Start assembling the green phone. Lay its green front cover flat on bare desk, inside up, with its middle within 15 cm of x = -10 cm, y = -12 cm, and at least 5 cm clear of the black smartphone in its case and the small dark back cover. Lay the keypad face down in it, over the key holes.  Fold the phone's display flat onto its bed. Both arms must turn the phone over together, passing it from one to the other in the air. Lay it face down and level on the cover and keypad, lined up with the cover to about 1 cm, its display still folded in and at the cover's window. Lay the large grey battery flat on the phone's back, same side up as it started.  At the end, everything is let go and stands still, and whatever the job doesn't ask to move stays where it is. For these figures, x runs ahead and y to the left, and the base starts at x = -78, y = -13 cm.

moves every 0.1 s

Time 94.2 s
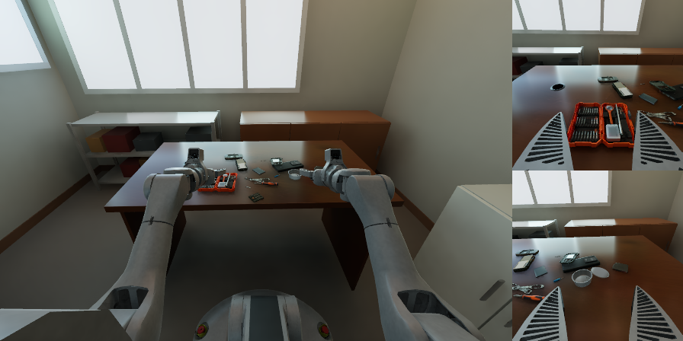C530 R565613441498543590600501502119e557593285 L452612442502542591600498499119e442592284 E500530

B505500498 E501498
B510501499
B515501500
B519501500
B520501500
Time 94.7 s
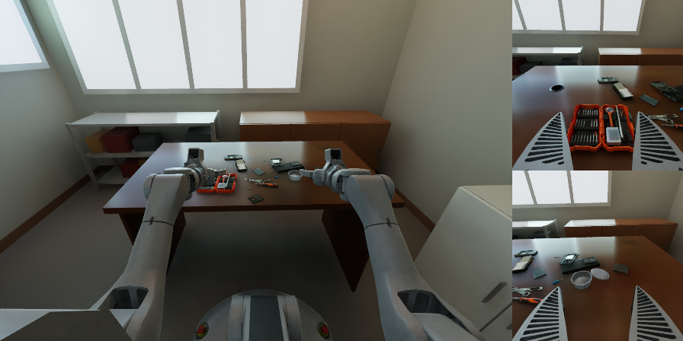C530 R563612444499543590600501500119e552592287 L450612446503542590600498498119e437592288 E500530

B521502500
B521502500
B521502500
B522502500
B522503501
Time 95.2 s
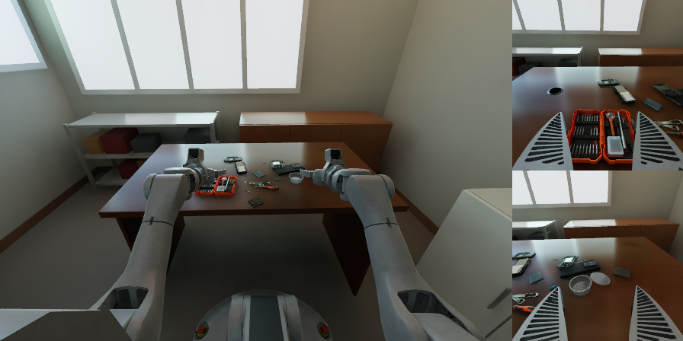C530 R564613439499543590600501501119e554593282 L451613441502542591600498498119e439593283 E500530

B522503501
B522503501
B521503500
B521503500
B521503500
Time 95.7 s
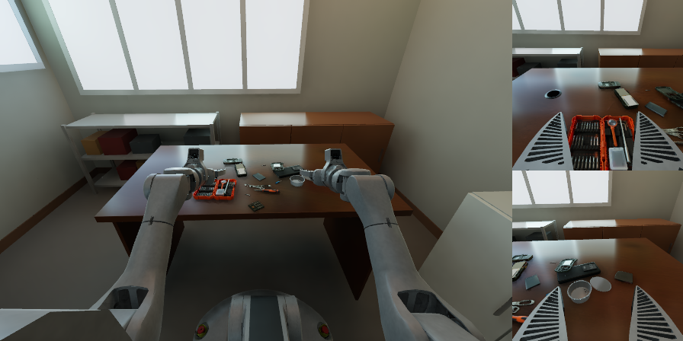C530 R568615439499543590600501500119e557595282 L455615441503542590600498498119e442594284 E500530

B521503500
B522503501
B522503501
B522503501
B522504501
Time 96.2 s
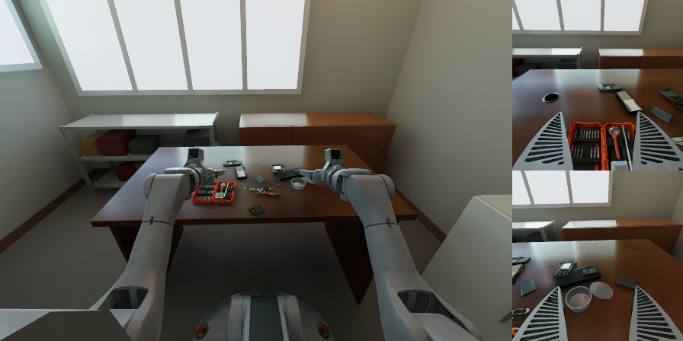C529 R561611442499543590600501500119e551591285 L448610444503542590600498498119e435590286 E500530

B521504500
B521504501
B521503501
B521503501
B522503501
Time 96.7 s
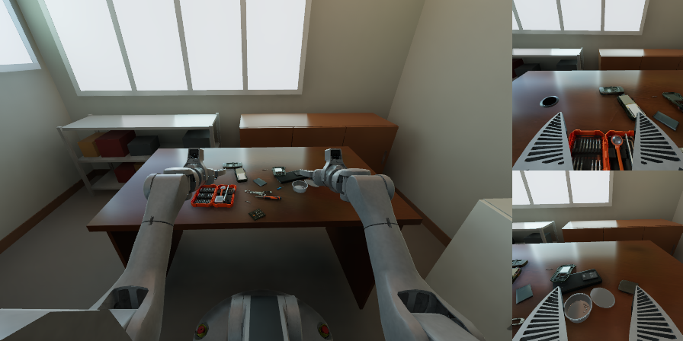C530 R565613441499543590600501501119e556593284 L452613443502542591600498498119e440592285 E500530

B522503501
B522503500
B522503500
B521503501
B521503501
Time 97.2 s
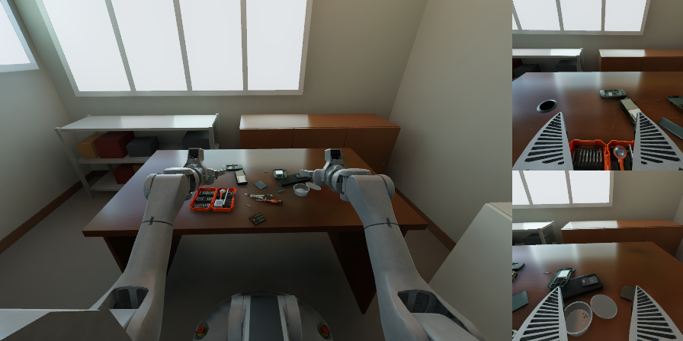C530 R564612441500543590600501500119e553592284 L451612444503542590600498497119e438592286 E500530

B521503501
B521503501
B521504501
B522504501
B522504501
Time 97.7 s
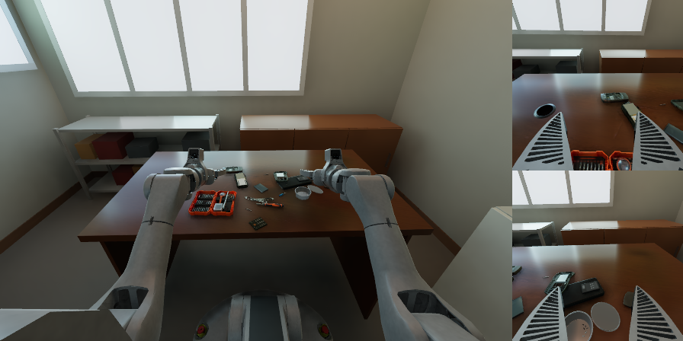C530 R563611439499543590600501500119e553591282 L451611441503542590600498498119e438590283 E500530

B522503501
B522503501
B521503501
B521503501
B521503500
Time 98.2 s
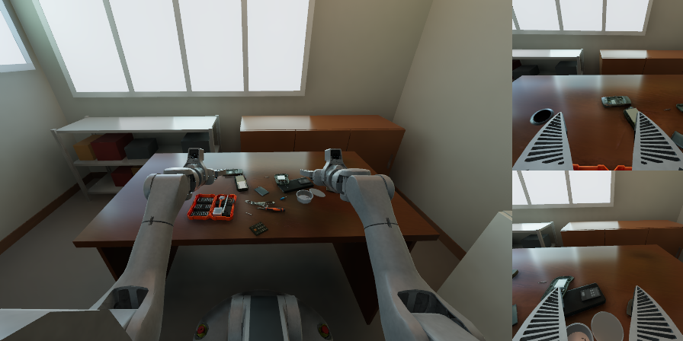C529 R565611443500543590600501500119e554591286 L453611445503542590600498498119e439590287 E500530

B521503501
B522503501
B522503501
B522503501
B522503501
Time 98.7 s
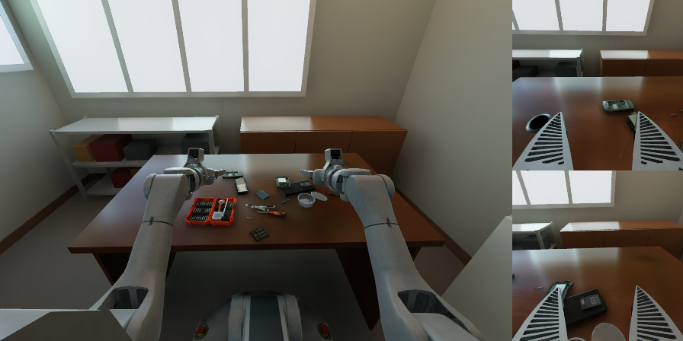C531 R565616439500543590600501499119e554596283 L453616442504542590600498497119e439595285 E500530

B521504500
B521504500
B521504501
B521503501
B522503501
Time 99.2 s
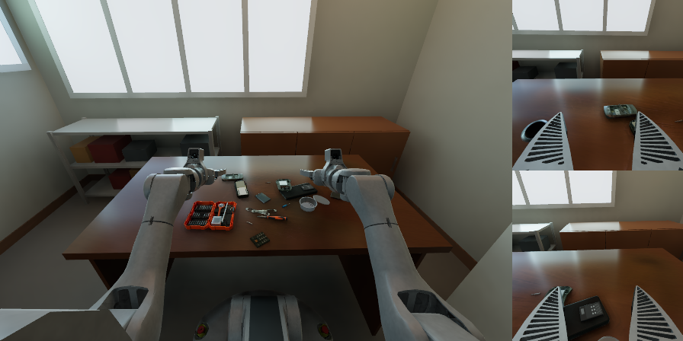C530 R563614441499543590600501501119e553594284 L450613443502542591600498498119e438593285 E500530

B522503501
B522503501
B522503501
B521503501
B521503501
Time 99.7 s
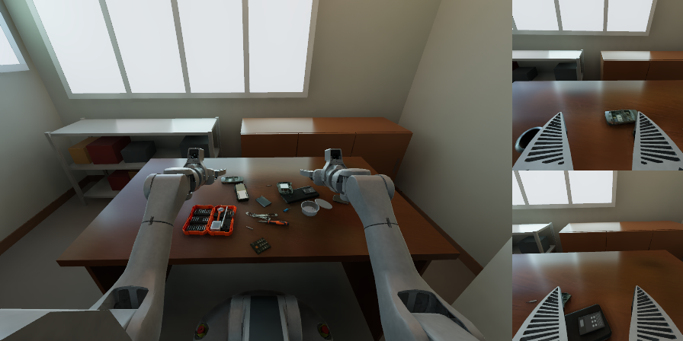C530 R563613441499543590600501500119e553593284 L451613443503542590600498498119e438593285 E500530

B521503500
B521503500
B522503501
B522504501
B522504501
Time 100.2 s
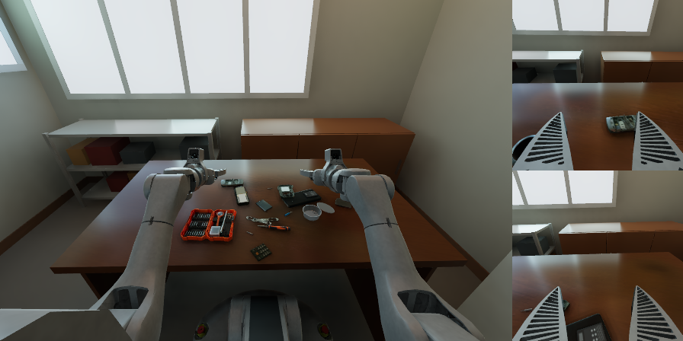C530 R564613441499543590600501500119e554593284 L452613443503542591600498498119e439592285 E500530

B522504501
B521503501
B521503501
B521503500
B521503501
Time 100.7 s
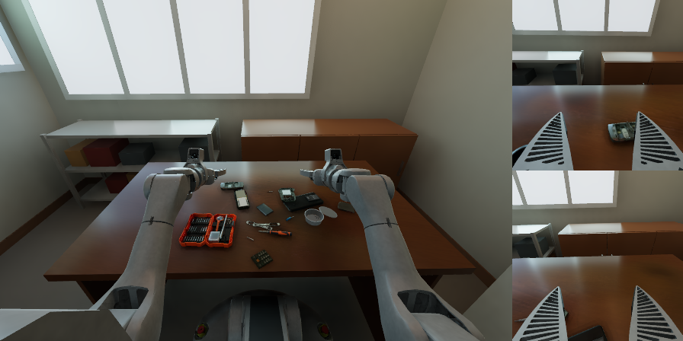C530 R565612441498543590600501501119e556592284 L453612442502542591600498499119e441591284 E500530

B522503501
B522503501
B522503501
B522503501
B521503501
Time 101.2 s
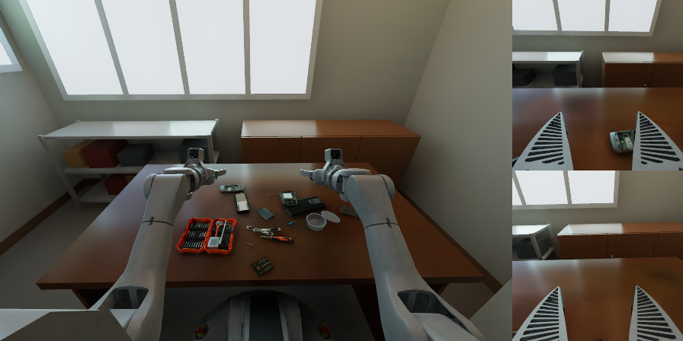C530 R566609442499543590600501500119e556589285 L454609444503542591600498498119e441588286 E500530

B521503501
B521504501
B521504501
B522504500
B522503500
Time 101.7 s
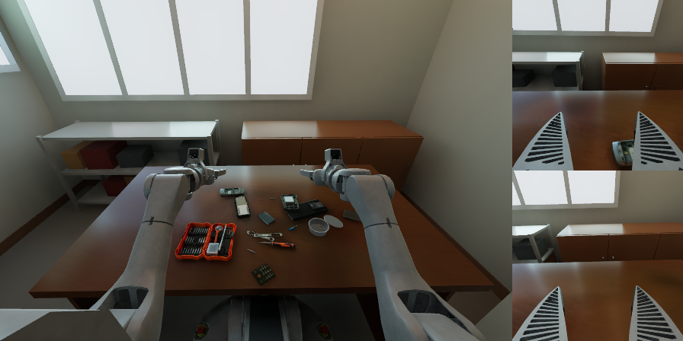C530 R565612445499543590600501500119e555592288 L452612446503542591600498498119e440592289 E500530

B522503501
B522503501
B521503501
B521503501
B521503501
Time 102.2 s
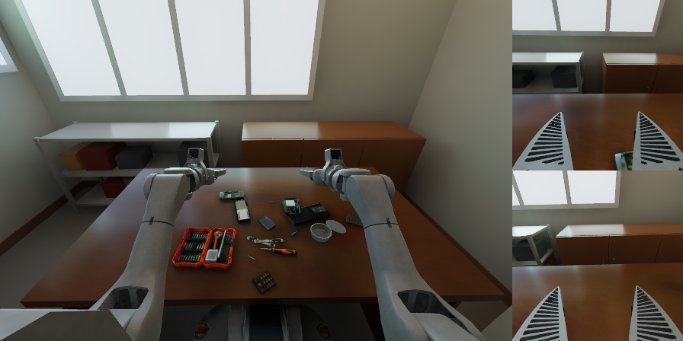C531 R562614438500543590600501500119e551594282 L450614441503542590600498497119e436594284 E500530

B521503501
B522503501
B522503501
B522503501
B522503501
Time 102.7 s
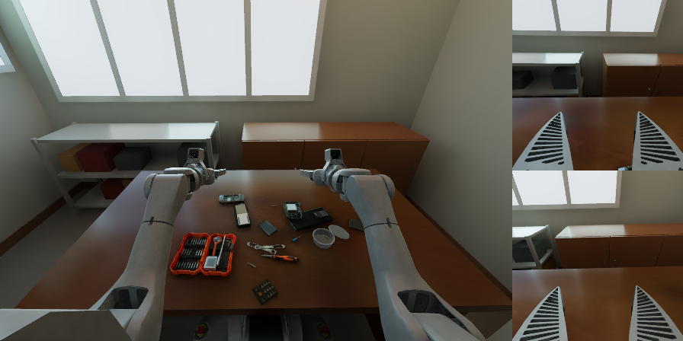C530 R563613439499543590600501500119e552593282 L450612441503542590600498498119e437592284 E500530

B521504500
B521504500
B521504501
B521503501
B522503501
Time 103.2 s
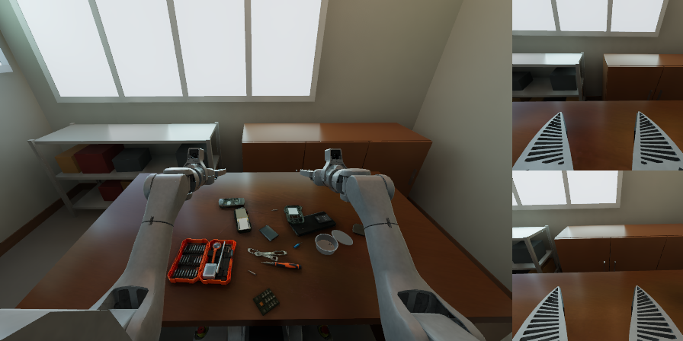C531 R564615441498543590600501502119e557595284 L452615441501542591600498500119e442595283 E500530

B522503501
B522503501
B522503501
B521503501
B521503501
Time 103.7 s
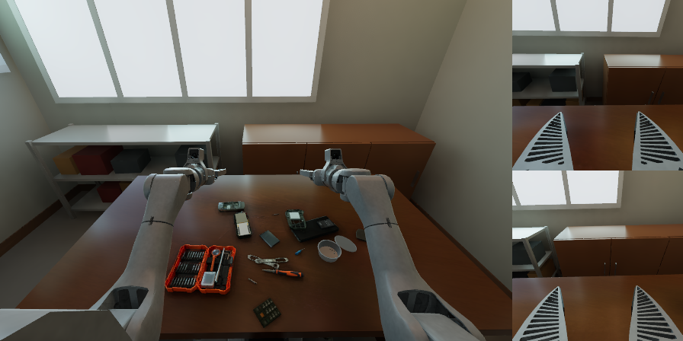C530 R560612442499543590600501501119e550592285 L447612443502542591600498498119e435592285 E500530

B521503501
B521503500
B522503500
B522503501
B517503501
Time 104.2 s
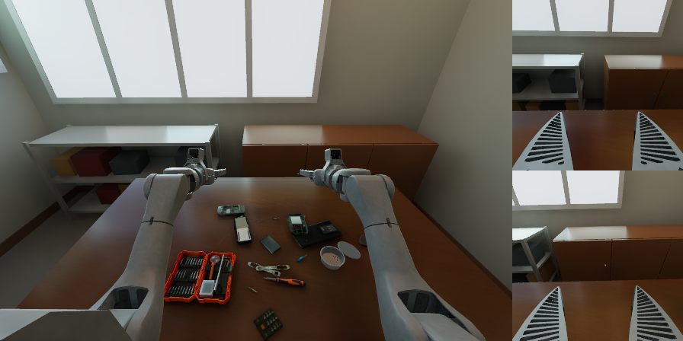C530 R562611439499543590600501500119e552591282 L450611441503542591600498498119e437591283 E500530

B512503500
B507503500
hold
hold
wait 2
R499501499500499498500
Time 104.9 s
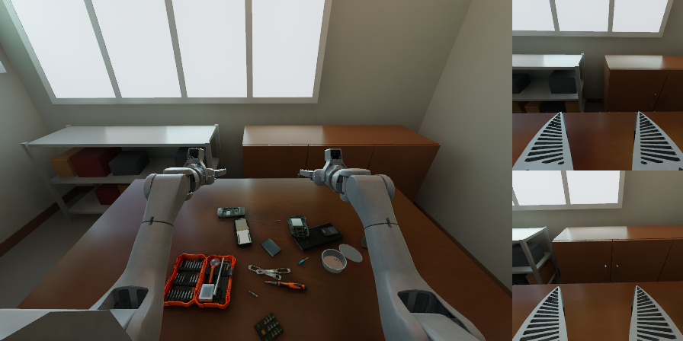C530 R563612438499543590600501500119e553592281 L450612440503542590600498498119e437591283 E500530

R497501498500498497500
R494502497499497494500
R492503495499495491500
R489504493498493487500
R489506491498491484500
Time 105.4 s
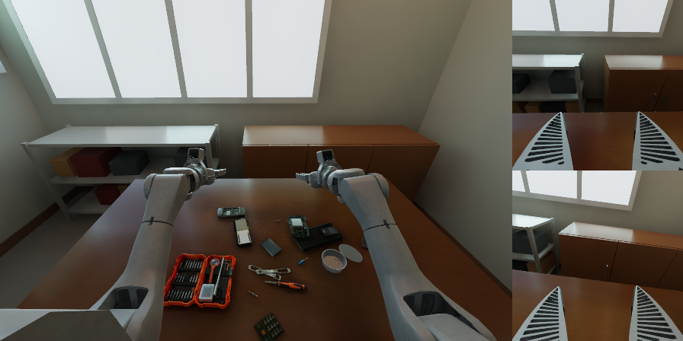C530 R557613436498544590598486510119e558593280 L450612440503542590600498498119e437591283 E500530

R486506489497489482500
R487506488497488479500
R488504489496487479490
R489504489495487479490
R491502490495487479484
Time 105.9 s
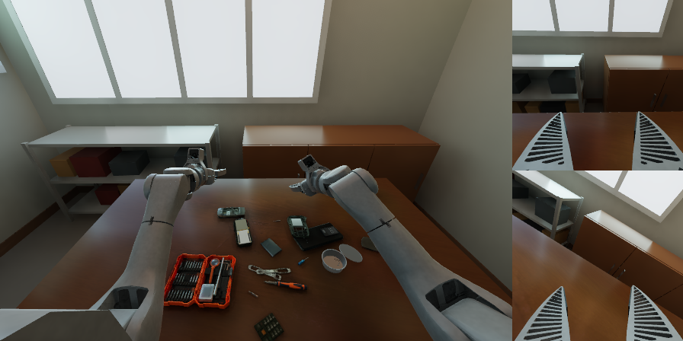C530 R547618429494553585582455535105e572592281 L450612440503542590600498498119e437591283 E500530

R492500490494486480488
R495499491493486481484
R496497492494486481489
R497496493494485482489
R497495493493484483494
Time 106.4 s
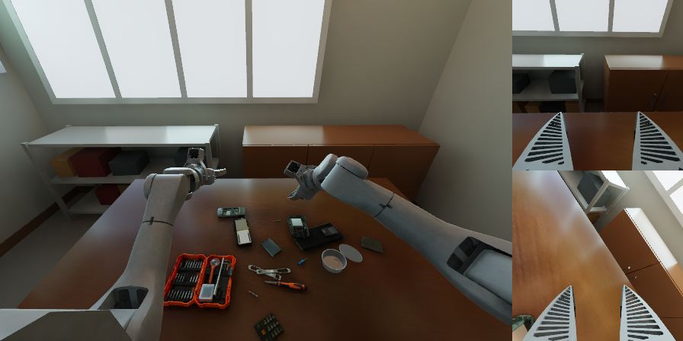C530 R539622421490568573550440563080e587581292 L450612440503542590600498498119e437591283 E500530

R499493494493484483500
R498491495493483484500
R498491496493483485500
R498491496493483486500e509469520
R497492495492482487500e506471518
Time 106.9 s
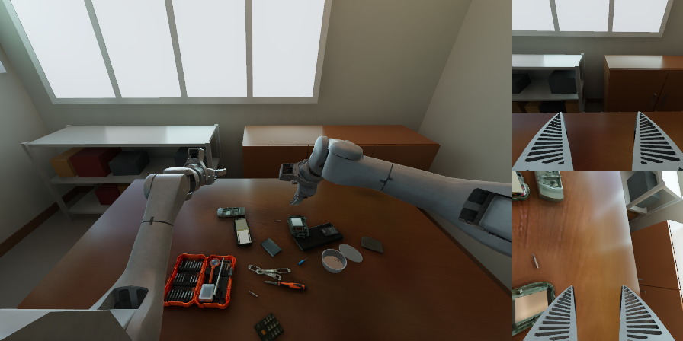C530 R536624414489582557510444582078e596564303 L450612440503542590600498498119e437591283 E500530

R495497492491480487500
R497495493492480488500
R498495493493480488500
R499497491493479488500
R497497490492479489500e498471515
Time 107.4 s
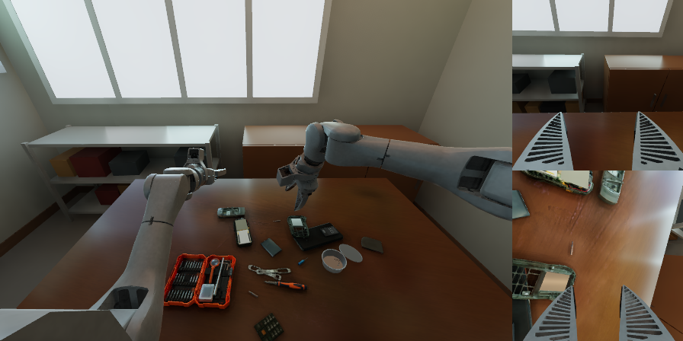C530 R535626406491592538467462586078e596553310 L450612440503542590600498498119e437591283 E500530

R498498490492478490500e497470515
R498493494493478491500
R499495491494478491500
R498499488493477491500
R500501488493476491500e489476512
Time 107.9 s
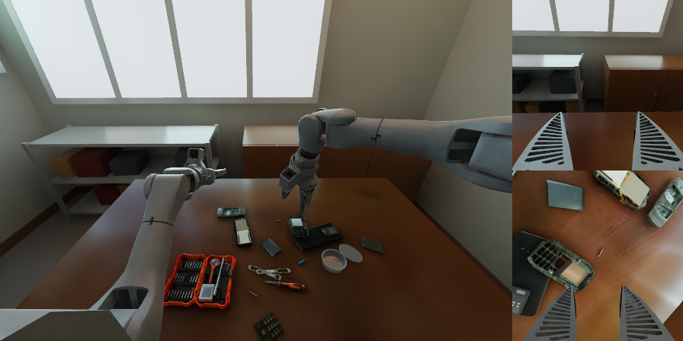C530 R535628400495598520430482569078e593543316 L450612440503542590600498498119e437591283 E500530

R500500488494476492500e489474512
R500492494497476493500
R500496491496476493500
R503500488496476493500
R504501488496476493500e489482507
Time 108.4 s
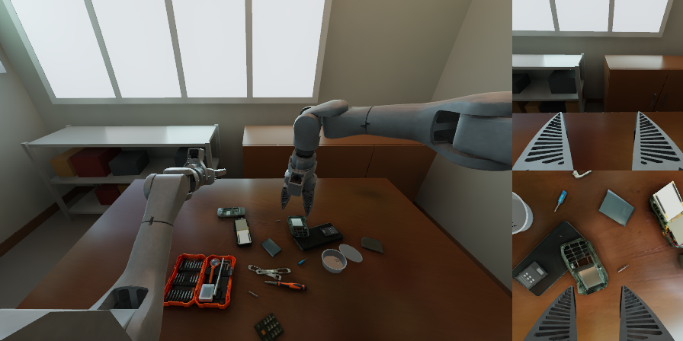C530 R537629393502599511406498535078e587535320 L450612440503542590600498498119e437591283 E500530

R504501489497478494500e491479507
R499493495499480496500
R500496495499484497500
R502500495499488497500
R502500496499492498500e496486503
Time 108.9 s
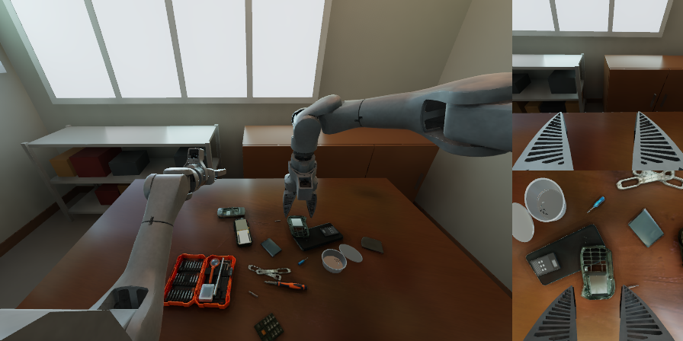C530 R538629389506599508400505507078e583530322 L450612440503542590600498498119e437591283 E500530

R501500497499494499500e497484502
R497494503501497500500
R498496502
hold
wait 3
R499502499
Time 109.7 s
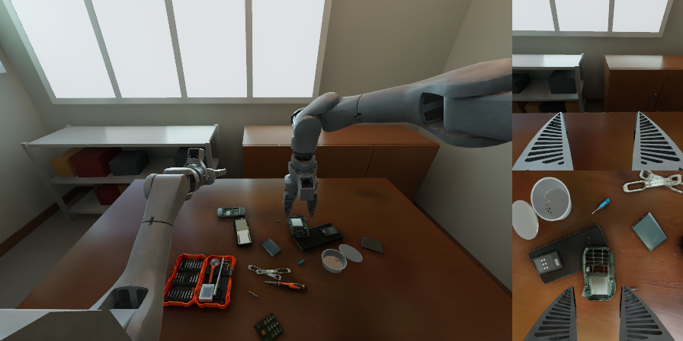C530 R538628389506599508400506503078e583527323 L450612440503542590600498498119e437591283 E500530

R500505498
R501509497
R502513496
R501516495e504499499
R501517496e504499499
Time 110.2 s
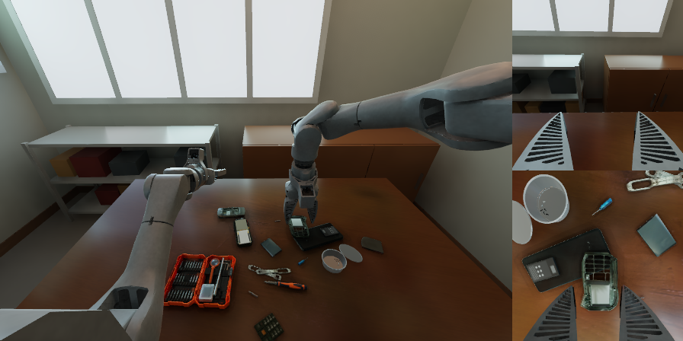C530 R539634387506599508400506503078e584527322 L450612440503542590600498498119e437591283 E500530

R498510500
R499509500
R501508499
R501505500
R501503500
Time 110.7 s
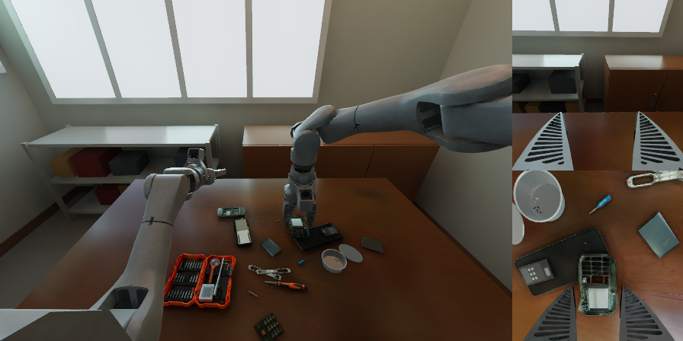C530 R538637387506599508400506503078e584528322 L450612440503542590600498498119e437591283 E500530

R500502500
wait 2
R501501500501500500495
R501501500501500500495e503496500
R501500500500500501494
R498498501500500501494
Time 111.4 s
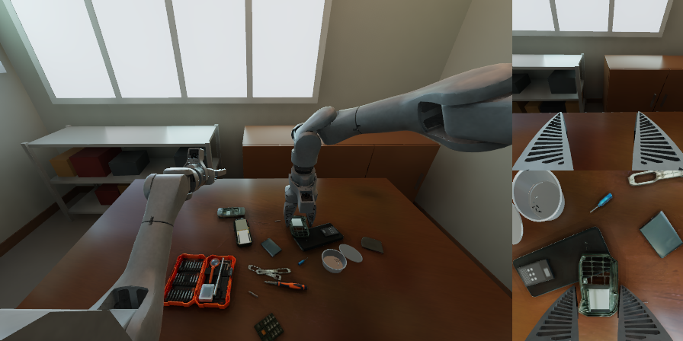C530 R538638387506599509400505503070e584528322 L450612440503542590600498498119e437591283 E500530

R499499500500500500494
R499500499500499500494
R500500499500499500494
R500500500500500500495
R501500500500500500507
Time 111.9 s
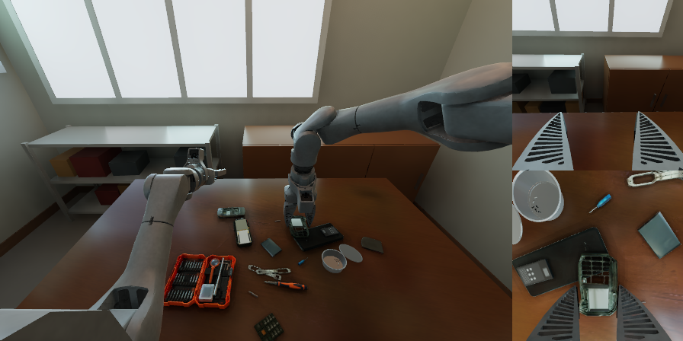C530 R538637387505599509400505503067e584527322 L450612440503542590600498498119e437591283 E500530

hold
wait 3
R500499500
R500497500
R500492500
R500489500
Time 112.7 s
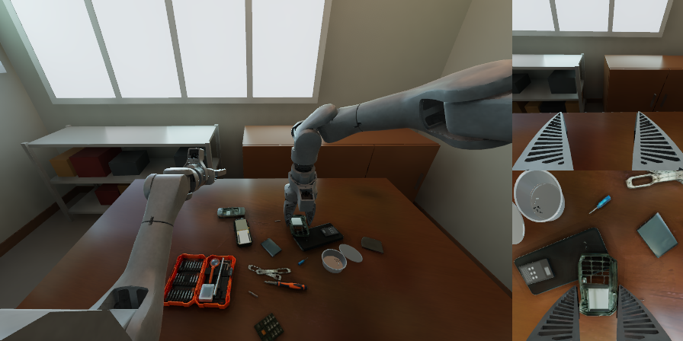C530 R538636387505599509400505503067e584526322 L450612440503542590600498498119e437591283 E500530

R494485501
R487482502501499501500
R476483504503498502500
R469486505504498502500
R460493507505498502500
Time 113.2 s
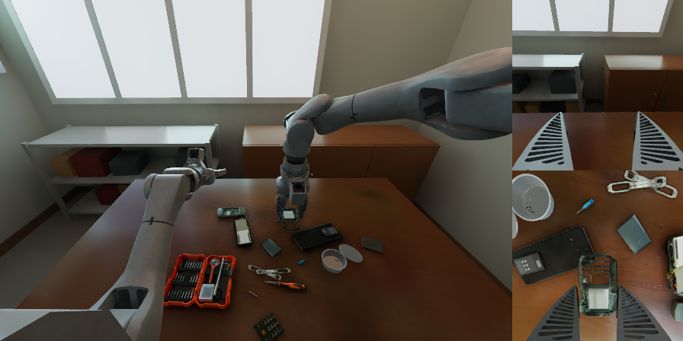C530 R528629388503599513400503501067e582524323 L450612440503542590600498498119e437591283 E500530

R454499507506498502500
R455507506506498502500
R457513505505498502500
R466515503504498501500
R473515502503498501500
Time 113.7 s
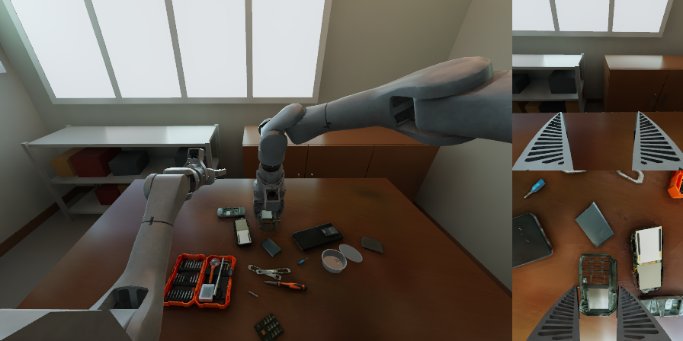C530 R509633391500598522400500497067e573526325 L450612440503542590600498498119e437591283 E500530

R484513501
R491510501
R496507501
R498505500
R499503501
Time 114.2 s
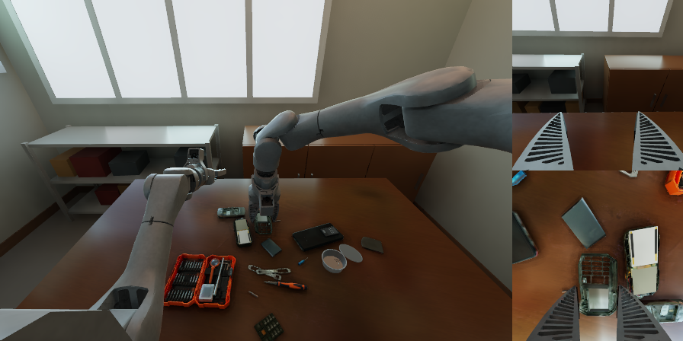C530 R506636392499597523400500496067e570529325 L450612440503542590600498498119e437591283 E500530

hold
hold
hold
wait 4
R500501500
R500502499
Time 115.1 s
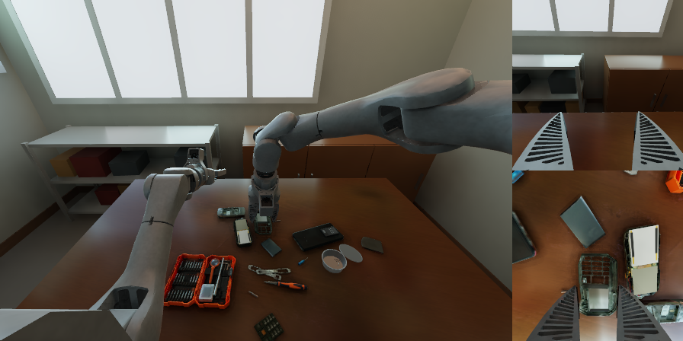C530 R506637392499597523400500497067e570529325 L450612440503542590600498498119e437591283 E500530

R500504499
R500505499
R500505499
R500504499
R500502500
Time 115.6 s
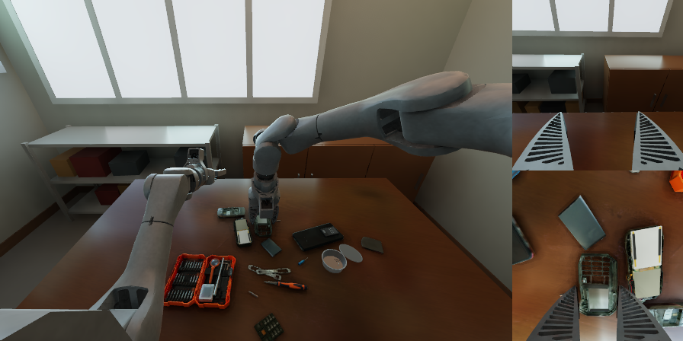C530 R506639392499597523400500497067e570530325 L450612440503542590600498498119e437591283 E500530

R500501500
hold
hold
hold
R500500499501500500514
R500500499501500500511
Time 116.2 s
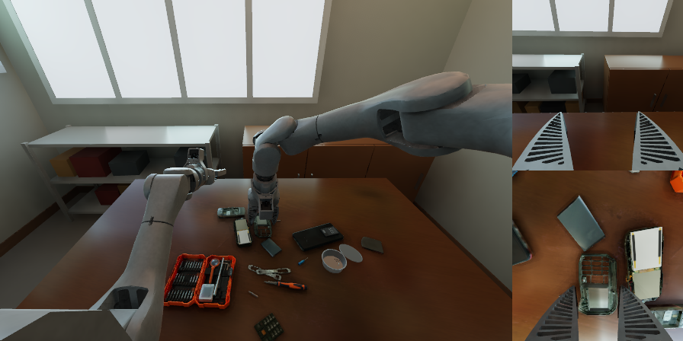C530 R506639391499597523400500496074e570530325 L450612440503542590600498498119e437591283 E500530

R501498500500500500506
R501495502
R500492500
R499489498
R499486493
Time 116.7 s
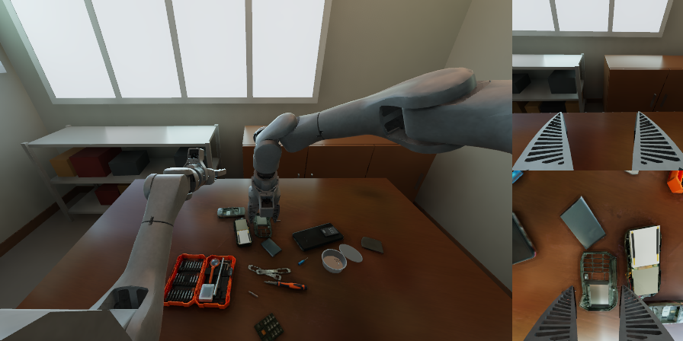C530 R506636391499597523400500496077e571529325 L450612440503542590600498498119e437591283 E500530

R499483488499498500500
R499481481498496500500
R500480474497495500500
R500481463496493499495
R500483456495492499495
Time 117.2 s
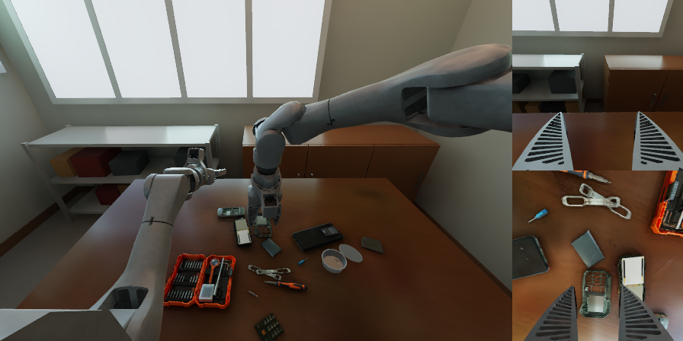C530 R506629377498598517401500488074e577522325 L450612440503542590600498498119e437591283 E500530

R500486448494491499494
R500489443494489499494
R500492439493489498494
R502494438493489498494e506481497
R502498439493489498500e503482498
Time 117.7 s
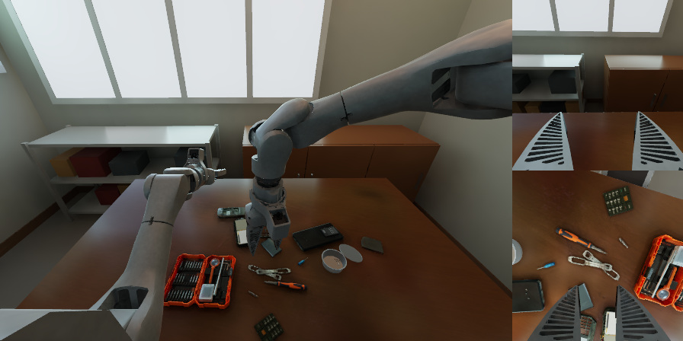C530 R506626347499600504405500470062e582515323 L450612440503542590600498498119e437591283 E500530

R501499440494489498500
R501503440494489497500
R502506440493489496500
R503507446494490497500
R503508451495492497500e489492502
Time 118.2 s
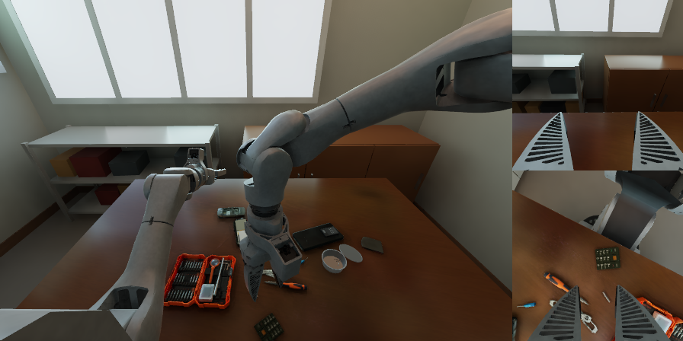C530 R506628319504600493412500453061e580513324 L450612440503542590600498498119e437591283 E500530

R503508460496494497500e487491502
R500505470497494498500
R501503479498496499500
R501503484
R501502490
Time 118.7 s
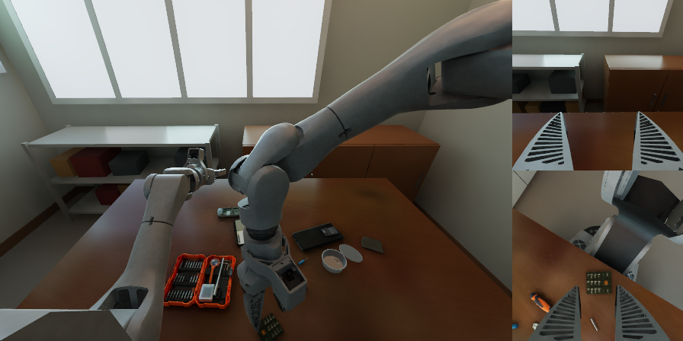C530 R507630308507599490415500447061e576511324 L450612440503542590600498498119e437591283 E500530

R500501495e496495500
R500500497e496494500
hold
hold
hold
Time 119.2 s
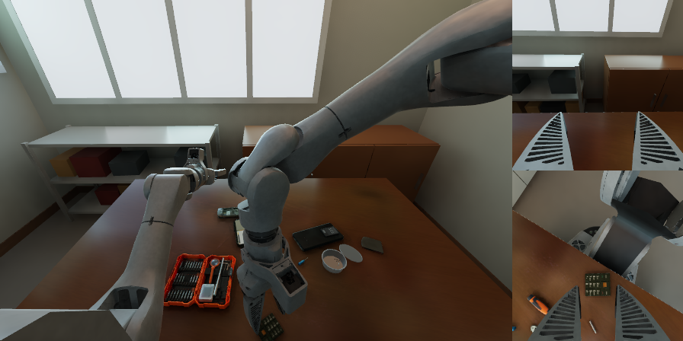C530 R507631307507599490415500447061e575510324 L450612440503542590600498498119e437591283 E500530

hold
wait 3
R500503500
R500506500
R500510499499499500500
R499513499
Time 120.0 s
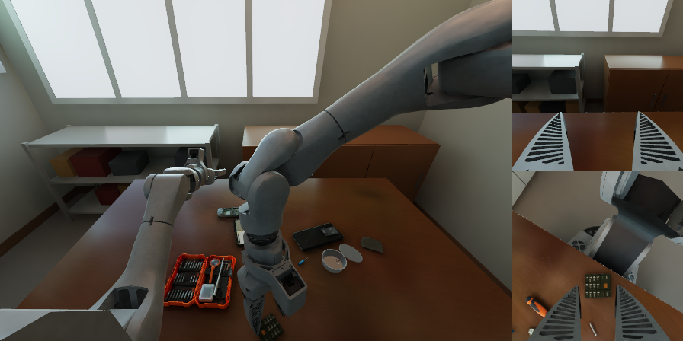C530 R507633307507599489415500447061e575511324 L450612440503542590600498498119e437591283 E500530

R500515498
R500516498
R500514498
R499511499
R499507499
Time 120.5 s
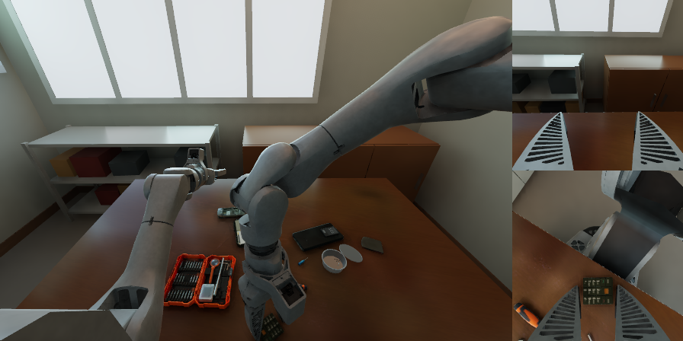C530 R507639306507599489416500446061e574515325 L450612440503542590600498498119e437591283 E500530

R499504500
R499503500
R499502500
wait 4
R500500500500500500495
R500500500500500500495
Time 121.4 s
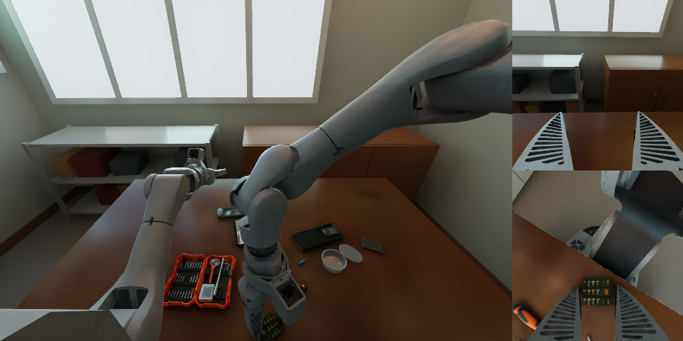C530 R507640306507599489416500446058e574516325 L450612440503542590600498498119e437591283 E500530

R500500500500500500494
R500499500500500500494
R500499500500500500495
R500497500500500500494
R500497500500500500494
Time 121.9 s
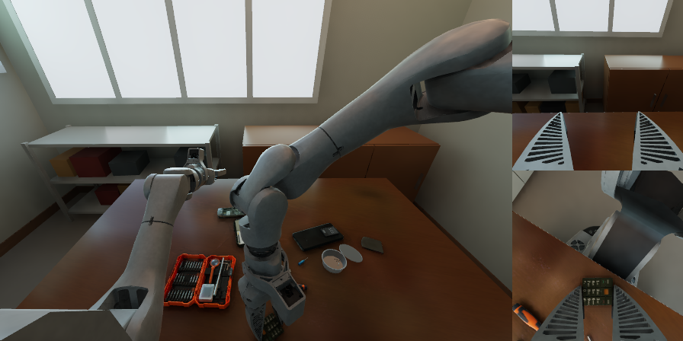C530 R507639306507599489416500446050e574516325 L450612440503542590600498498119e437591283 E500530

R500498500500500500495
R500498500500500500495
R500498500500500500507
hold
hold
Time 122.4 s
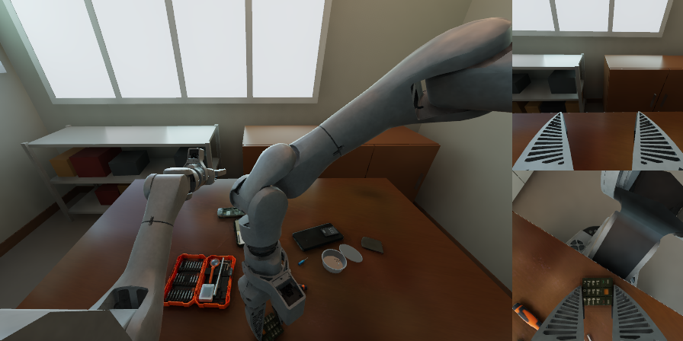C530 R507639306507599489416500446049e574515325 L450612440503542590600498498119e437591283 E500530

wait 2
R500498500
R500497500
R500493500
R500490500
R500487501499502501500 L503499496502501502500
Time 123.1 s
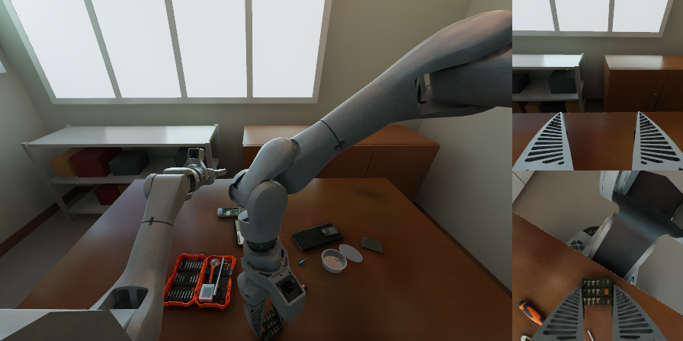C530 R507636306507599489415500447049e575513325 L451611440503542591600498498119e437592282 E500530

R501485502497504501500 L505498493503502504500
R500482505495507502500 L508498487506504507500
R499481507493510503500 L510497483508505508500
R498481509491513505500 L513498476510507511500
R497482511489516506500 L516497471512508514500
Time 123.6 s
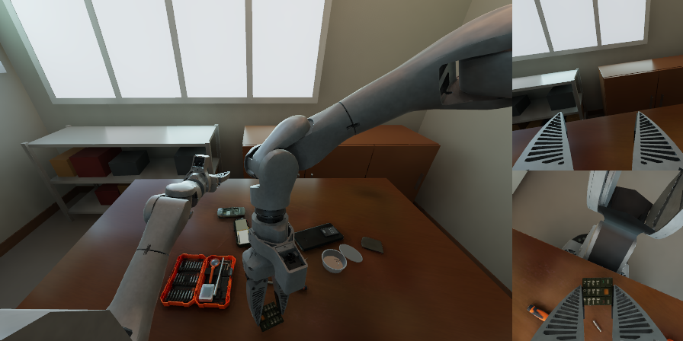C530 R506626308498597476408489463049e583512323 L456608433506529596599514490119e432595270 E500530

R498483513487519506500 L519498466513510515478
R499485513486520507500 L521497463514512516478
R498486513486520508500 L521497461515513517475
R498486513485521508500 L522497460515513517484
R499485514485521509500 L522497460515513517477
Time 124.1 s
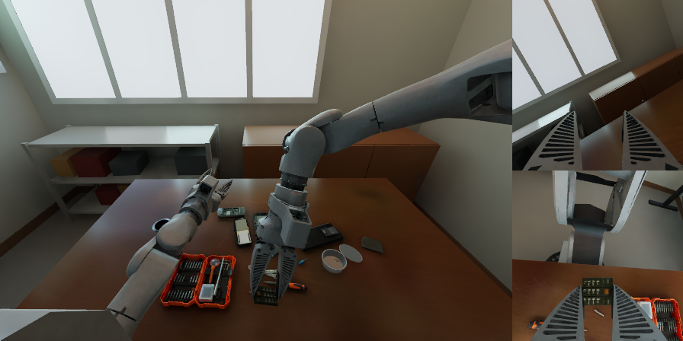C530 R505617315474586457404472502049e595517318 L467603415522505597586545478073e419595251 E500530

R500486515486520509500 L521497460514513516485
R500486515486520509500 L521497460514514515490
R501486516485520509500 L521496460514515515500
R502486516485519510500 L520496459514515515500
R503486516485519510500 L519495459514515515500
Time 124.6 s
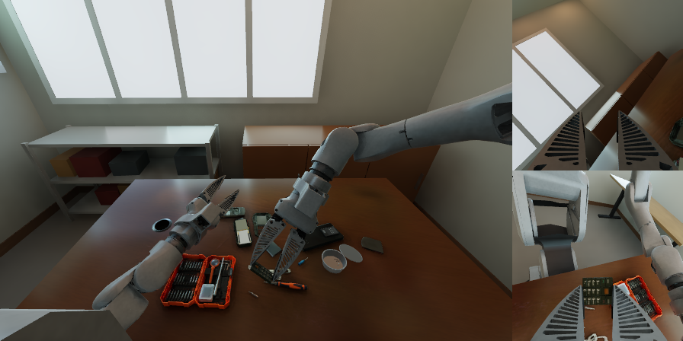C530 R503608323443566451418462544049e606525311 L479599395547489588564572475058e406588244 E500530

R503487516485519510500 L517494460515516514500
R503487517485519510500 L517493460515516513500
R504487516485518510500 L516492460515516513500
R504487517485518510500 L516490461515516512500
R504487517484518511500 L515490461516516512500
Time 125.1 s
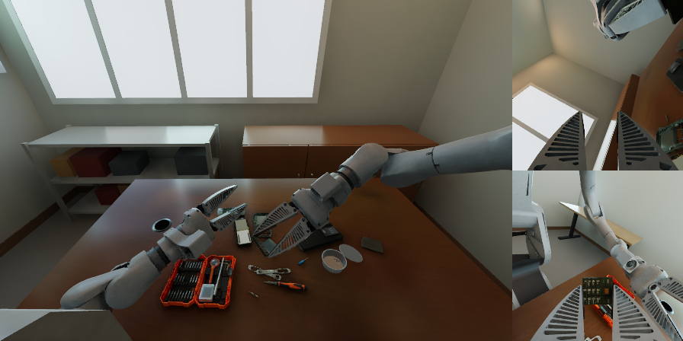C530 R503598332417540461446465577049e613534303 L489595373573481566539590483058e396579247 E500530

R504487517484517511500 L514490460516517511500
R504488517484516511500 L513489461516517510500
R504488518483516511500 L513489462516516510500
R504490515485514510500 L511489466515515508500
R504492513486512508500 L510490469513513507500
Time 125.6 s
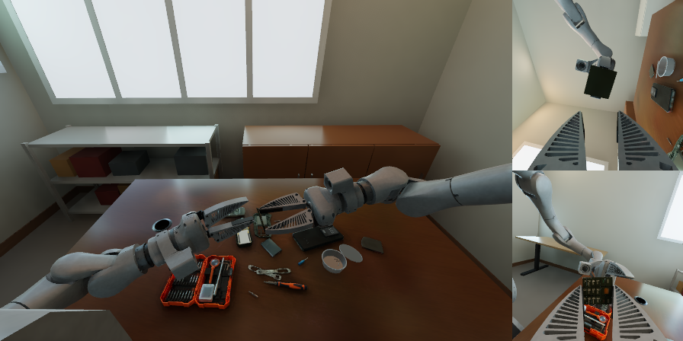C530 R504589343403513479477481595049e618541296 L496591353591481537520598501058e392573254 E500530

R503495510488510506500 L508491476510510505500
R502497508491508505500 L507492480509509504500
R501498506493506504500 L504495487506506503500
R501500504495504502500 L503496491504504501500
R501502502497502501500 L502498494e496492505
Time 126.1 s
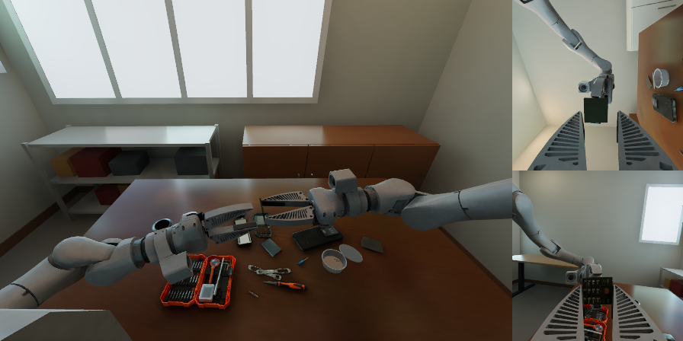C530 R505586346401503488488491599049e620543292 L498588345595482524516598510058e390570257 E500530

R500503500 L501499498e496493504
R500504499 L499499502
R500503499 L499498501
R500503499
R500503499
R500502500
hold
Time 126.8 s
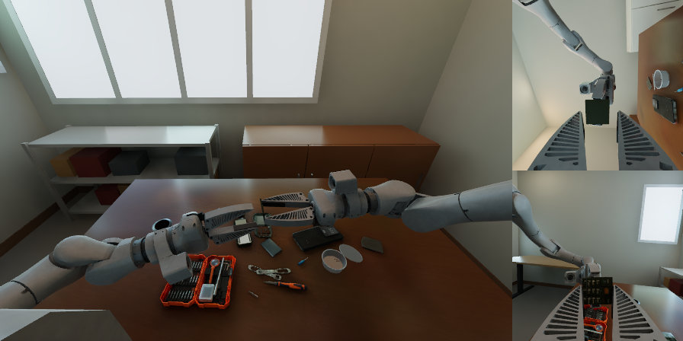C530 R505586346401503489489492599049e620543292 L498588345596482524515598510058e389568258 E500530

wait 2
L502499501
L503499501
L507499501
L510498501
L511497502
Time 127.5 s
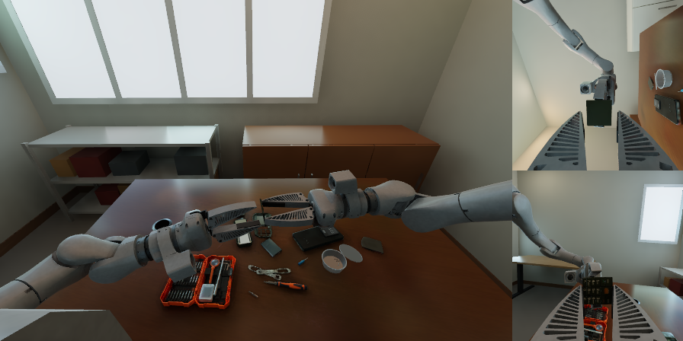C530 R505586346401503489488492599049e620543292 L501587346595482524516598510058e390569259 E500530

L511497502e500498504
L509498502e499497504
L506499502
L504499501
L503500500
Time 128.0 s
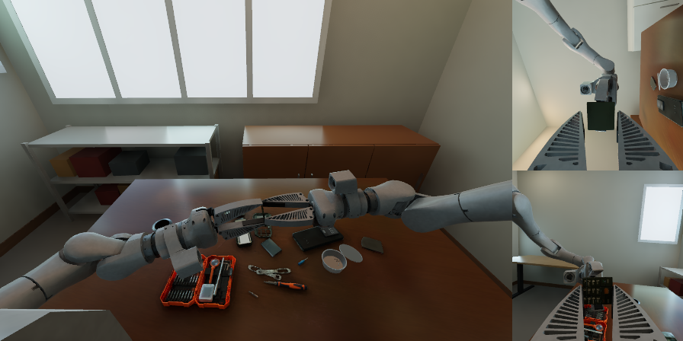C530 R505586346401503489488492599049e620543292 L504586346595482524516598511058e390569260 E500530

hold
L501501500
L501501499500500501495
L501501499500500501495
L500501500500500501494
L499501501500500501494
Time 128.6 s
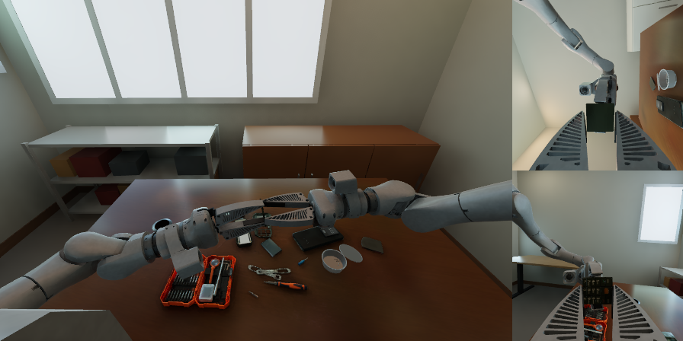C530 R505586346401503489489492599049e620543292 L505586346596483524515598511049e390569260 E500530

L499500500500500500494
L500499500500500500494
L500499500500500500494
L500499500500500500494
L500499500500500500495
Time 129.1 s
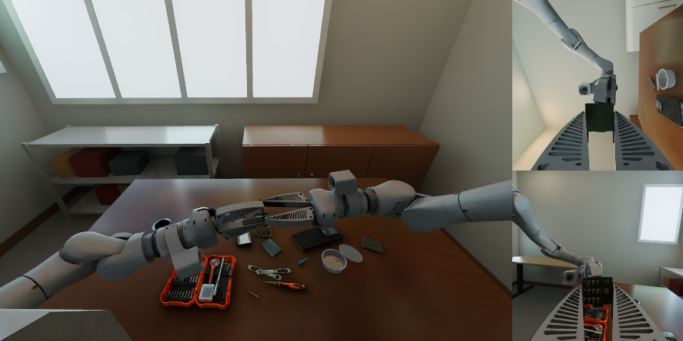C530 R505586346401503489489492599049e620543292 L504586346596483524515598510045e390568260 E500530

L500499500500500500507
hold
hold
R500500499500500500514
R500500499500500500512
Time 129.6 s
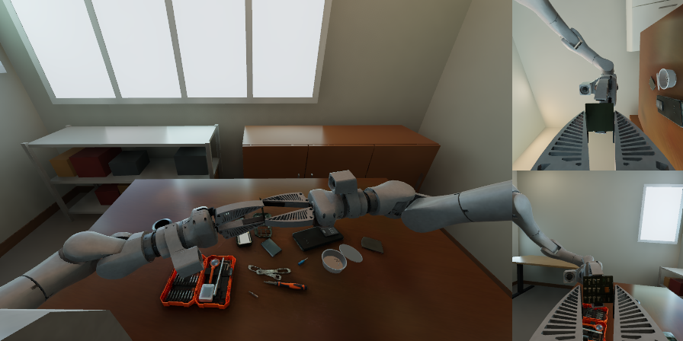C530 R505587346401503489488492599057e620543292 L504586346596483524515598511045e390568260 E500530

R501500500500500500506 L499501499
R502500501 L498502499
R504500501 L497502499
R506499501 L495503499
R507498501 L494505500499501503500
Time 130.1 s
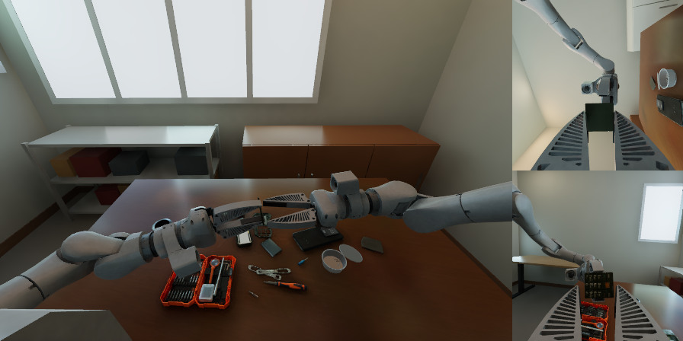C530 R506587346401503489488493599060e620543291 L503586346596483523515598510045e389567261 E500530

R508498501 L494506501498502505500
R509499501 L494506505498503509500
R509500501 L494508508497504512500
R509500500501501500500 L496510511496505516500
R508499499 L497510513495506519500
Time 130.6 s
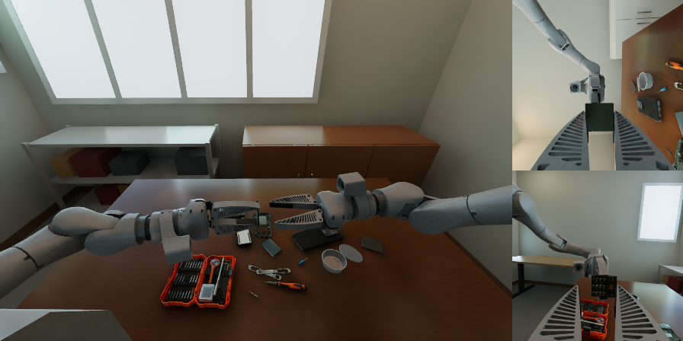C530 R510588346401504489489493599060e621543290 L501590349598504517495600503045e387559268 E500530

R507500498 L497509517496507521500e496462538
R507501498 L497508520497507523500e500460544
R507502497501500500500 L495504526499507524500
R507502497 L497504526499507523500
R507502497 L500503526500507523500
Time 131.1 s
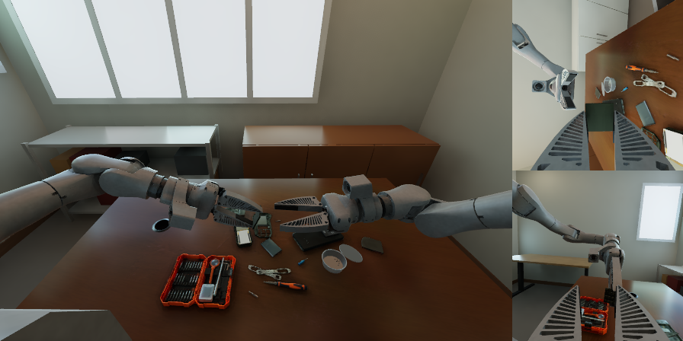C530 R514589345401504490489493599060e622544288 L501600356590545502456589496045e390543289 E500530

R507502496501500499500 L501503526501507523500
R508502497 L502504527501507524500
R507501498 L504507528501507524500
R507501498 L506508529503506524500
R508502497 L507511527504505525500
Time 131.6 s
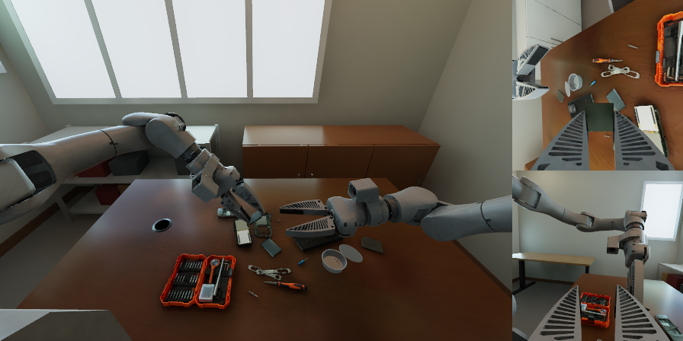C530 R517591343401506490489492599060e623544286 L500609366561579492421561502045e406529311 E500530

R508502498501501500500 L508515525504503525500
R508502498 L509518524504502525500e550468530
R507501497 L511522522505500524500e550470524
R506501497 L511519526508498523500
R506501497 L510522521507496521500
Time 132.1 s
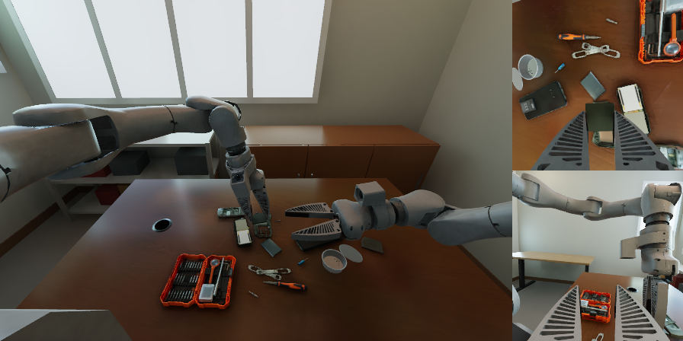C530 R520593342401506491490492599060e624544284 L503621377522598499403522504045e429518324 E500530

R506501498501501500500 L510524516506495519500
R504500499 L508521512506495514500e540488506
R503499499 L508517508505496511500e535486504
R502498500 L507504511505497507500
R501498500 L506504506503498504500
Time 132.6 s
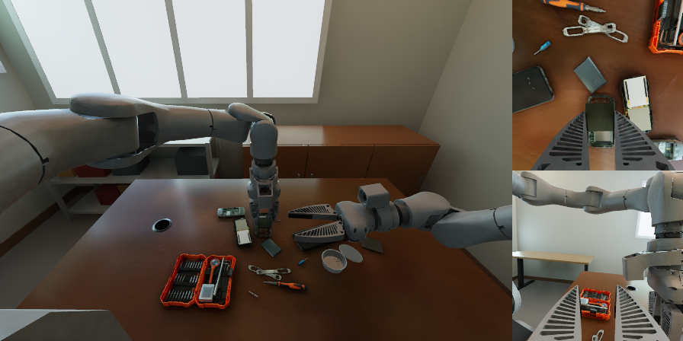C530 R522593342401506492491492599060e625544283 L507630381502600507400502498045e445515326 E500530

L499504503502499503500
L498502502e506493500
L498501501e505493500
L501497503
L499499502
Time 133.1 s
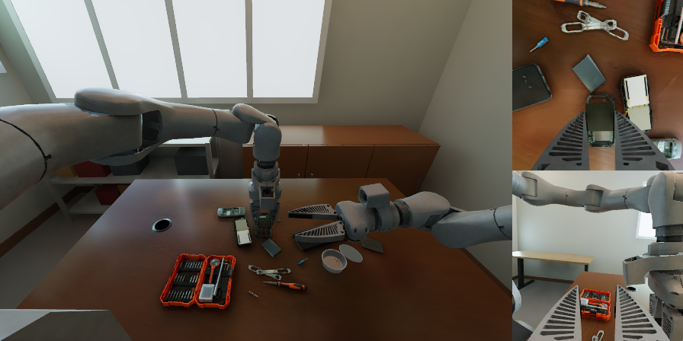C530 R522593341401506491491491599060e625544283 L506631382500600509400500497045e448514326 E500530

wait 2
L499502501
L499504501500499500500
L498508500500498500500
L499511499e510492499
L499513499500498500500e512491499
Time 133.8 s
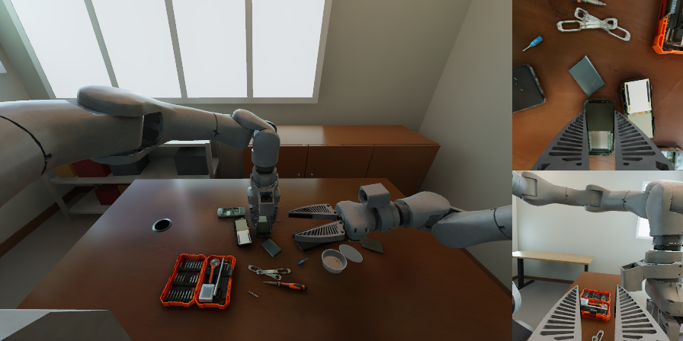C530 R522593341401506491491491599060e625544283 L506635381499600508400500495045e449514326 E500530

L502504505
L501506502
L500508500
L499507499e510497499
L499505499e510495499
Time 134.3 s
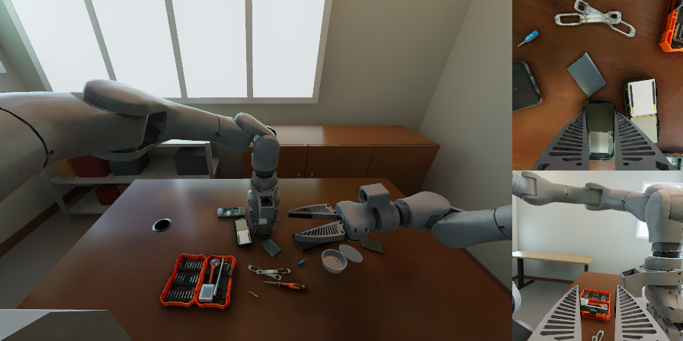C530 R522593341401506491491491599060e625544283 L506639382500600508400500494045e452513326 E500530

L502498503
hold
hold
hold
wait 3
L500500500500499500514
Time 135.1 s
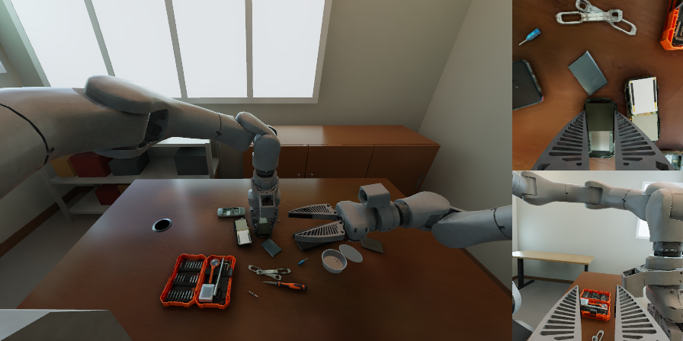C530 R522593341401506491491491599060e625544283 L506638382500600509400500494047e453512326 E500530

L500499500500499500507
L499498499
L499497499
L499493500e506491499
L499490500e506488498
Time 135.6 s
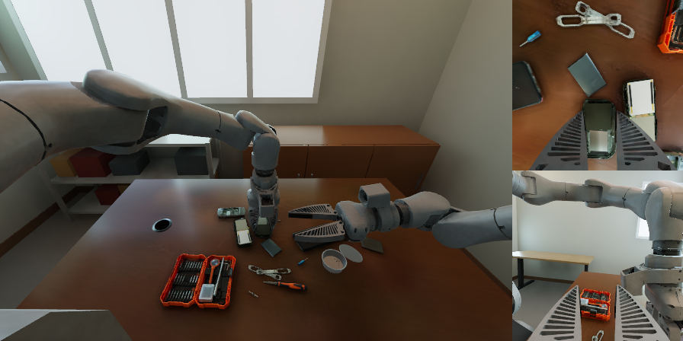C530 R522593341401506491491491599060e625544283 L506637382499600508400500493052e453509326 E500530

L500484502
L497485499502499501500
L491485496504497501500
L488484493506496501500
L482486490508495501500
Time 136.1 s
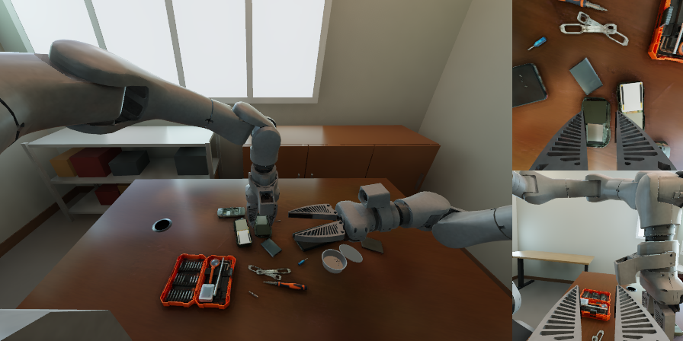C530 R522593341401506491491491599060e625544283 L503630379498599515401499490052e446501324 E500530

L478488488509495501500e474471491
L477490486509495501500e478473490
L480489487509495501500
L482493488508495501500
L484495489507496500500
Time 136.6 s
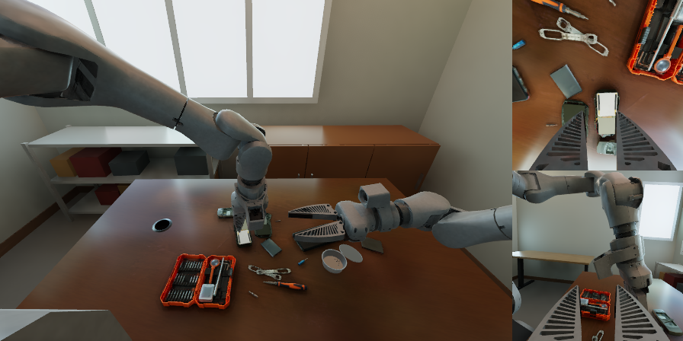C530 R522593341401506491491491599060e625544283 L492627372494596528402499481052e436491320 E500530

L488497492505498500500
L492498495503498500500
L496498498
L499499500e502495499
Le503496499
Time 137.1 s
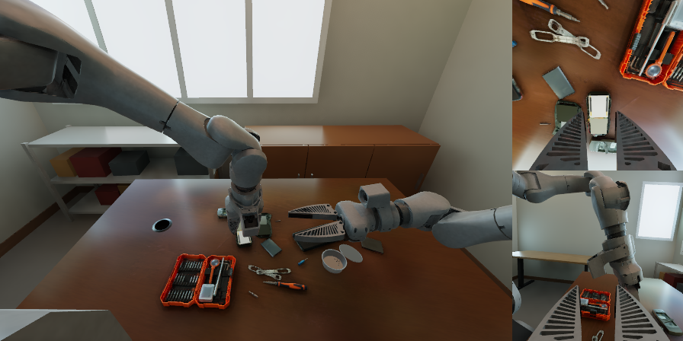C530 R522593341401506491491491599060e625544283 L489627370493595532402500479052e434490319 E500530

L501498501
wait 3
L500502500
L499505501
L500510501
L500514501
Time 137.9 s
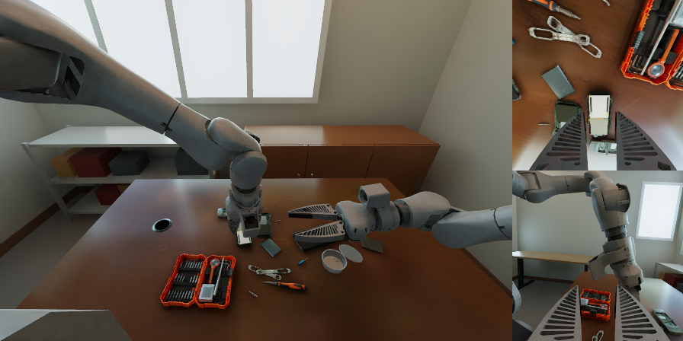C530 R522593341401506491491491599060e625544283 L489629370493594532402500479052e435491320 E500530

L500516500
L500517500
L500514500
L500511500
L500507500
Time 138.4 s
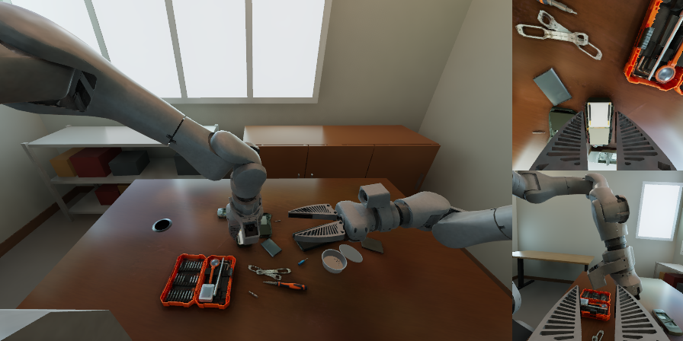C530 R522593341401506491491491599060e625544283 L489635370493595532402500479052e436494321 E500530

L500505500
L500503500
hold
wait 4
L500500500500501500495
L500500500500501500495
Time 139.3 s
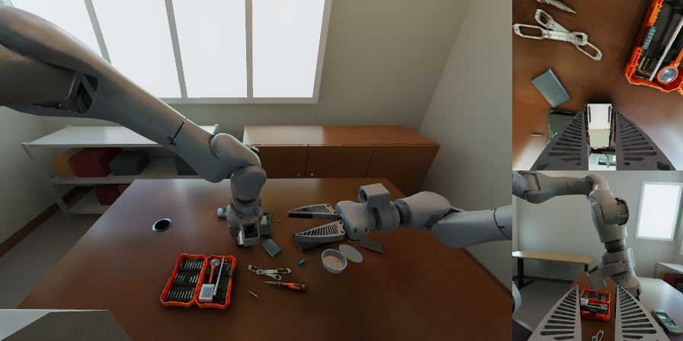C530 R522593341401506491491491599060e625544283 L489636370493594532402500479047e436495322 E500530

L500500500500500500494
L500500500500500500494
L500500500500500500494
L500500500500500500494
L500500500500500500494
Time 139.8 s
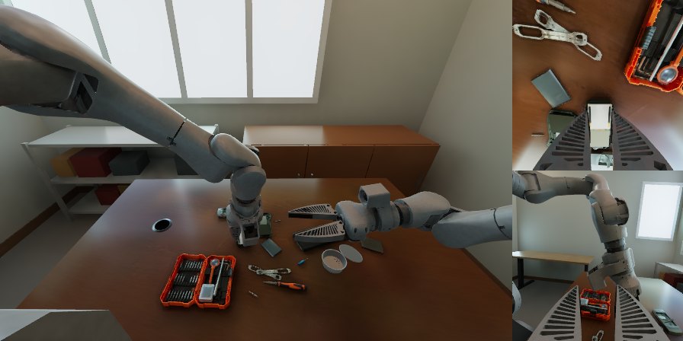C530 R522593341401506491491491599060e625544283 L489636370493594532402500479037e436495322 E500530

L500500500500500500494
L500500500500500500495
L500499500499500500495
L500498500497500499507
L500496499494500499500
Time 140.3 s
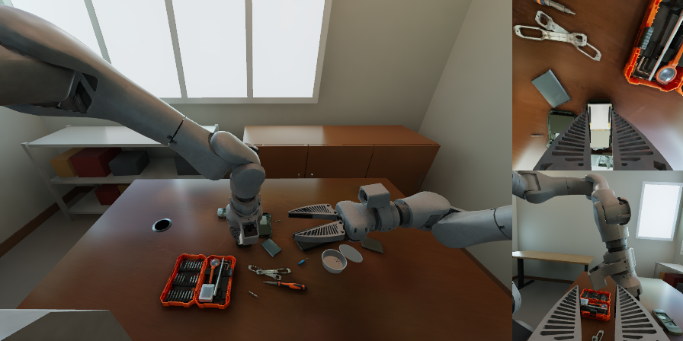C530 R522593341401506491491491599060e625544283 L489635370494595529402500479037e436495322 E500530

L500495500492500498500
L500493501490500498500
L499492501488499497500
L499493501486500497500
L498494501485500497500
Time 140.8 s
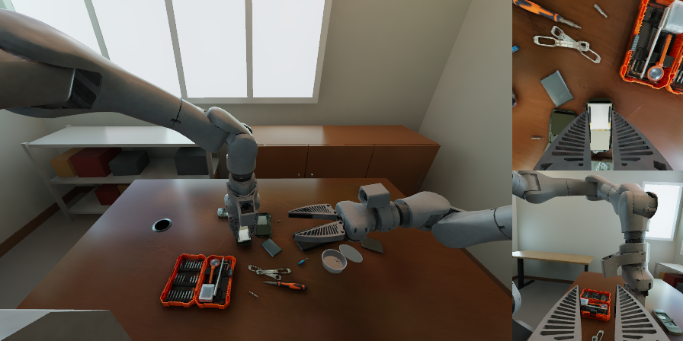C530 R522593341401506491491491599060e625544283 L489632370498600508402500479037e436496322 E500530

L499496501484500497500
L499498501484500497500
L500500501487500497500
L500501499489501497500
L500502498491501498500e529519505
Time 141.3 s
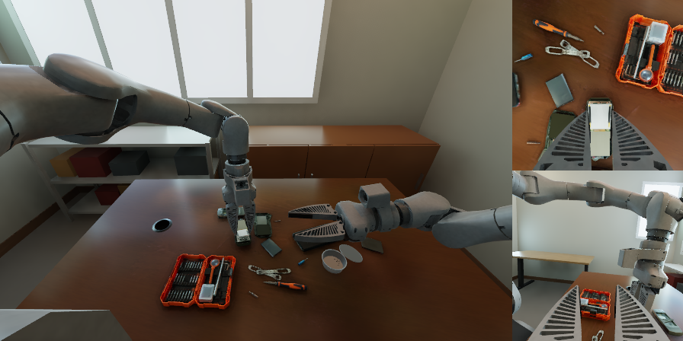C530 R522593341401506491491491599060e625544283 L488631370503599485402500479037e444506325 E500530

L500503499493501499500e531517503
L502499501497501499500
hold
L500501498499500500518
L501501499499500500518e512500499
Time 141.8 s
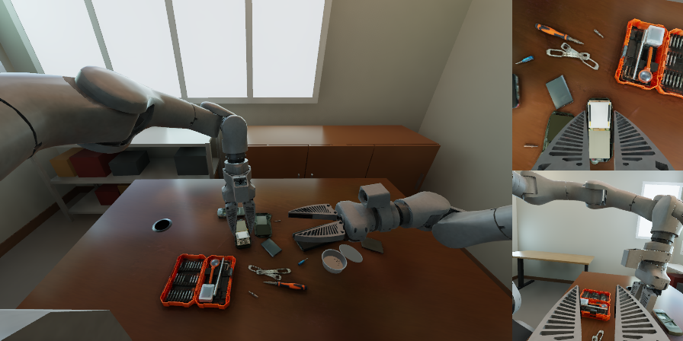C530 R522593341401506491491491599060e625544283 L488632370504598480402500479047e451510326 E500530

L501500499500500500511e513496499
L504496502
L502499497503500500500
L499503495504500501500
L499502491507499502500
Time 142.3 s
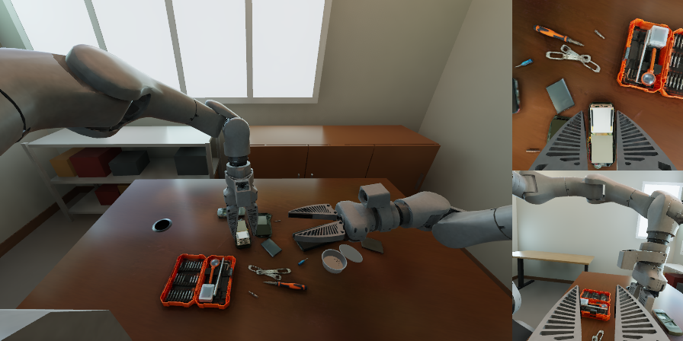C530 R522593341401506491491491599060e625544283 L490632368503599485402500480053e451503325 E500530

L499504489509499502500
L498503486510499503500
L496504485511498503500
L495505486509498503500
L493505488507498503500
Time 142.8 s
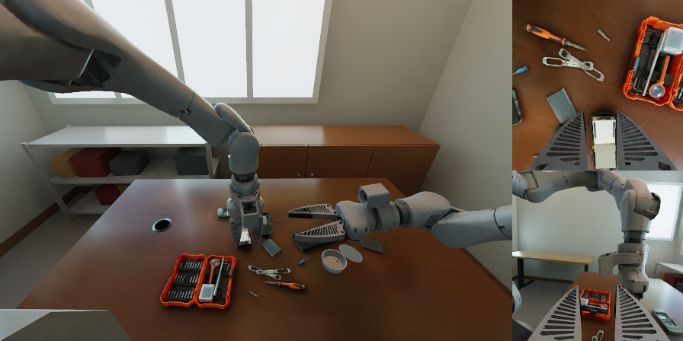C530 R522593341401506491491491599060e625544283 L493633362500600503402501480053e446489320 E500530

L491505491505499502500
L490505493503499502500
L488505496
L488506498
L488506499
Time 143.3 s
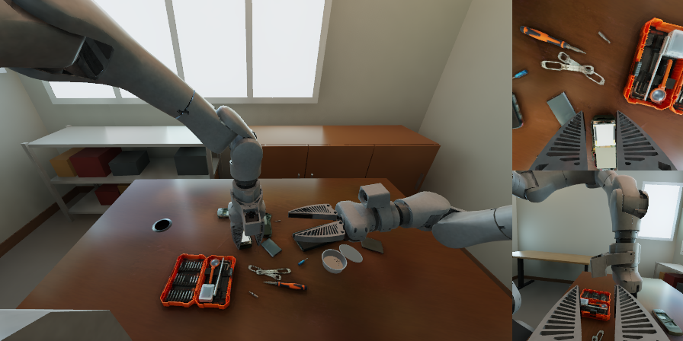C530 R522593341401506491491491599060e625544283 L493633361499600508402501481053e446486319 E500530

L488506498
L488506498
L488506498
L494503498
L496501499
L498501499
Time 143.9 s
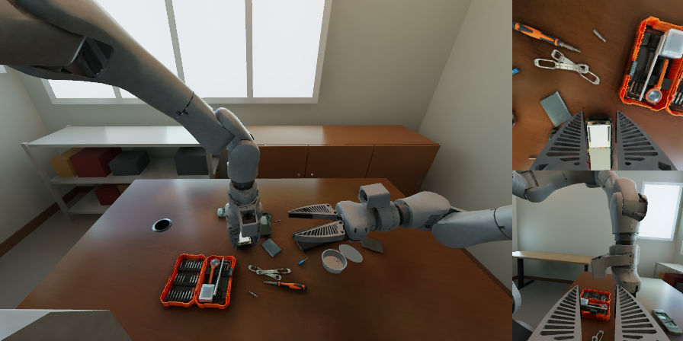C530 R522593341401506491491491599060e625544283 L491634360498600507402500479053e447485319 E500530

L498501499
hold
hold
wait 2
L500500500502499500500
L500500500503499500500
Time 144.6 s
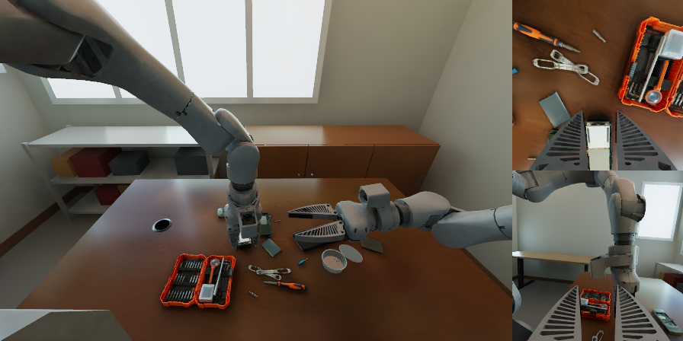C530 R522593341401506491491491599060e625544283 L490635360498600508402500479053e447485319 E500530

L500501501507499502496
L501502502510498503500
L502502500513499503489
L501502501515499503492
L500502501514500504486
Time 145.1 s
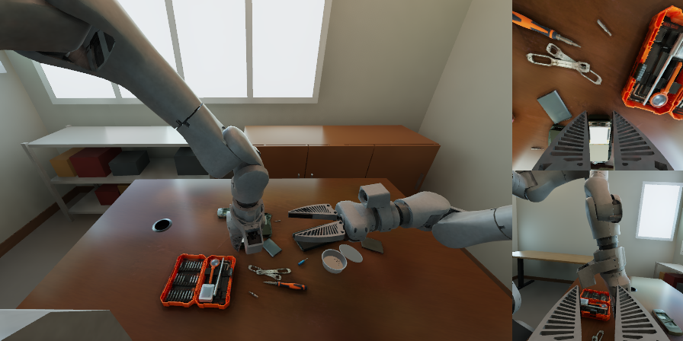C530 R522593341401506491491491599060e625544283 L491636361493596527403500475037e452482317 E500530

L500502502513500504489
L501502502511500503489
L502502500508501502495
L503499501504501500500
L502496501
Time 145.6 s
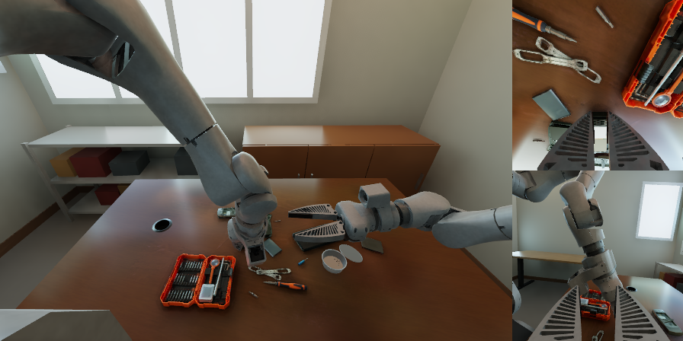C530 R522593341401506491491491599060e625544283 L490636362489591540403500475023e459483317 E500530

L501492503500501500500
L501489504499501500500
L500486507499500499500
L500486508499500499500
L500487508499500499500
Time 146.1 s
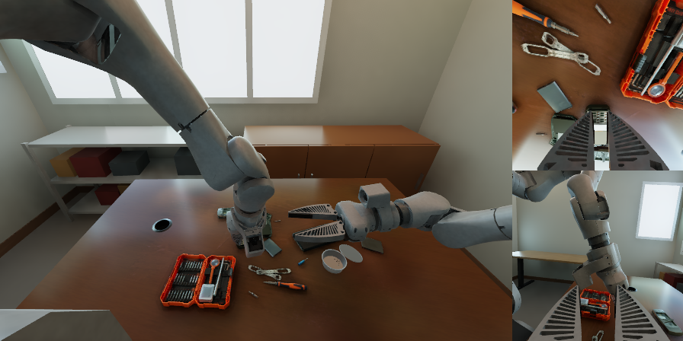C530 R522593341401506491491491599060e625544283 L490632363490592537403500476023e456480315 E500530

L500489507499500499500
L500492505
L500494504
L500496503
L501498502
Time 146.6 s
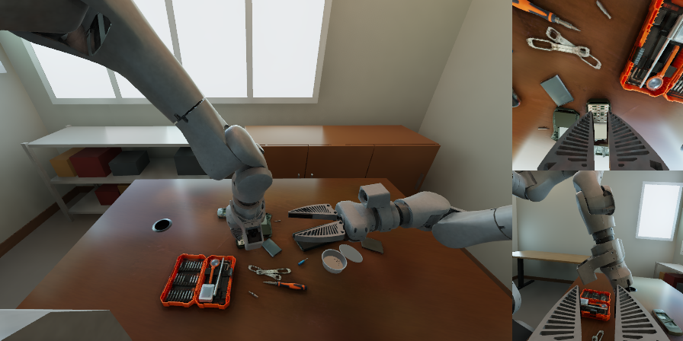C530 R522593341401506491491491599060e625544283 L490629365491593536403500476023e454478315 E500530

hold
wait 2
L500497502499500500500
L500496504498500500500
L499493510495500499500
L498491514493499498500
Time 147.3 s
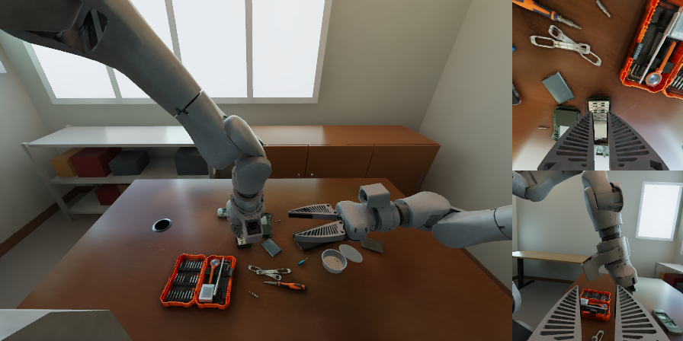C530 R522593341401506491491491599060e625544283 L489628367492595531403499476023e452478315 E500530

L495490521492499497500
L494492523491499497500
L492499525492499498500
L493506526493500498500
L494514524495500499500
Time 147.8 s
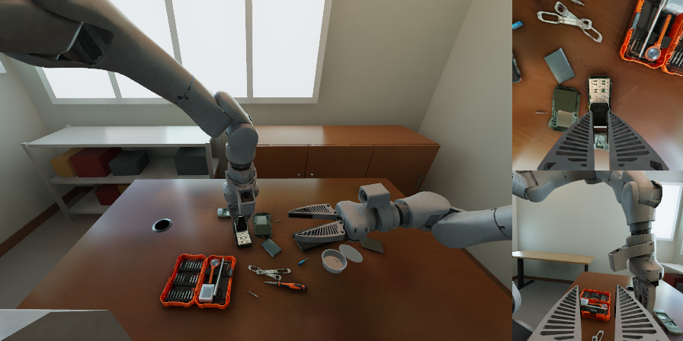C530 R522593341401506491491491599060e625544283 L486626380495598519403500475023e448483318 E500530

L494519522
L496522516
L497522512e502524509
L498517507e500518507
L498512503
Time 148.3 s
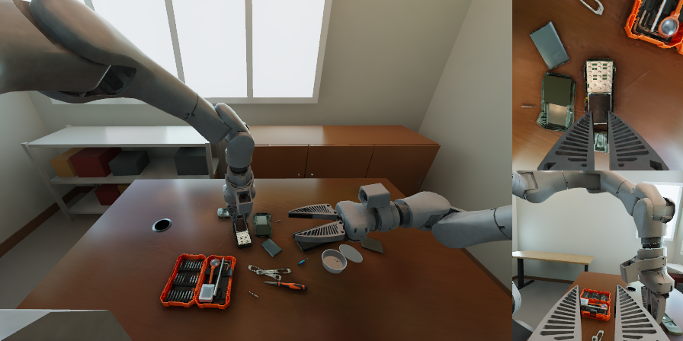C530 R522593341401506491491491599060e625544283 L484634388495598517403500475023e450493322 E500530

L499506501
L501503500
L501500499
L501499499499500499500
L502496497498500499515
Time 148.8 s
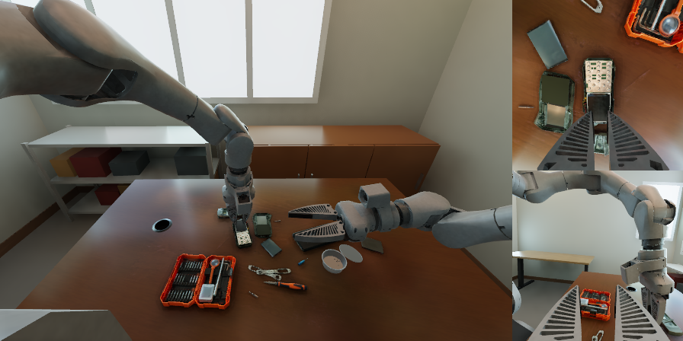C530 R522593341401506491491491599060e625544283 L484635388495599516403500475026e450494322 E500530

L502493495497500499515
L503493493496500499528
L503493493496500499521
L503495494497500499520
L502497495498500499512
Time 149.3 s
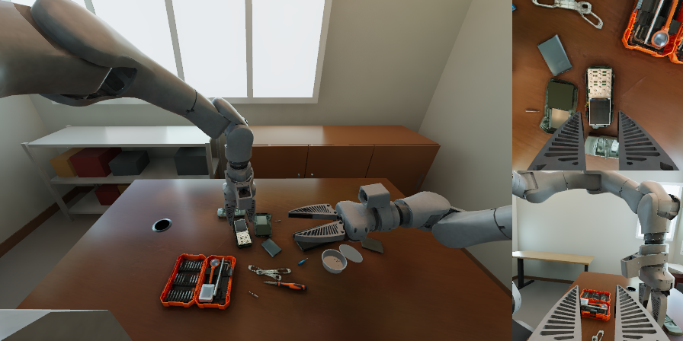C530 R522593341401506491491491599060e625544283 L486632384497599511403500476062e450494322 E500530

L501499497499500499506
hold
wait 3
L501502500
L501504500
L501509500
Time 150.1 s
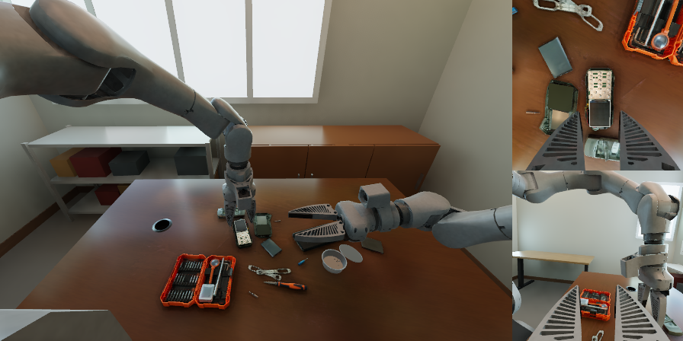C530 R522593341401506491491491599060e625544283 L486633384498599510403500476065e449494322 E500530

L501512501
L500514501
L500514501
L499511500
L498508500
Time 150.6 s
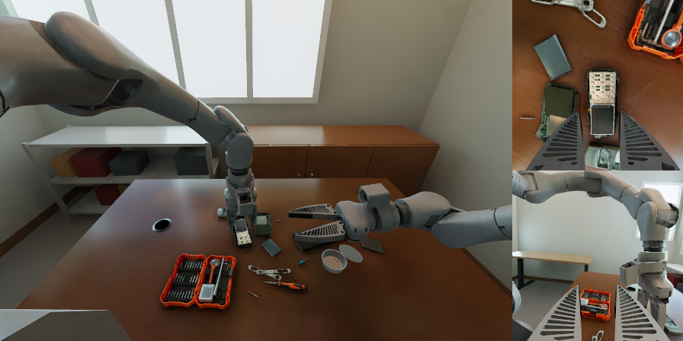C530 R522593341401506491491491599060e625544283 L487637384498600510403501476065e450498323 E500530

L497505501
L498503501
L498502501
L498502501
L498502501500500501495
L498502501500500501495
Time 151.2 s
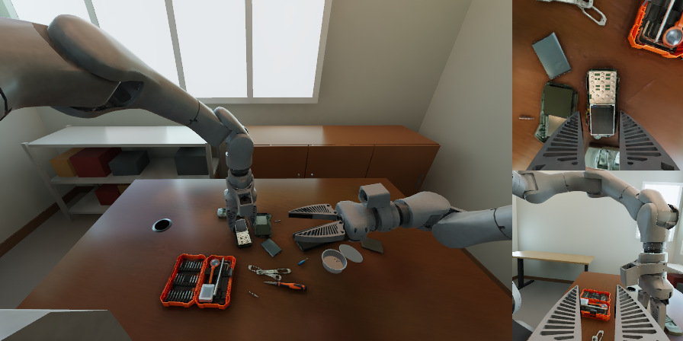C530 R522593341401506491491491599060e625544283 L487638384498599510403500476062e451498324 E500530

L498502500500501501490
L498501499500501501490
L500500499500500500490
L500500500500500500492
L500500500500500500495
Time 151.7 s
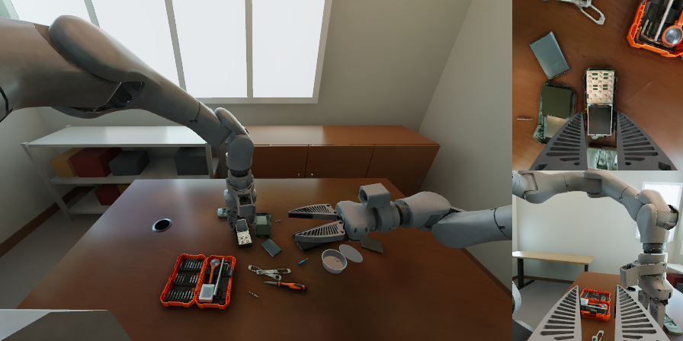C530 R522593341401506491491491599060e625544283 L486638384497599510403500476053e451498324 E500530

L500500500500500500495
L500499500500500500505
L500497500
L500493500
L500489500
L500486499499499498500
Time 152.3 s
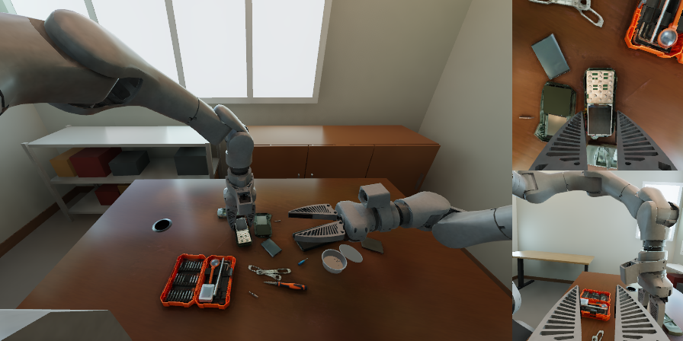C530 R522593341401506491491491599060e625544283 L486636384497600510403500476053e450497323 E500530

R500500501501500500500 L501484498498498495500
R499500502503501500500 L502482496497496492500
R498500502504501500500 L503480495497495489500
R498500503505501500500 L504480493496493486500
R498500504505501500500 L504481492495492483500
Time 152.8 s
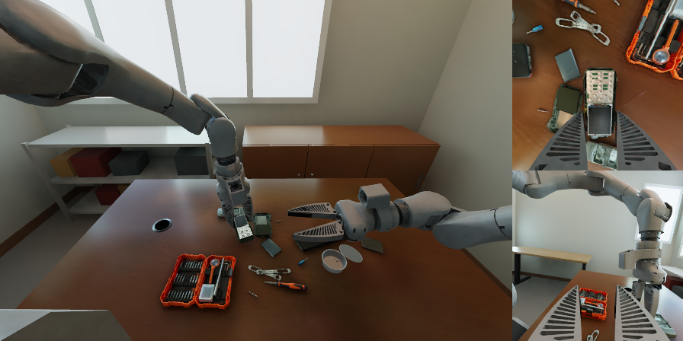C530 R522593343400507493492485599060e625544283 L487628380514599503407515467053e438493321 E500530

R497500505506501500505 L504482490494491480500
R496500505507501500505 L504483488492489478500
R495500505508502500505 L504484487492489478500
R495500505508502500500 L504485488492489478500
R494499506508501501500 L506484487492488477500e457522486
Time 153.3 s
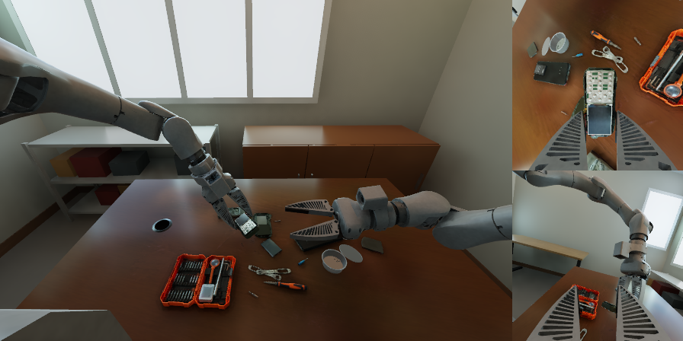C530 R520593345400508497495473596066e624545284 L490620373550586496425541448053e419498317 E500530

R493499507508501501500 L506484487493488477500e459524485
R492501505508501500500 L505485485492488478500
R492500505508501500500 L506484485492489478500
R491500507508501501500e497512498 L506484485492489478500
R490500507508501501500e496514497 L507484484492489478500
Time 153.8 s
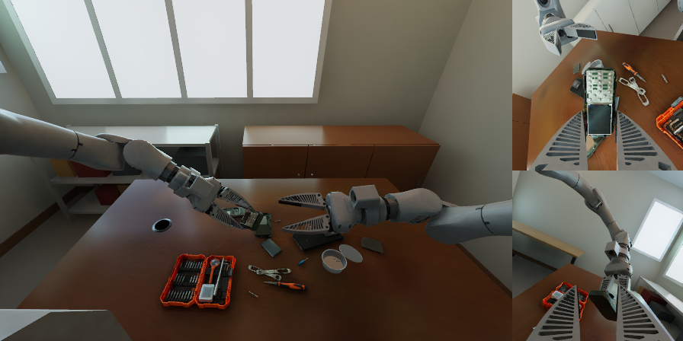C530 R515592349400507500497457590066e622548286 L494611366580560499457557430053e403510310 E500530

R492508504505502500500 L508484485492489478500
R492506505506502500500 L508484485492489478500
R491502505507501501500 L507486486493490481500e482527484
R491501505506501501500 L507487487493491483500e485525485
R492501503505501501500 L506490490494492486500
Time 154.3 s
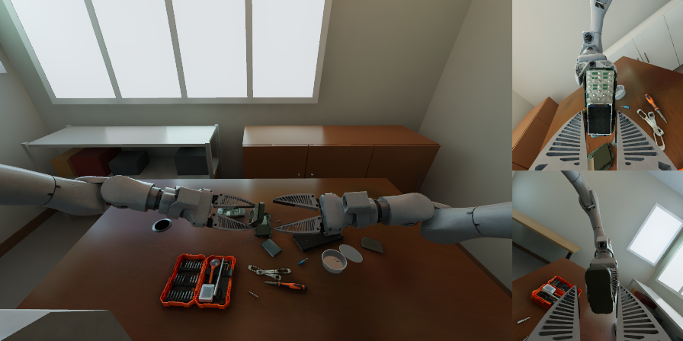C530 R511594352400507503499447585066e620552286 L498603359595530509490556418053e395521303 E500530

R493500503504501501500e497511497 L505492492496494488500
R495500502e498511496 L504492496498496492500
R498508498500500499500 L502496497498498495500
R499506497 L501496499499499497500
R499502500 L500497501
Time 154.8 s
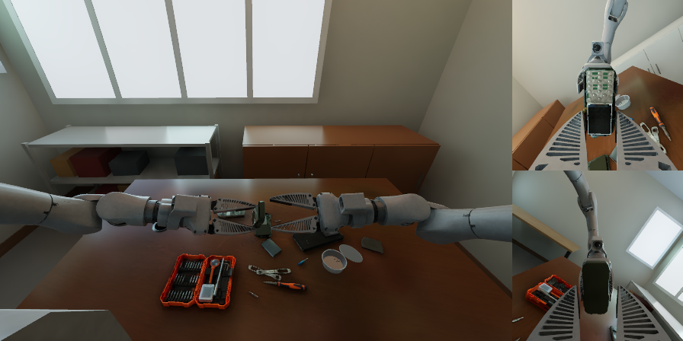C530 R510593353400506504500444583066e619554286 L500601357597521512499554416053e394526301 E500530

L500497503
L500497503
L500498502
L501497502
L501498502
L500499501
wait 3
R499500500
R497500501
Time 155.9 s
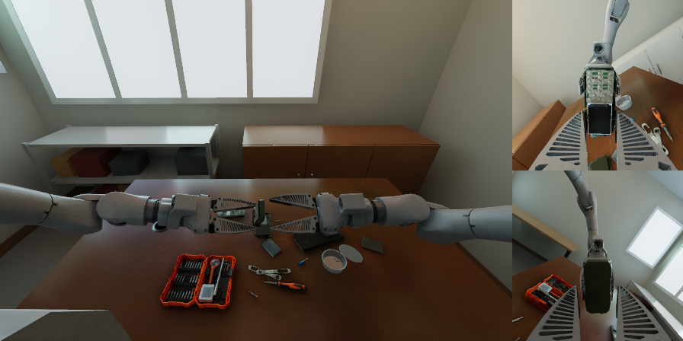C530 R509594353400506504500444583066e619555286 L500600357597520513500554416053e394526301 E500530

R492501501
R488501500
R485502500
R484502501e497507499
R487501500e498507498
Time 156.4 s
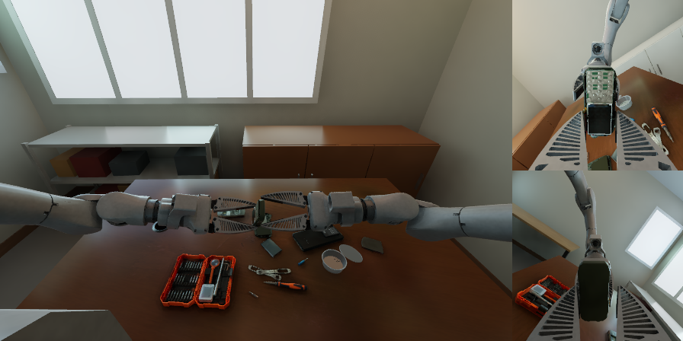C530 R503594354400506504500444583066e618556287 L500600358597520513500554416053e394526301 E500530

R491506496
R494503498
R496500500
hold
R500500500
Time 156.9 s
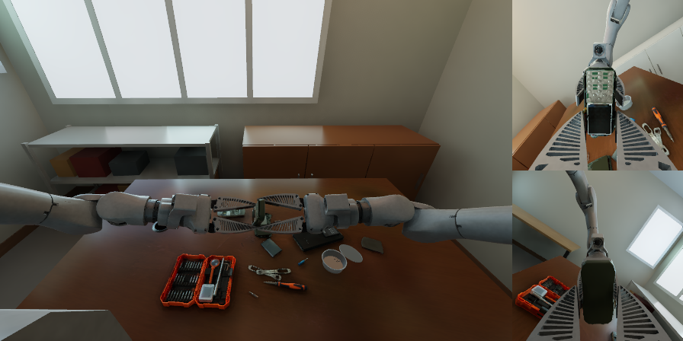C530 R501595354400506504500444583066e617557287 L500600358597520513500554416053e394526301 E500530

R500500500500500500495
R499500500500500500495
R500500500500500500490
R500500500500500500490
R500500500500500500490
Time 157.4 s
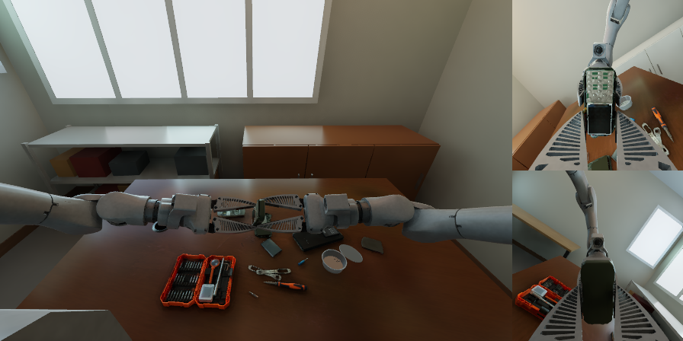C530 R501595354400506504500444583057e617557287 L500600358597520513500554416053e394526301 E500530

R500500500500500500495
R500500500500500500495 L500500500500500500514
R500500500500500500495 L500500500500500500512
R501500500500500500505 L499499500500500500507
R502500500 L498499500
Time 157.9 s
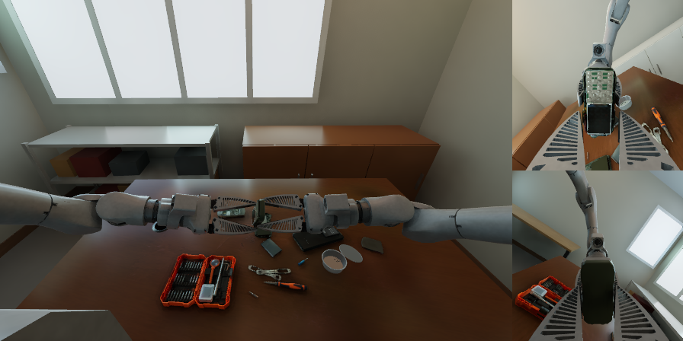C530 R501595354400506504500444583056e617557287 L499600357597520513500554416063e394526301 E500530

R504500499 L497499500
R506499499 L495499500
R507500501501499498500 L493498501
R508503503502498495500 L492498501
R508504508505497492500 L491498500
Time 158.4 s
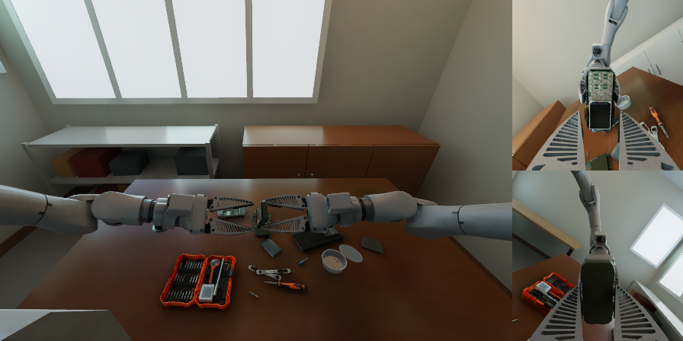C530 R503596354401511502495443582056e617556288 L497600357597520513500554416063e393526300 E500530

R508507511507496490500e498496508 L490499500
R505510514509494486500e494494513 L491499501
R503515514509493484500 L492499500e494501492
R502514518511491482500 L493500500e494501492
R501513520512490480500 L493503499499498501500
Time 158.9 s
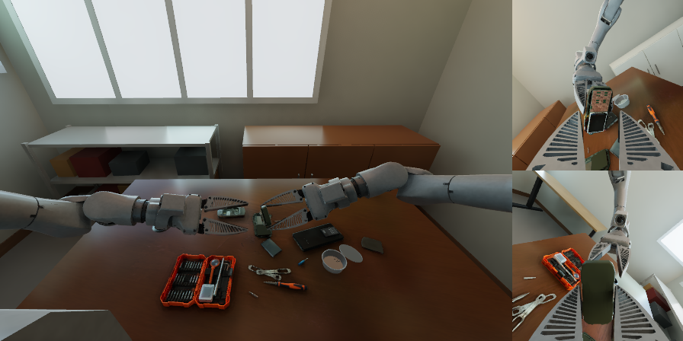C530 R506604360408538493468436569056e614551296 L493599356597520513500554416063e391526298 E500530

R499512522513490479500 L494502500
R498511522513490480500 L495500500
R498511522513490480500 L495501500
R498512521513490479500 L495501499
R498511521513489480500 L495501499
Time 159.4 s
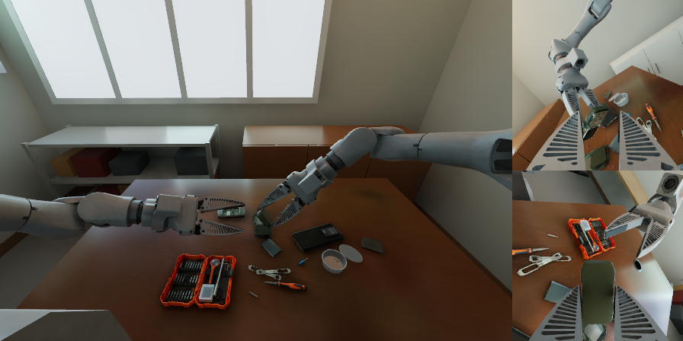C530 R507613370431572490433442546056e604542309 L491600356597521514500554416063e390526296 E500530

R498512520513489480500 L496501499
R498514519513489479500 L496501499
R498513518512489479500 L496502499
R497513518512489480500e468489518 L496502499
R497514518513489480500e468490516 L496502499
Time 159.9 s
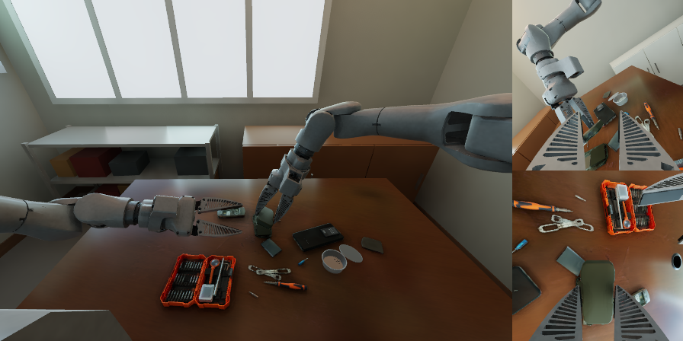C530 R507621380464593499409465519056e589536319 L489600355597521514500554416063e390526296 E500530

R496514517512490480500 L496501499
R497514516512490480500 L497501499
R497512515510490483500 L498501499
R497512513509492486500 L498501499
R498512509507494489500e477492505 L498501499
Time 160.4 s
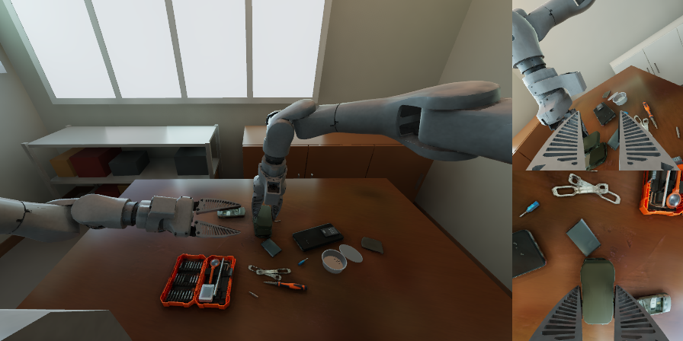C530 R507629387492599513400492500056e575533324 L488600355597520514501554416063e389526295 E500530

R499512507505495491500e481492504 L499501499
R497507508504497495500 L499502499
R497507505503498497500 L499502499
R500508502
R501509500
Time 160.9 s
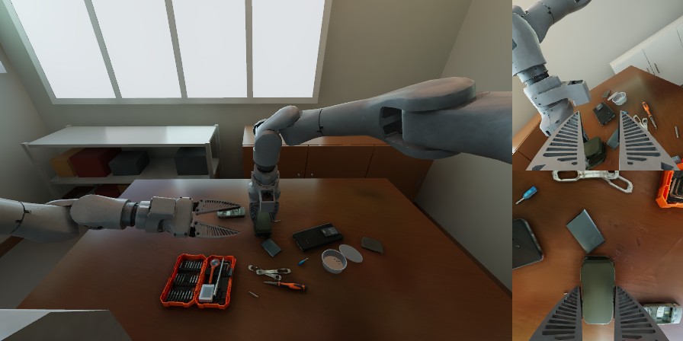C530 R506634389499598517400500495056e569532325 L488600354597521514501554416063e389526295 E500530

R502508500
R501507500e497497501
R501505501e497495501
R499499503
hold
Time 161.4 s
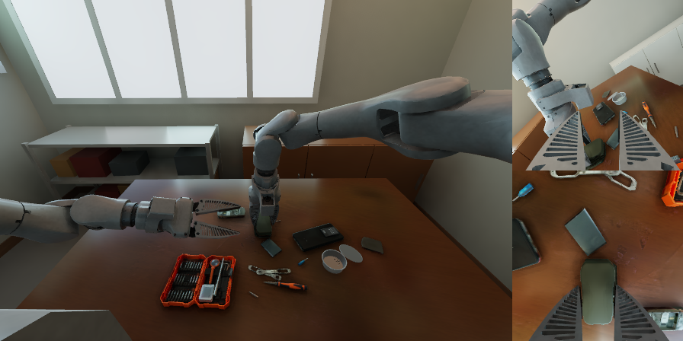C530 R506636389499599517400500495056e569532325 L488600354597521514501554416063e389526295 E500530

hold
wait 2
R501500501500500500514
R501500501500500500511
R500498500500500500506
R500496499
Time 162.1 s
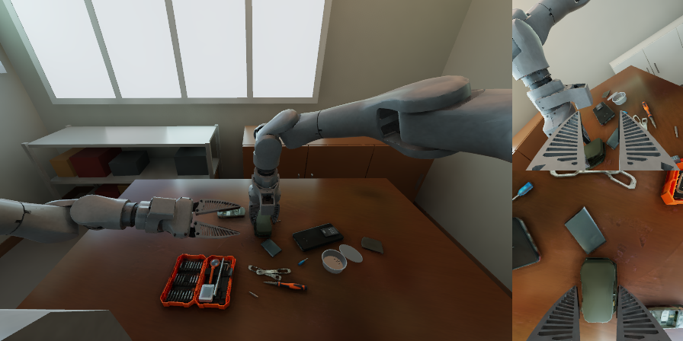C530 R506636389499598517400500496066e569531325 L488600354597521514501554416063e389526295 E500530

R501493499
R502489500
R502486497500497500500
R503485493500494500500
R505486486500489500495e514481500
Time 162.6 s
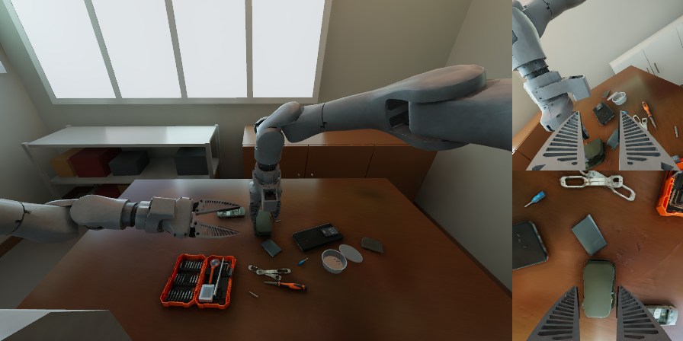C530 R507631386498599517401499490065e572528325 L488600354597521514501554416063e389526295 E500530

R505486482500486500495e518480499
R508490477500481499490
R510495471500478500492
R511501468500478500492
R511504469500479500495
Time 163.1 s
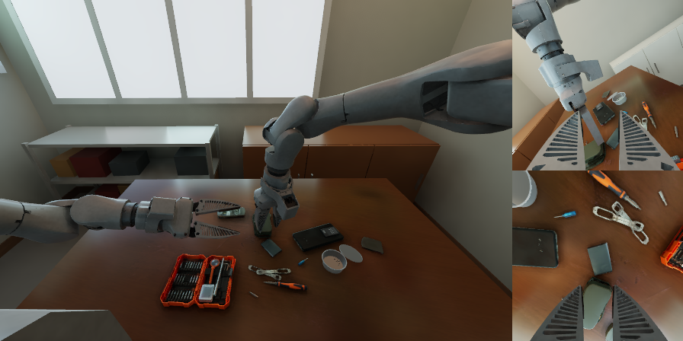C530 R509628373492598516410500456050e582521323 L488600354597521514501554416063e389526295 E500530

R509505473499483499500
R508505477499486499500
R505504484500490500500
R504503489500494500500
R502501495
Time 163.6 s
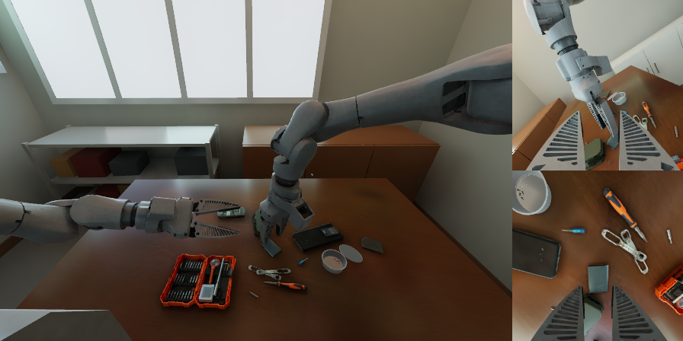C530 R512630365490598514420500440049e588521322 L488600354597521514501554416063e389526295 E500530

R501500498
hold
hold
R501503499
R500506499
R500510498
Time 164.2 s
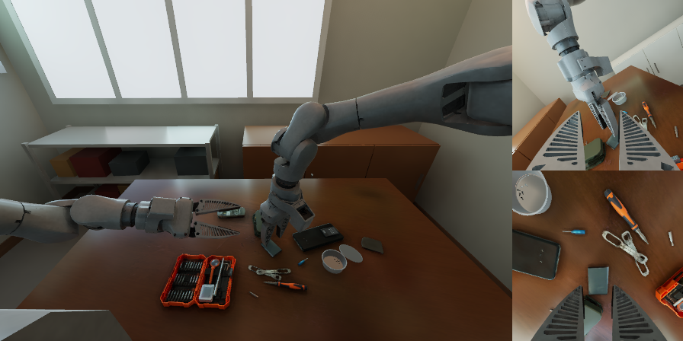C530 R512632365490598514421500439049e588522321 L488600354597521514501554416063e389526295 E500530

R500513499
R499516499
R500517499
R500515499
R500512500
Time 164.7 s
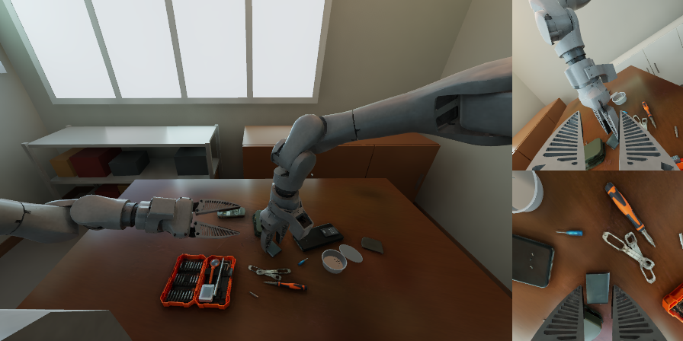C530 R512638364490598514421500439049e588525321 L488600354597521514501554416063e389526295 E500530

R500508500
R500505500
R500503500
hold
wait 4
R500500500500501500495
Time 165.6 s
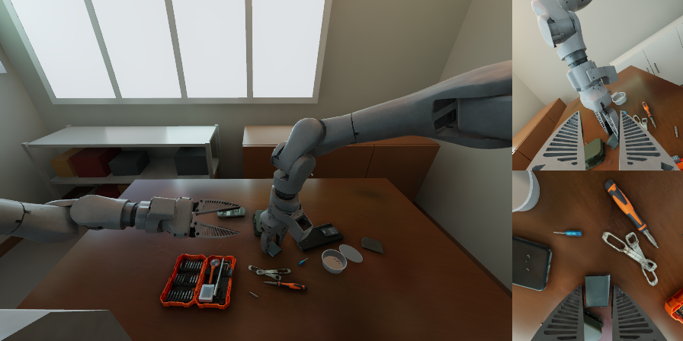C530 R512639364489598514420500439047e587526321 L488600354597521514501554416063e389526295 E500530

R500501501500501500495
R500501500500500500494
R500501500500500500494
R501501500500500500494
R501500500500500500494
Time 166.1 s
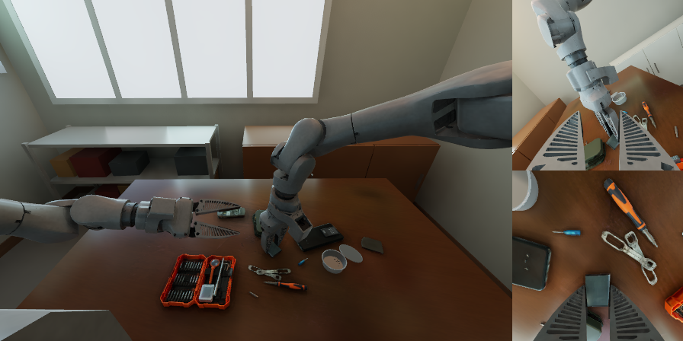C530 R512639364489598514420500440038e587526321 L488600354597521514501554416063e389526295 E500530

R501499500500500500494
R501499500500500500495
R501497499500500500495
R501495498500500500507
R501489498
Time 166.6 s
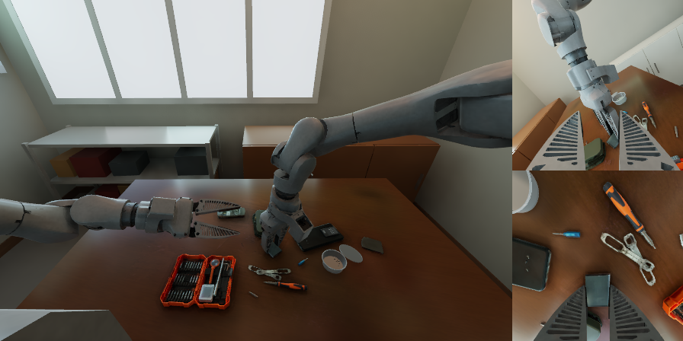C530 R512638363489598514420500440038e588526321 L488600354597521514501554416063e389526295 E500530

R501484498
R500478501500502500500
R499474504500504500500
R498475513500508499500
R497477519500511499500
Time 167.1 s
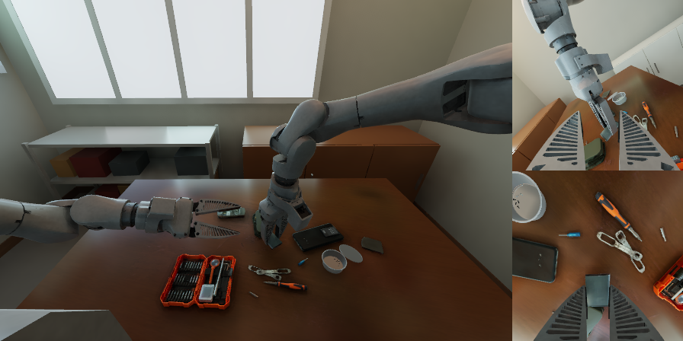C530 R512629365491599513415499447038e587521322 L488600354597521514501554416063e389526295 E500530

R493482529500515499500
R491487536500519500500
R491495539500522500500
R491502539500523499500
R492508533499520499500
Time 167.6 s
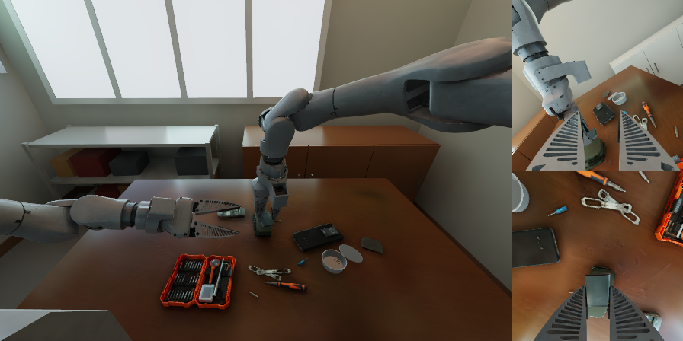C530 R508625383496599514402499481038e575522325 L488600354597521514501554416063e389526295 E500530

R493510526499516499500
R495511518499511499500
R495511511499508500500
R496510504499504500500
R497509500
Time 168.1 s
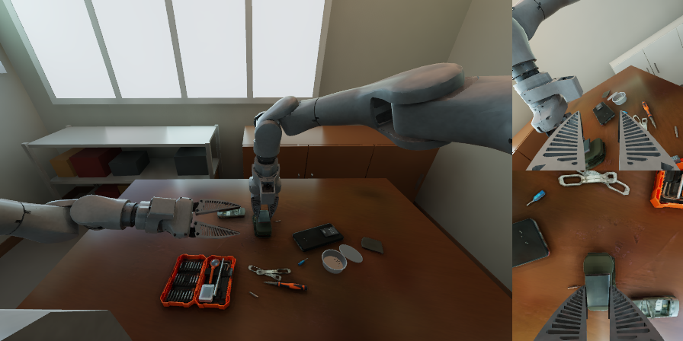C530 R507630390499599513400500496038e565528326 L488600354597521514501554416063e389526295 E500530

R498507499
R499506500
R499504500
R500503499
R500502498e501496500
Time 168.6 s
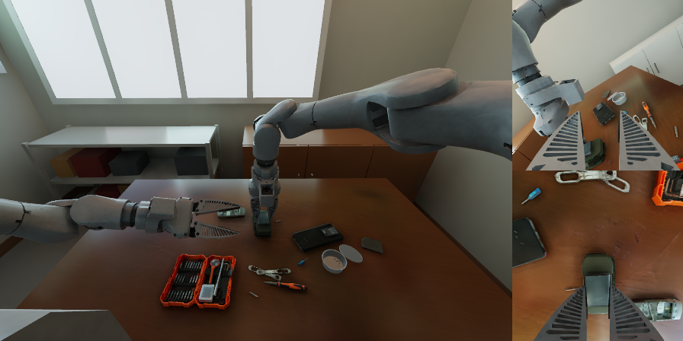C530 R507632390500599513400500497038e564529325 L488600354597521514501554416063e389526295 E500530

R500501498e501495500
R497497501
R497498501
hold
hold
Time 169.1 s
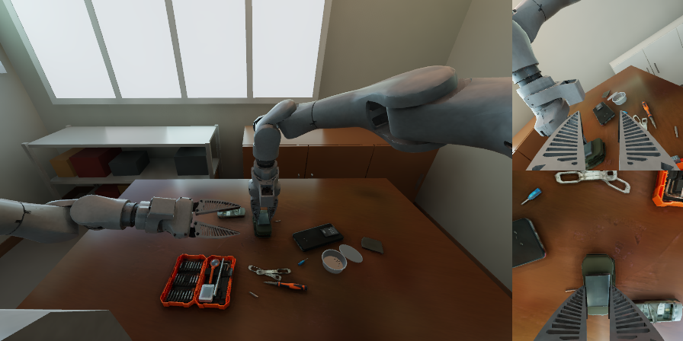C530 R506632390499599513400500496038e564529325 L488600354597521514501554416063e389526295 E500530

hold
R500501500
R500502500
R500502500500500500514
R500501500500500500511
R501499500500500500505
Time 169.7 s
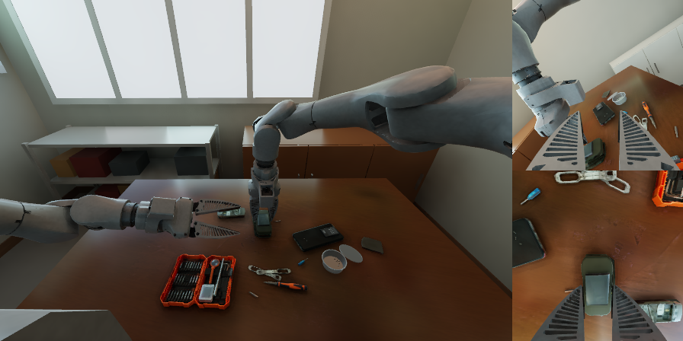C530 R506632390499599513400500496048e564528326 L488600354597521514501554416063e389526295 E500530

R501497500
R501490500
R501484500
R501474501
R501466502
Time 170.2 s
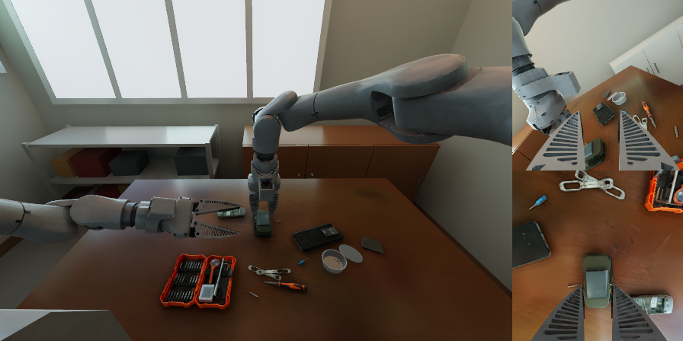C530 R506625389499599513400500497048e565524326 L488600354597521514501554416063e389526295 E500530

R502465502
R502468501
R501476501e502479500
R501483501e500481499
R499489502
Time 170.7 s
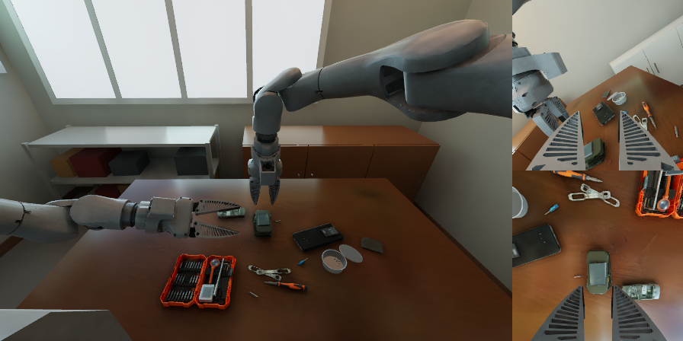C530 R506613390499599513400500497048e566516326 L488600354597521514501554416063e389526295 E500530

R500495501
hold
hold
hold
hold
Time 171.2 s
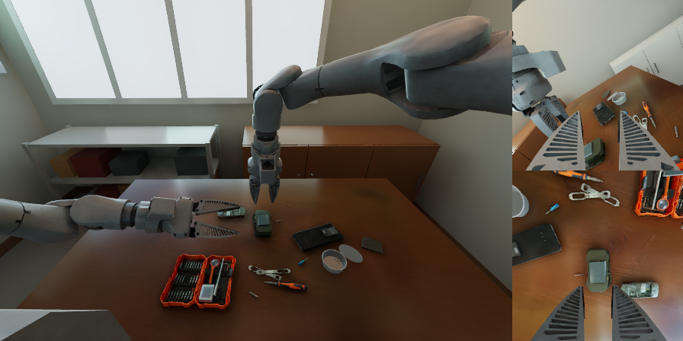C530 R506612390499599513400500496048e566515326 L488600354597521514501554416063e389526295 E500530

hold
hold
hold
hold
hold
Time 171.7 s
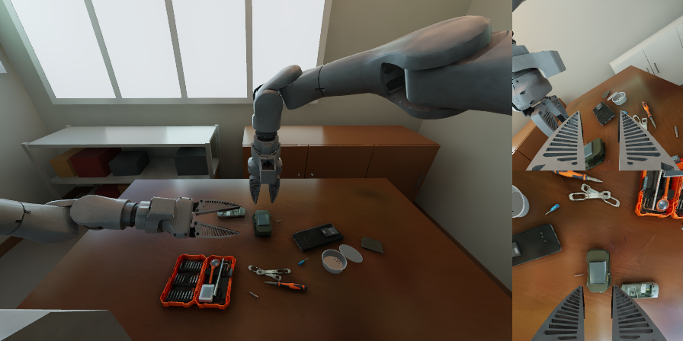C530 R506612390499599513400500496048e566515326 L488600354597521514501554416063e389526295 E500530

hold
hold
hold
hold
hold
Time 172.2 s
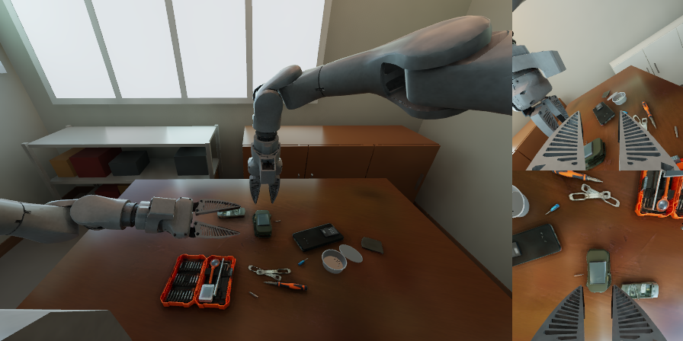C530 R506612390499599513400500496048e566515326 L488600354597521514501554416063e389526295 E500530

done
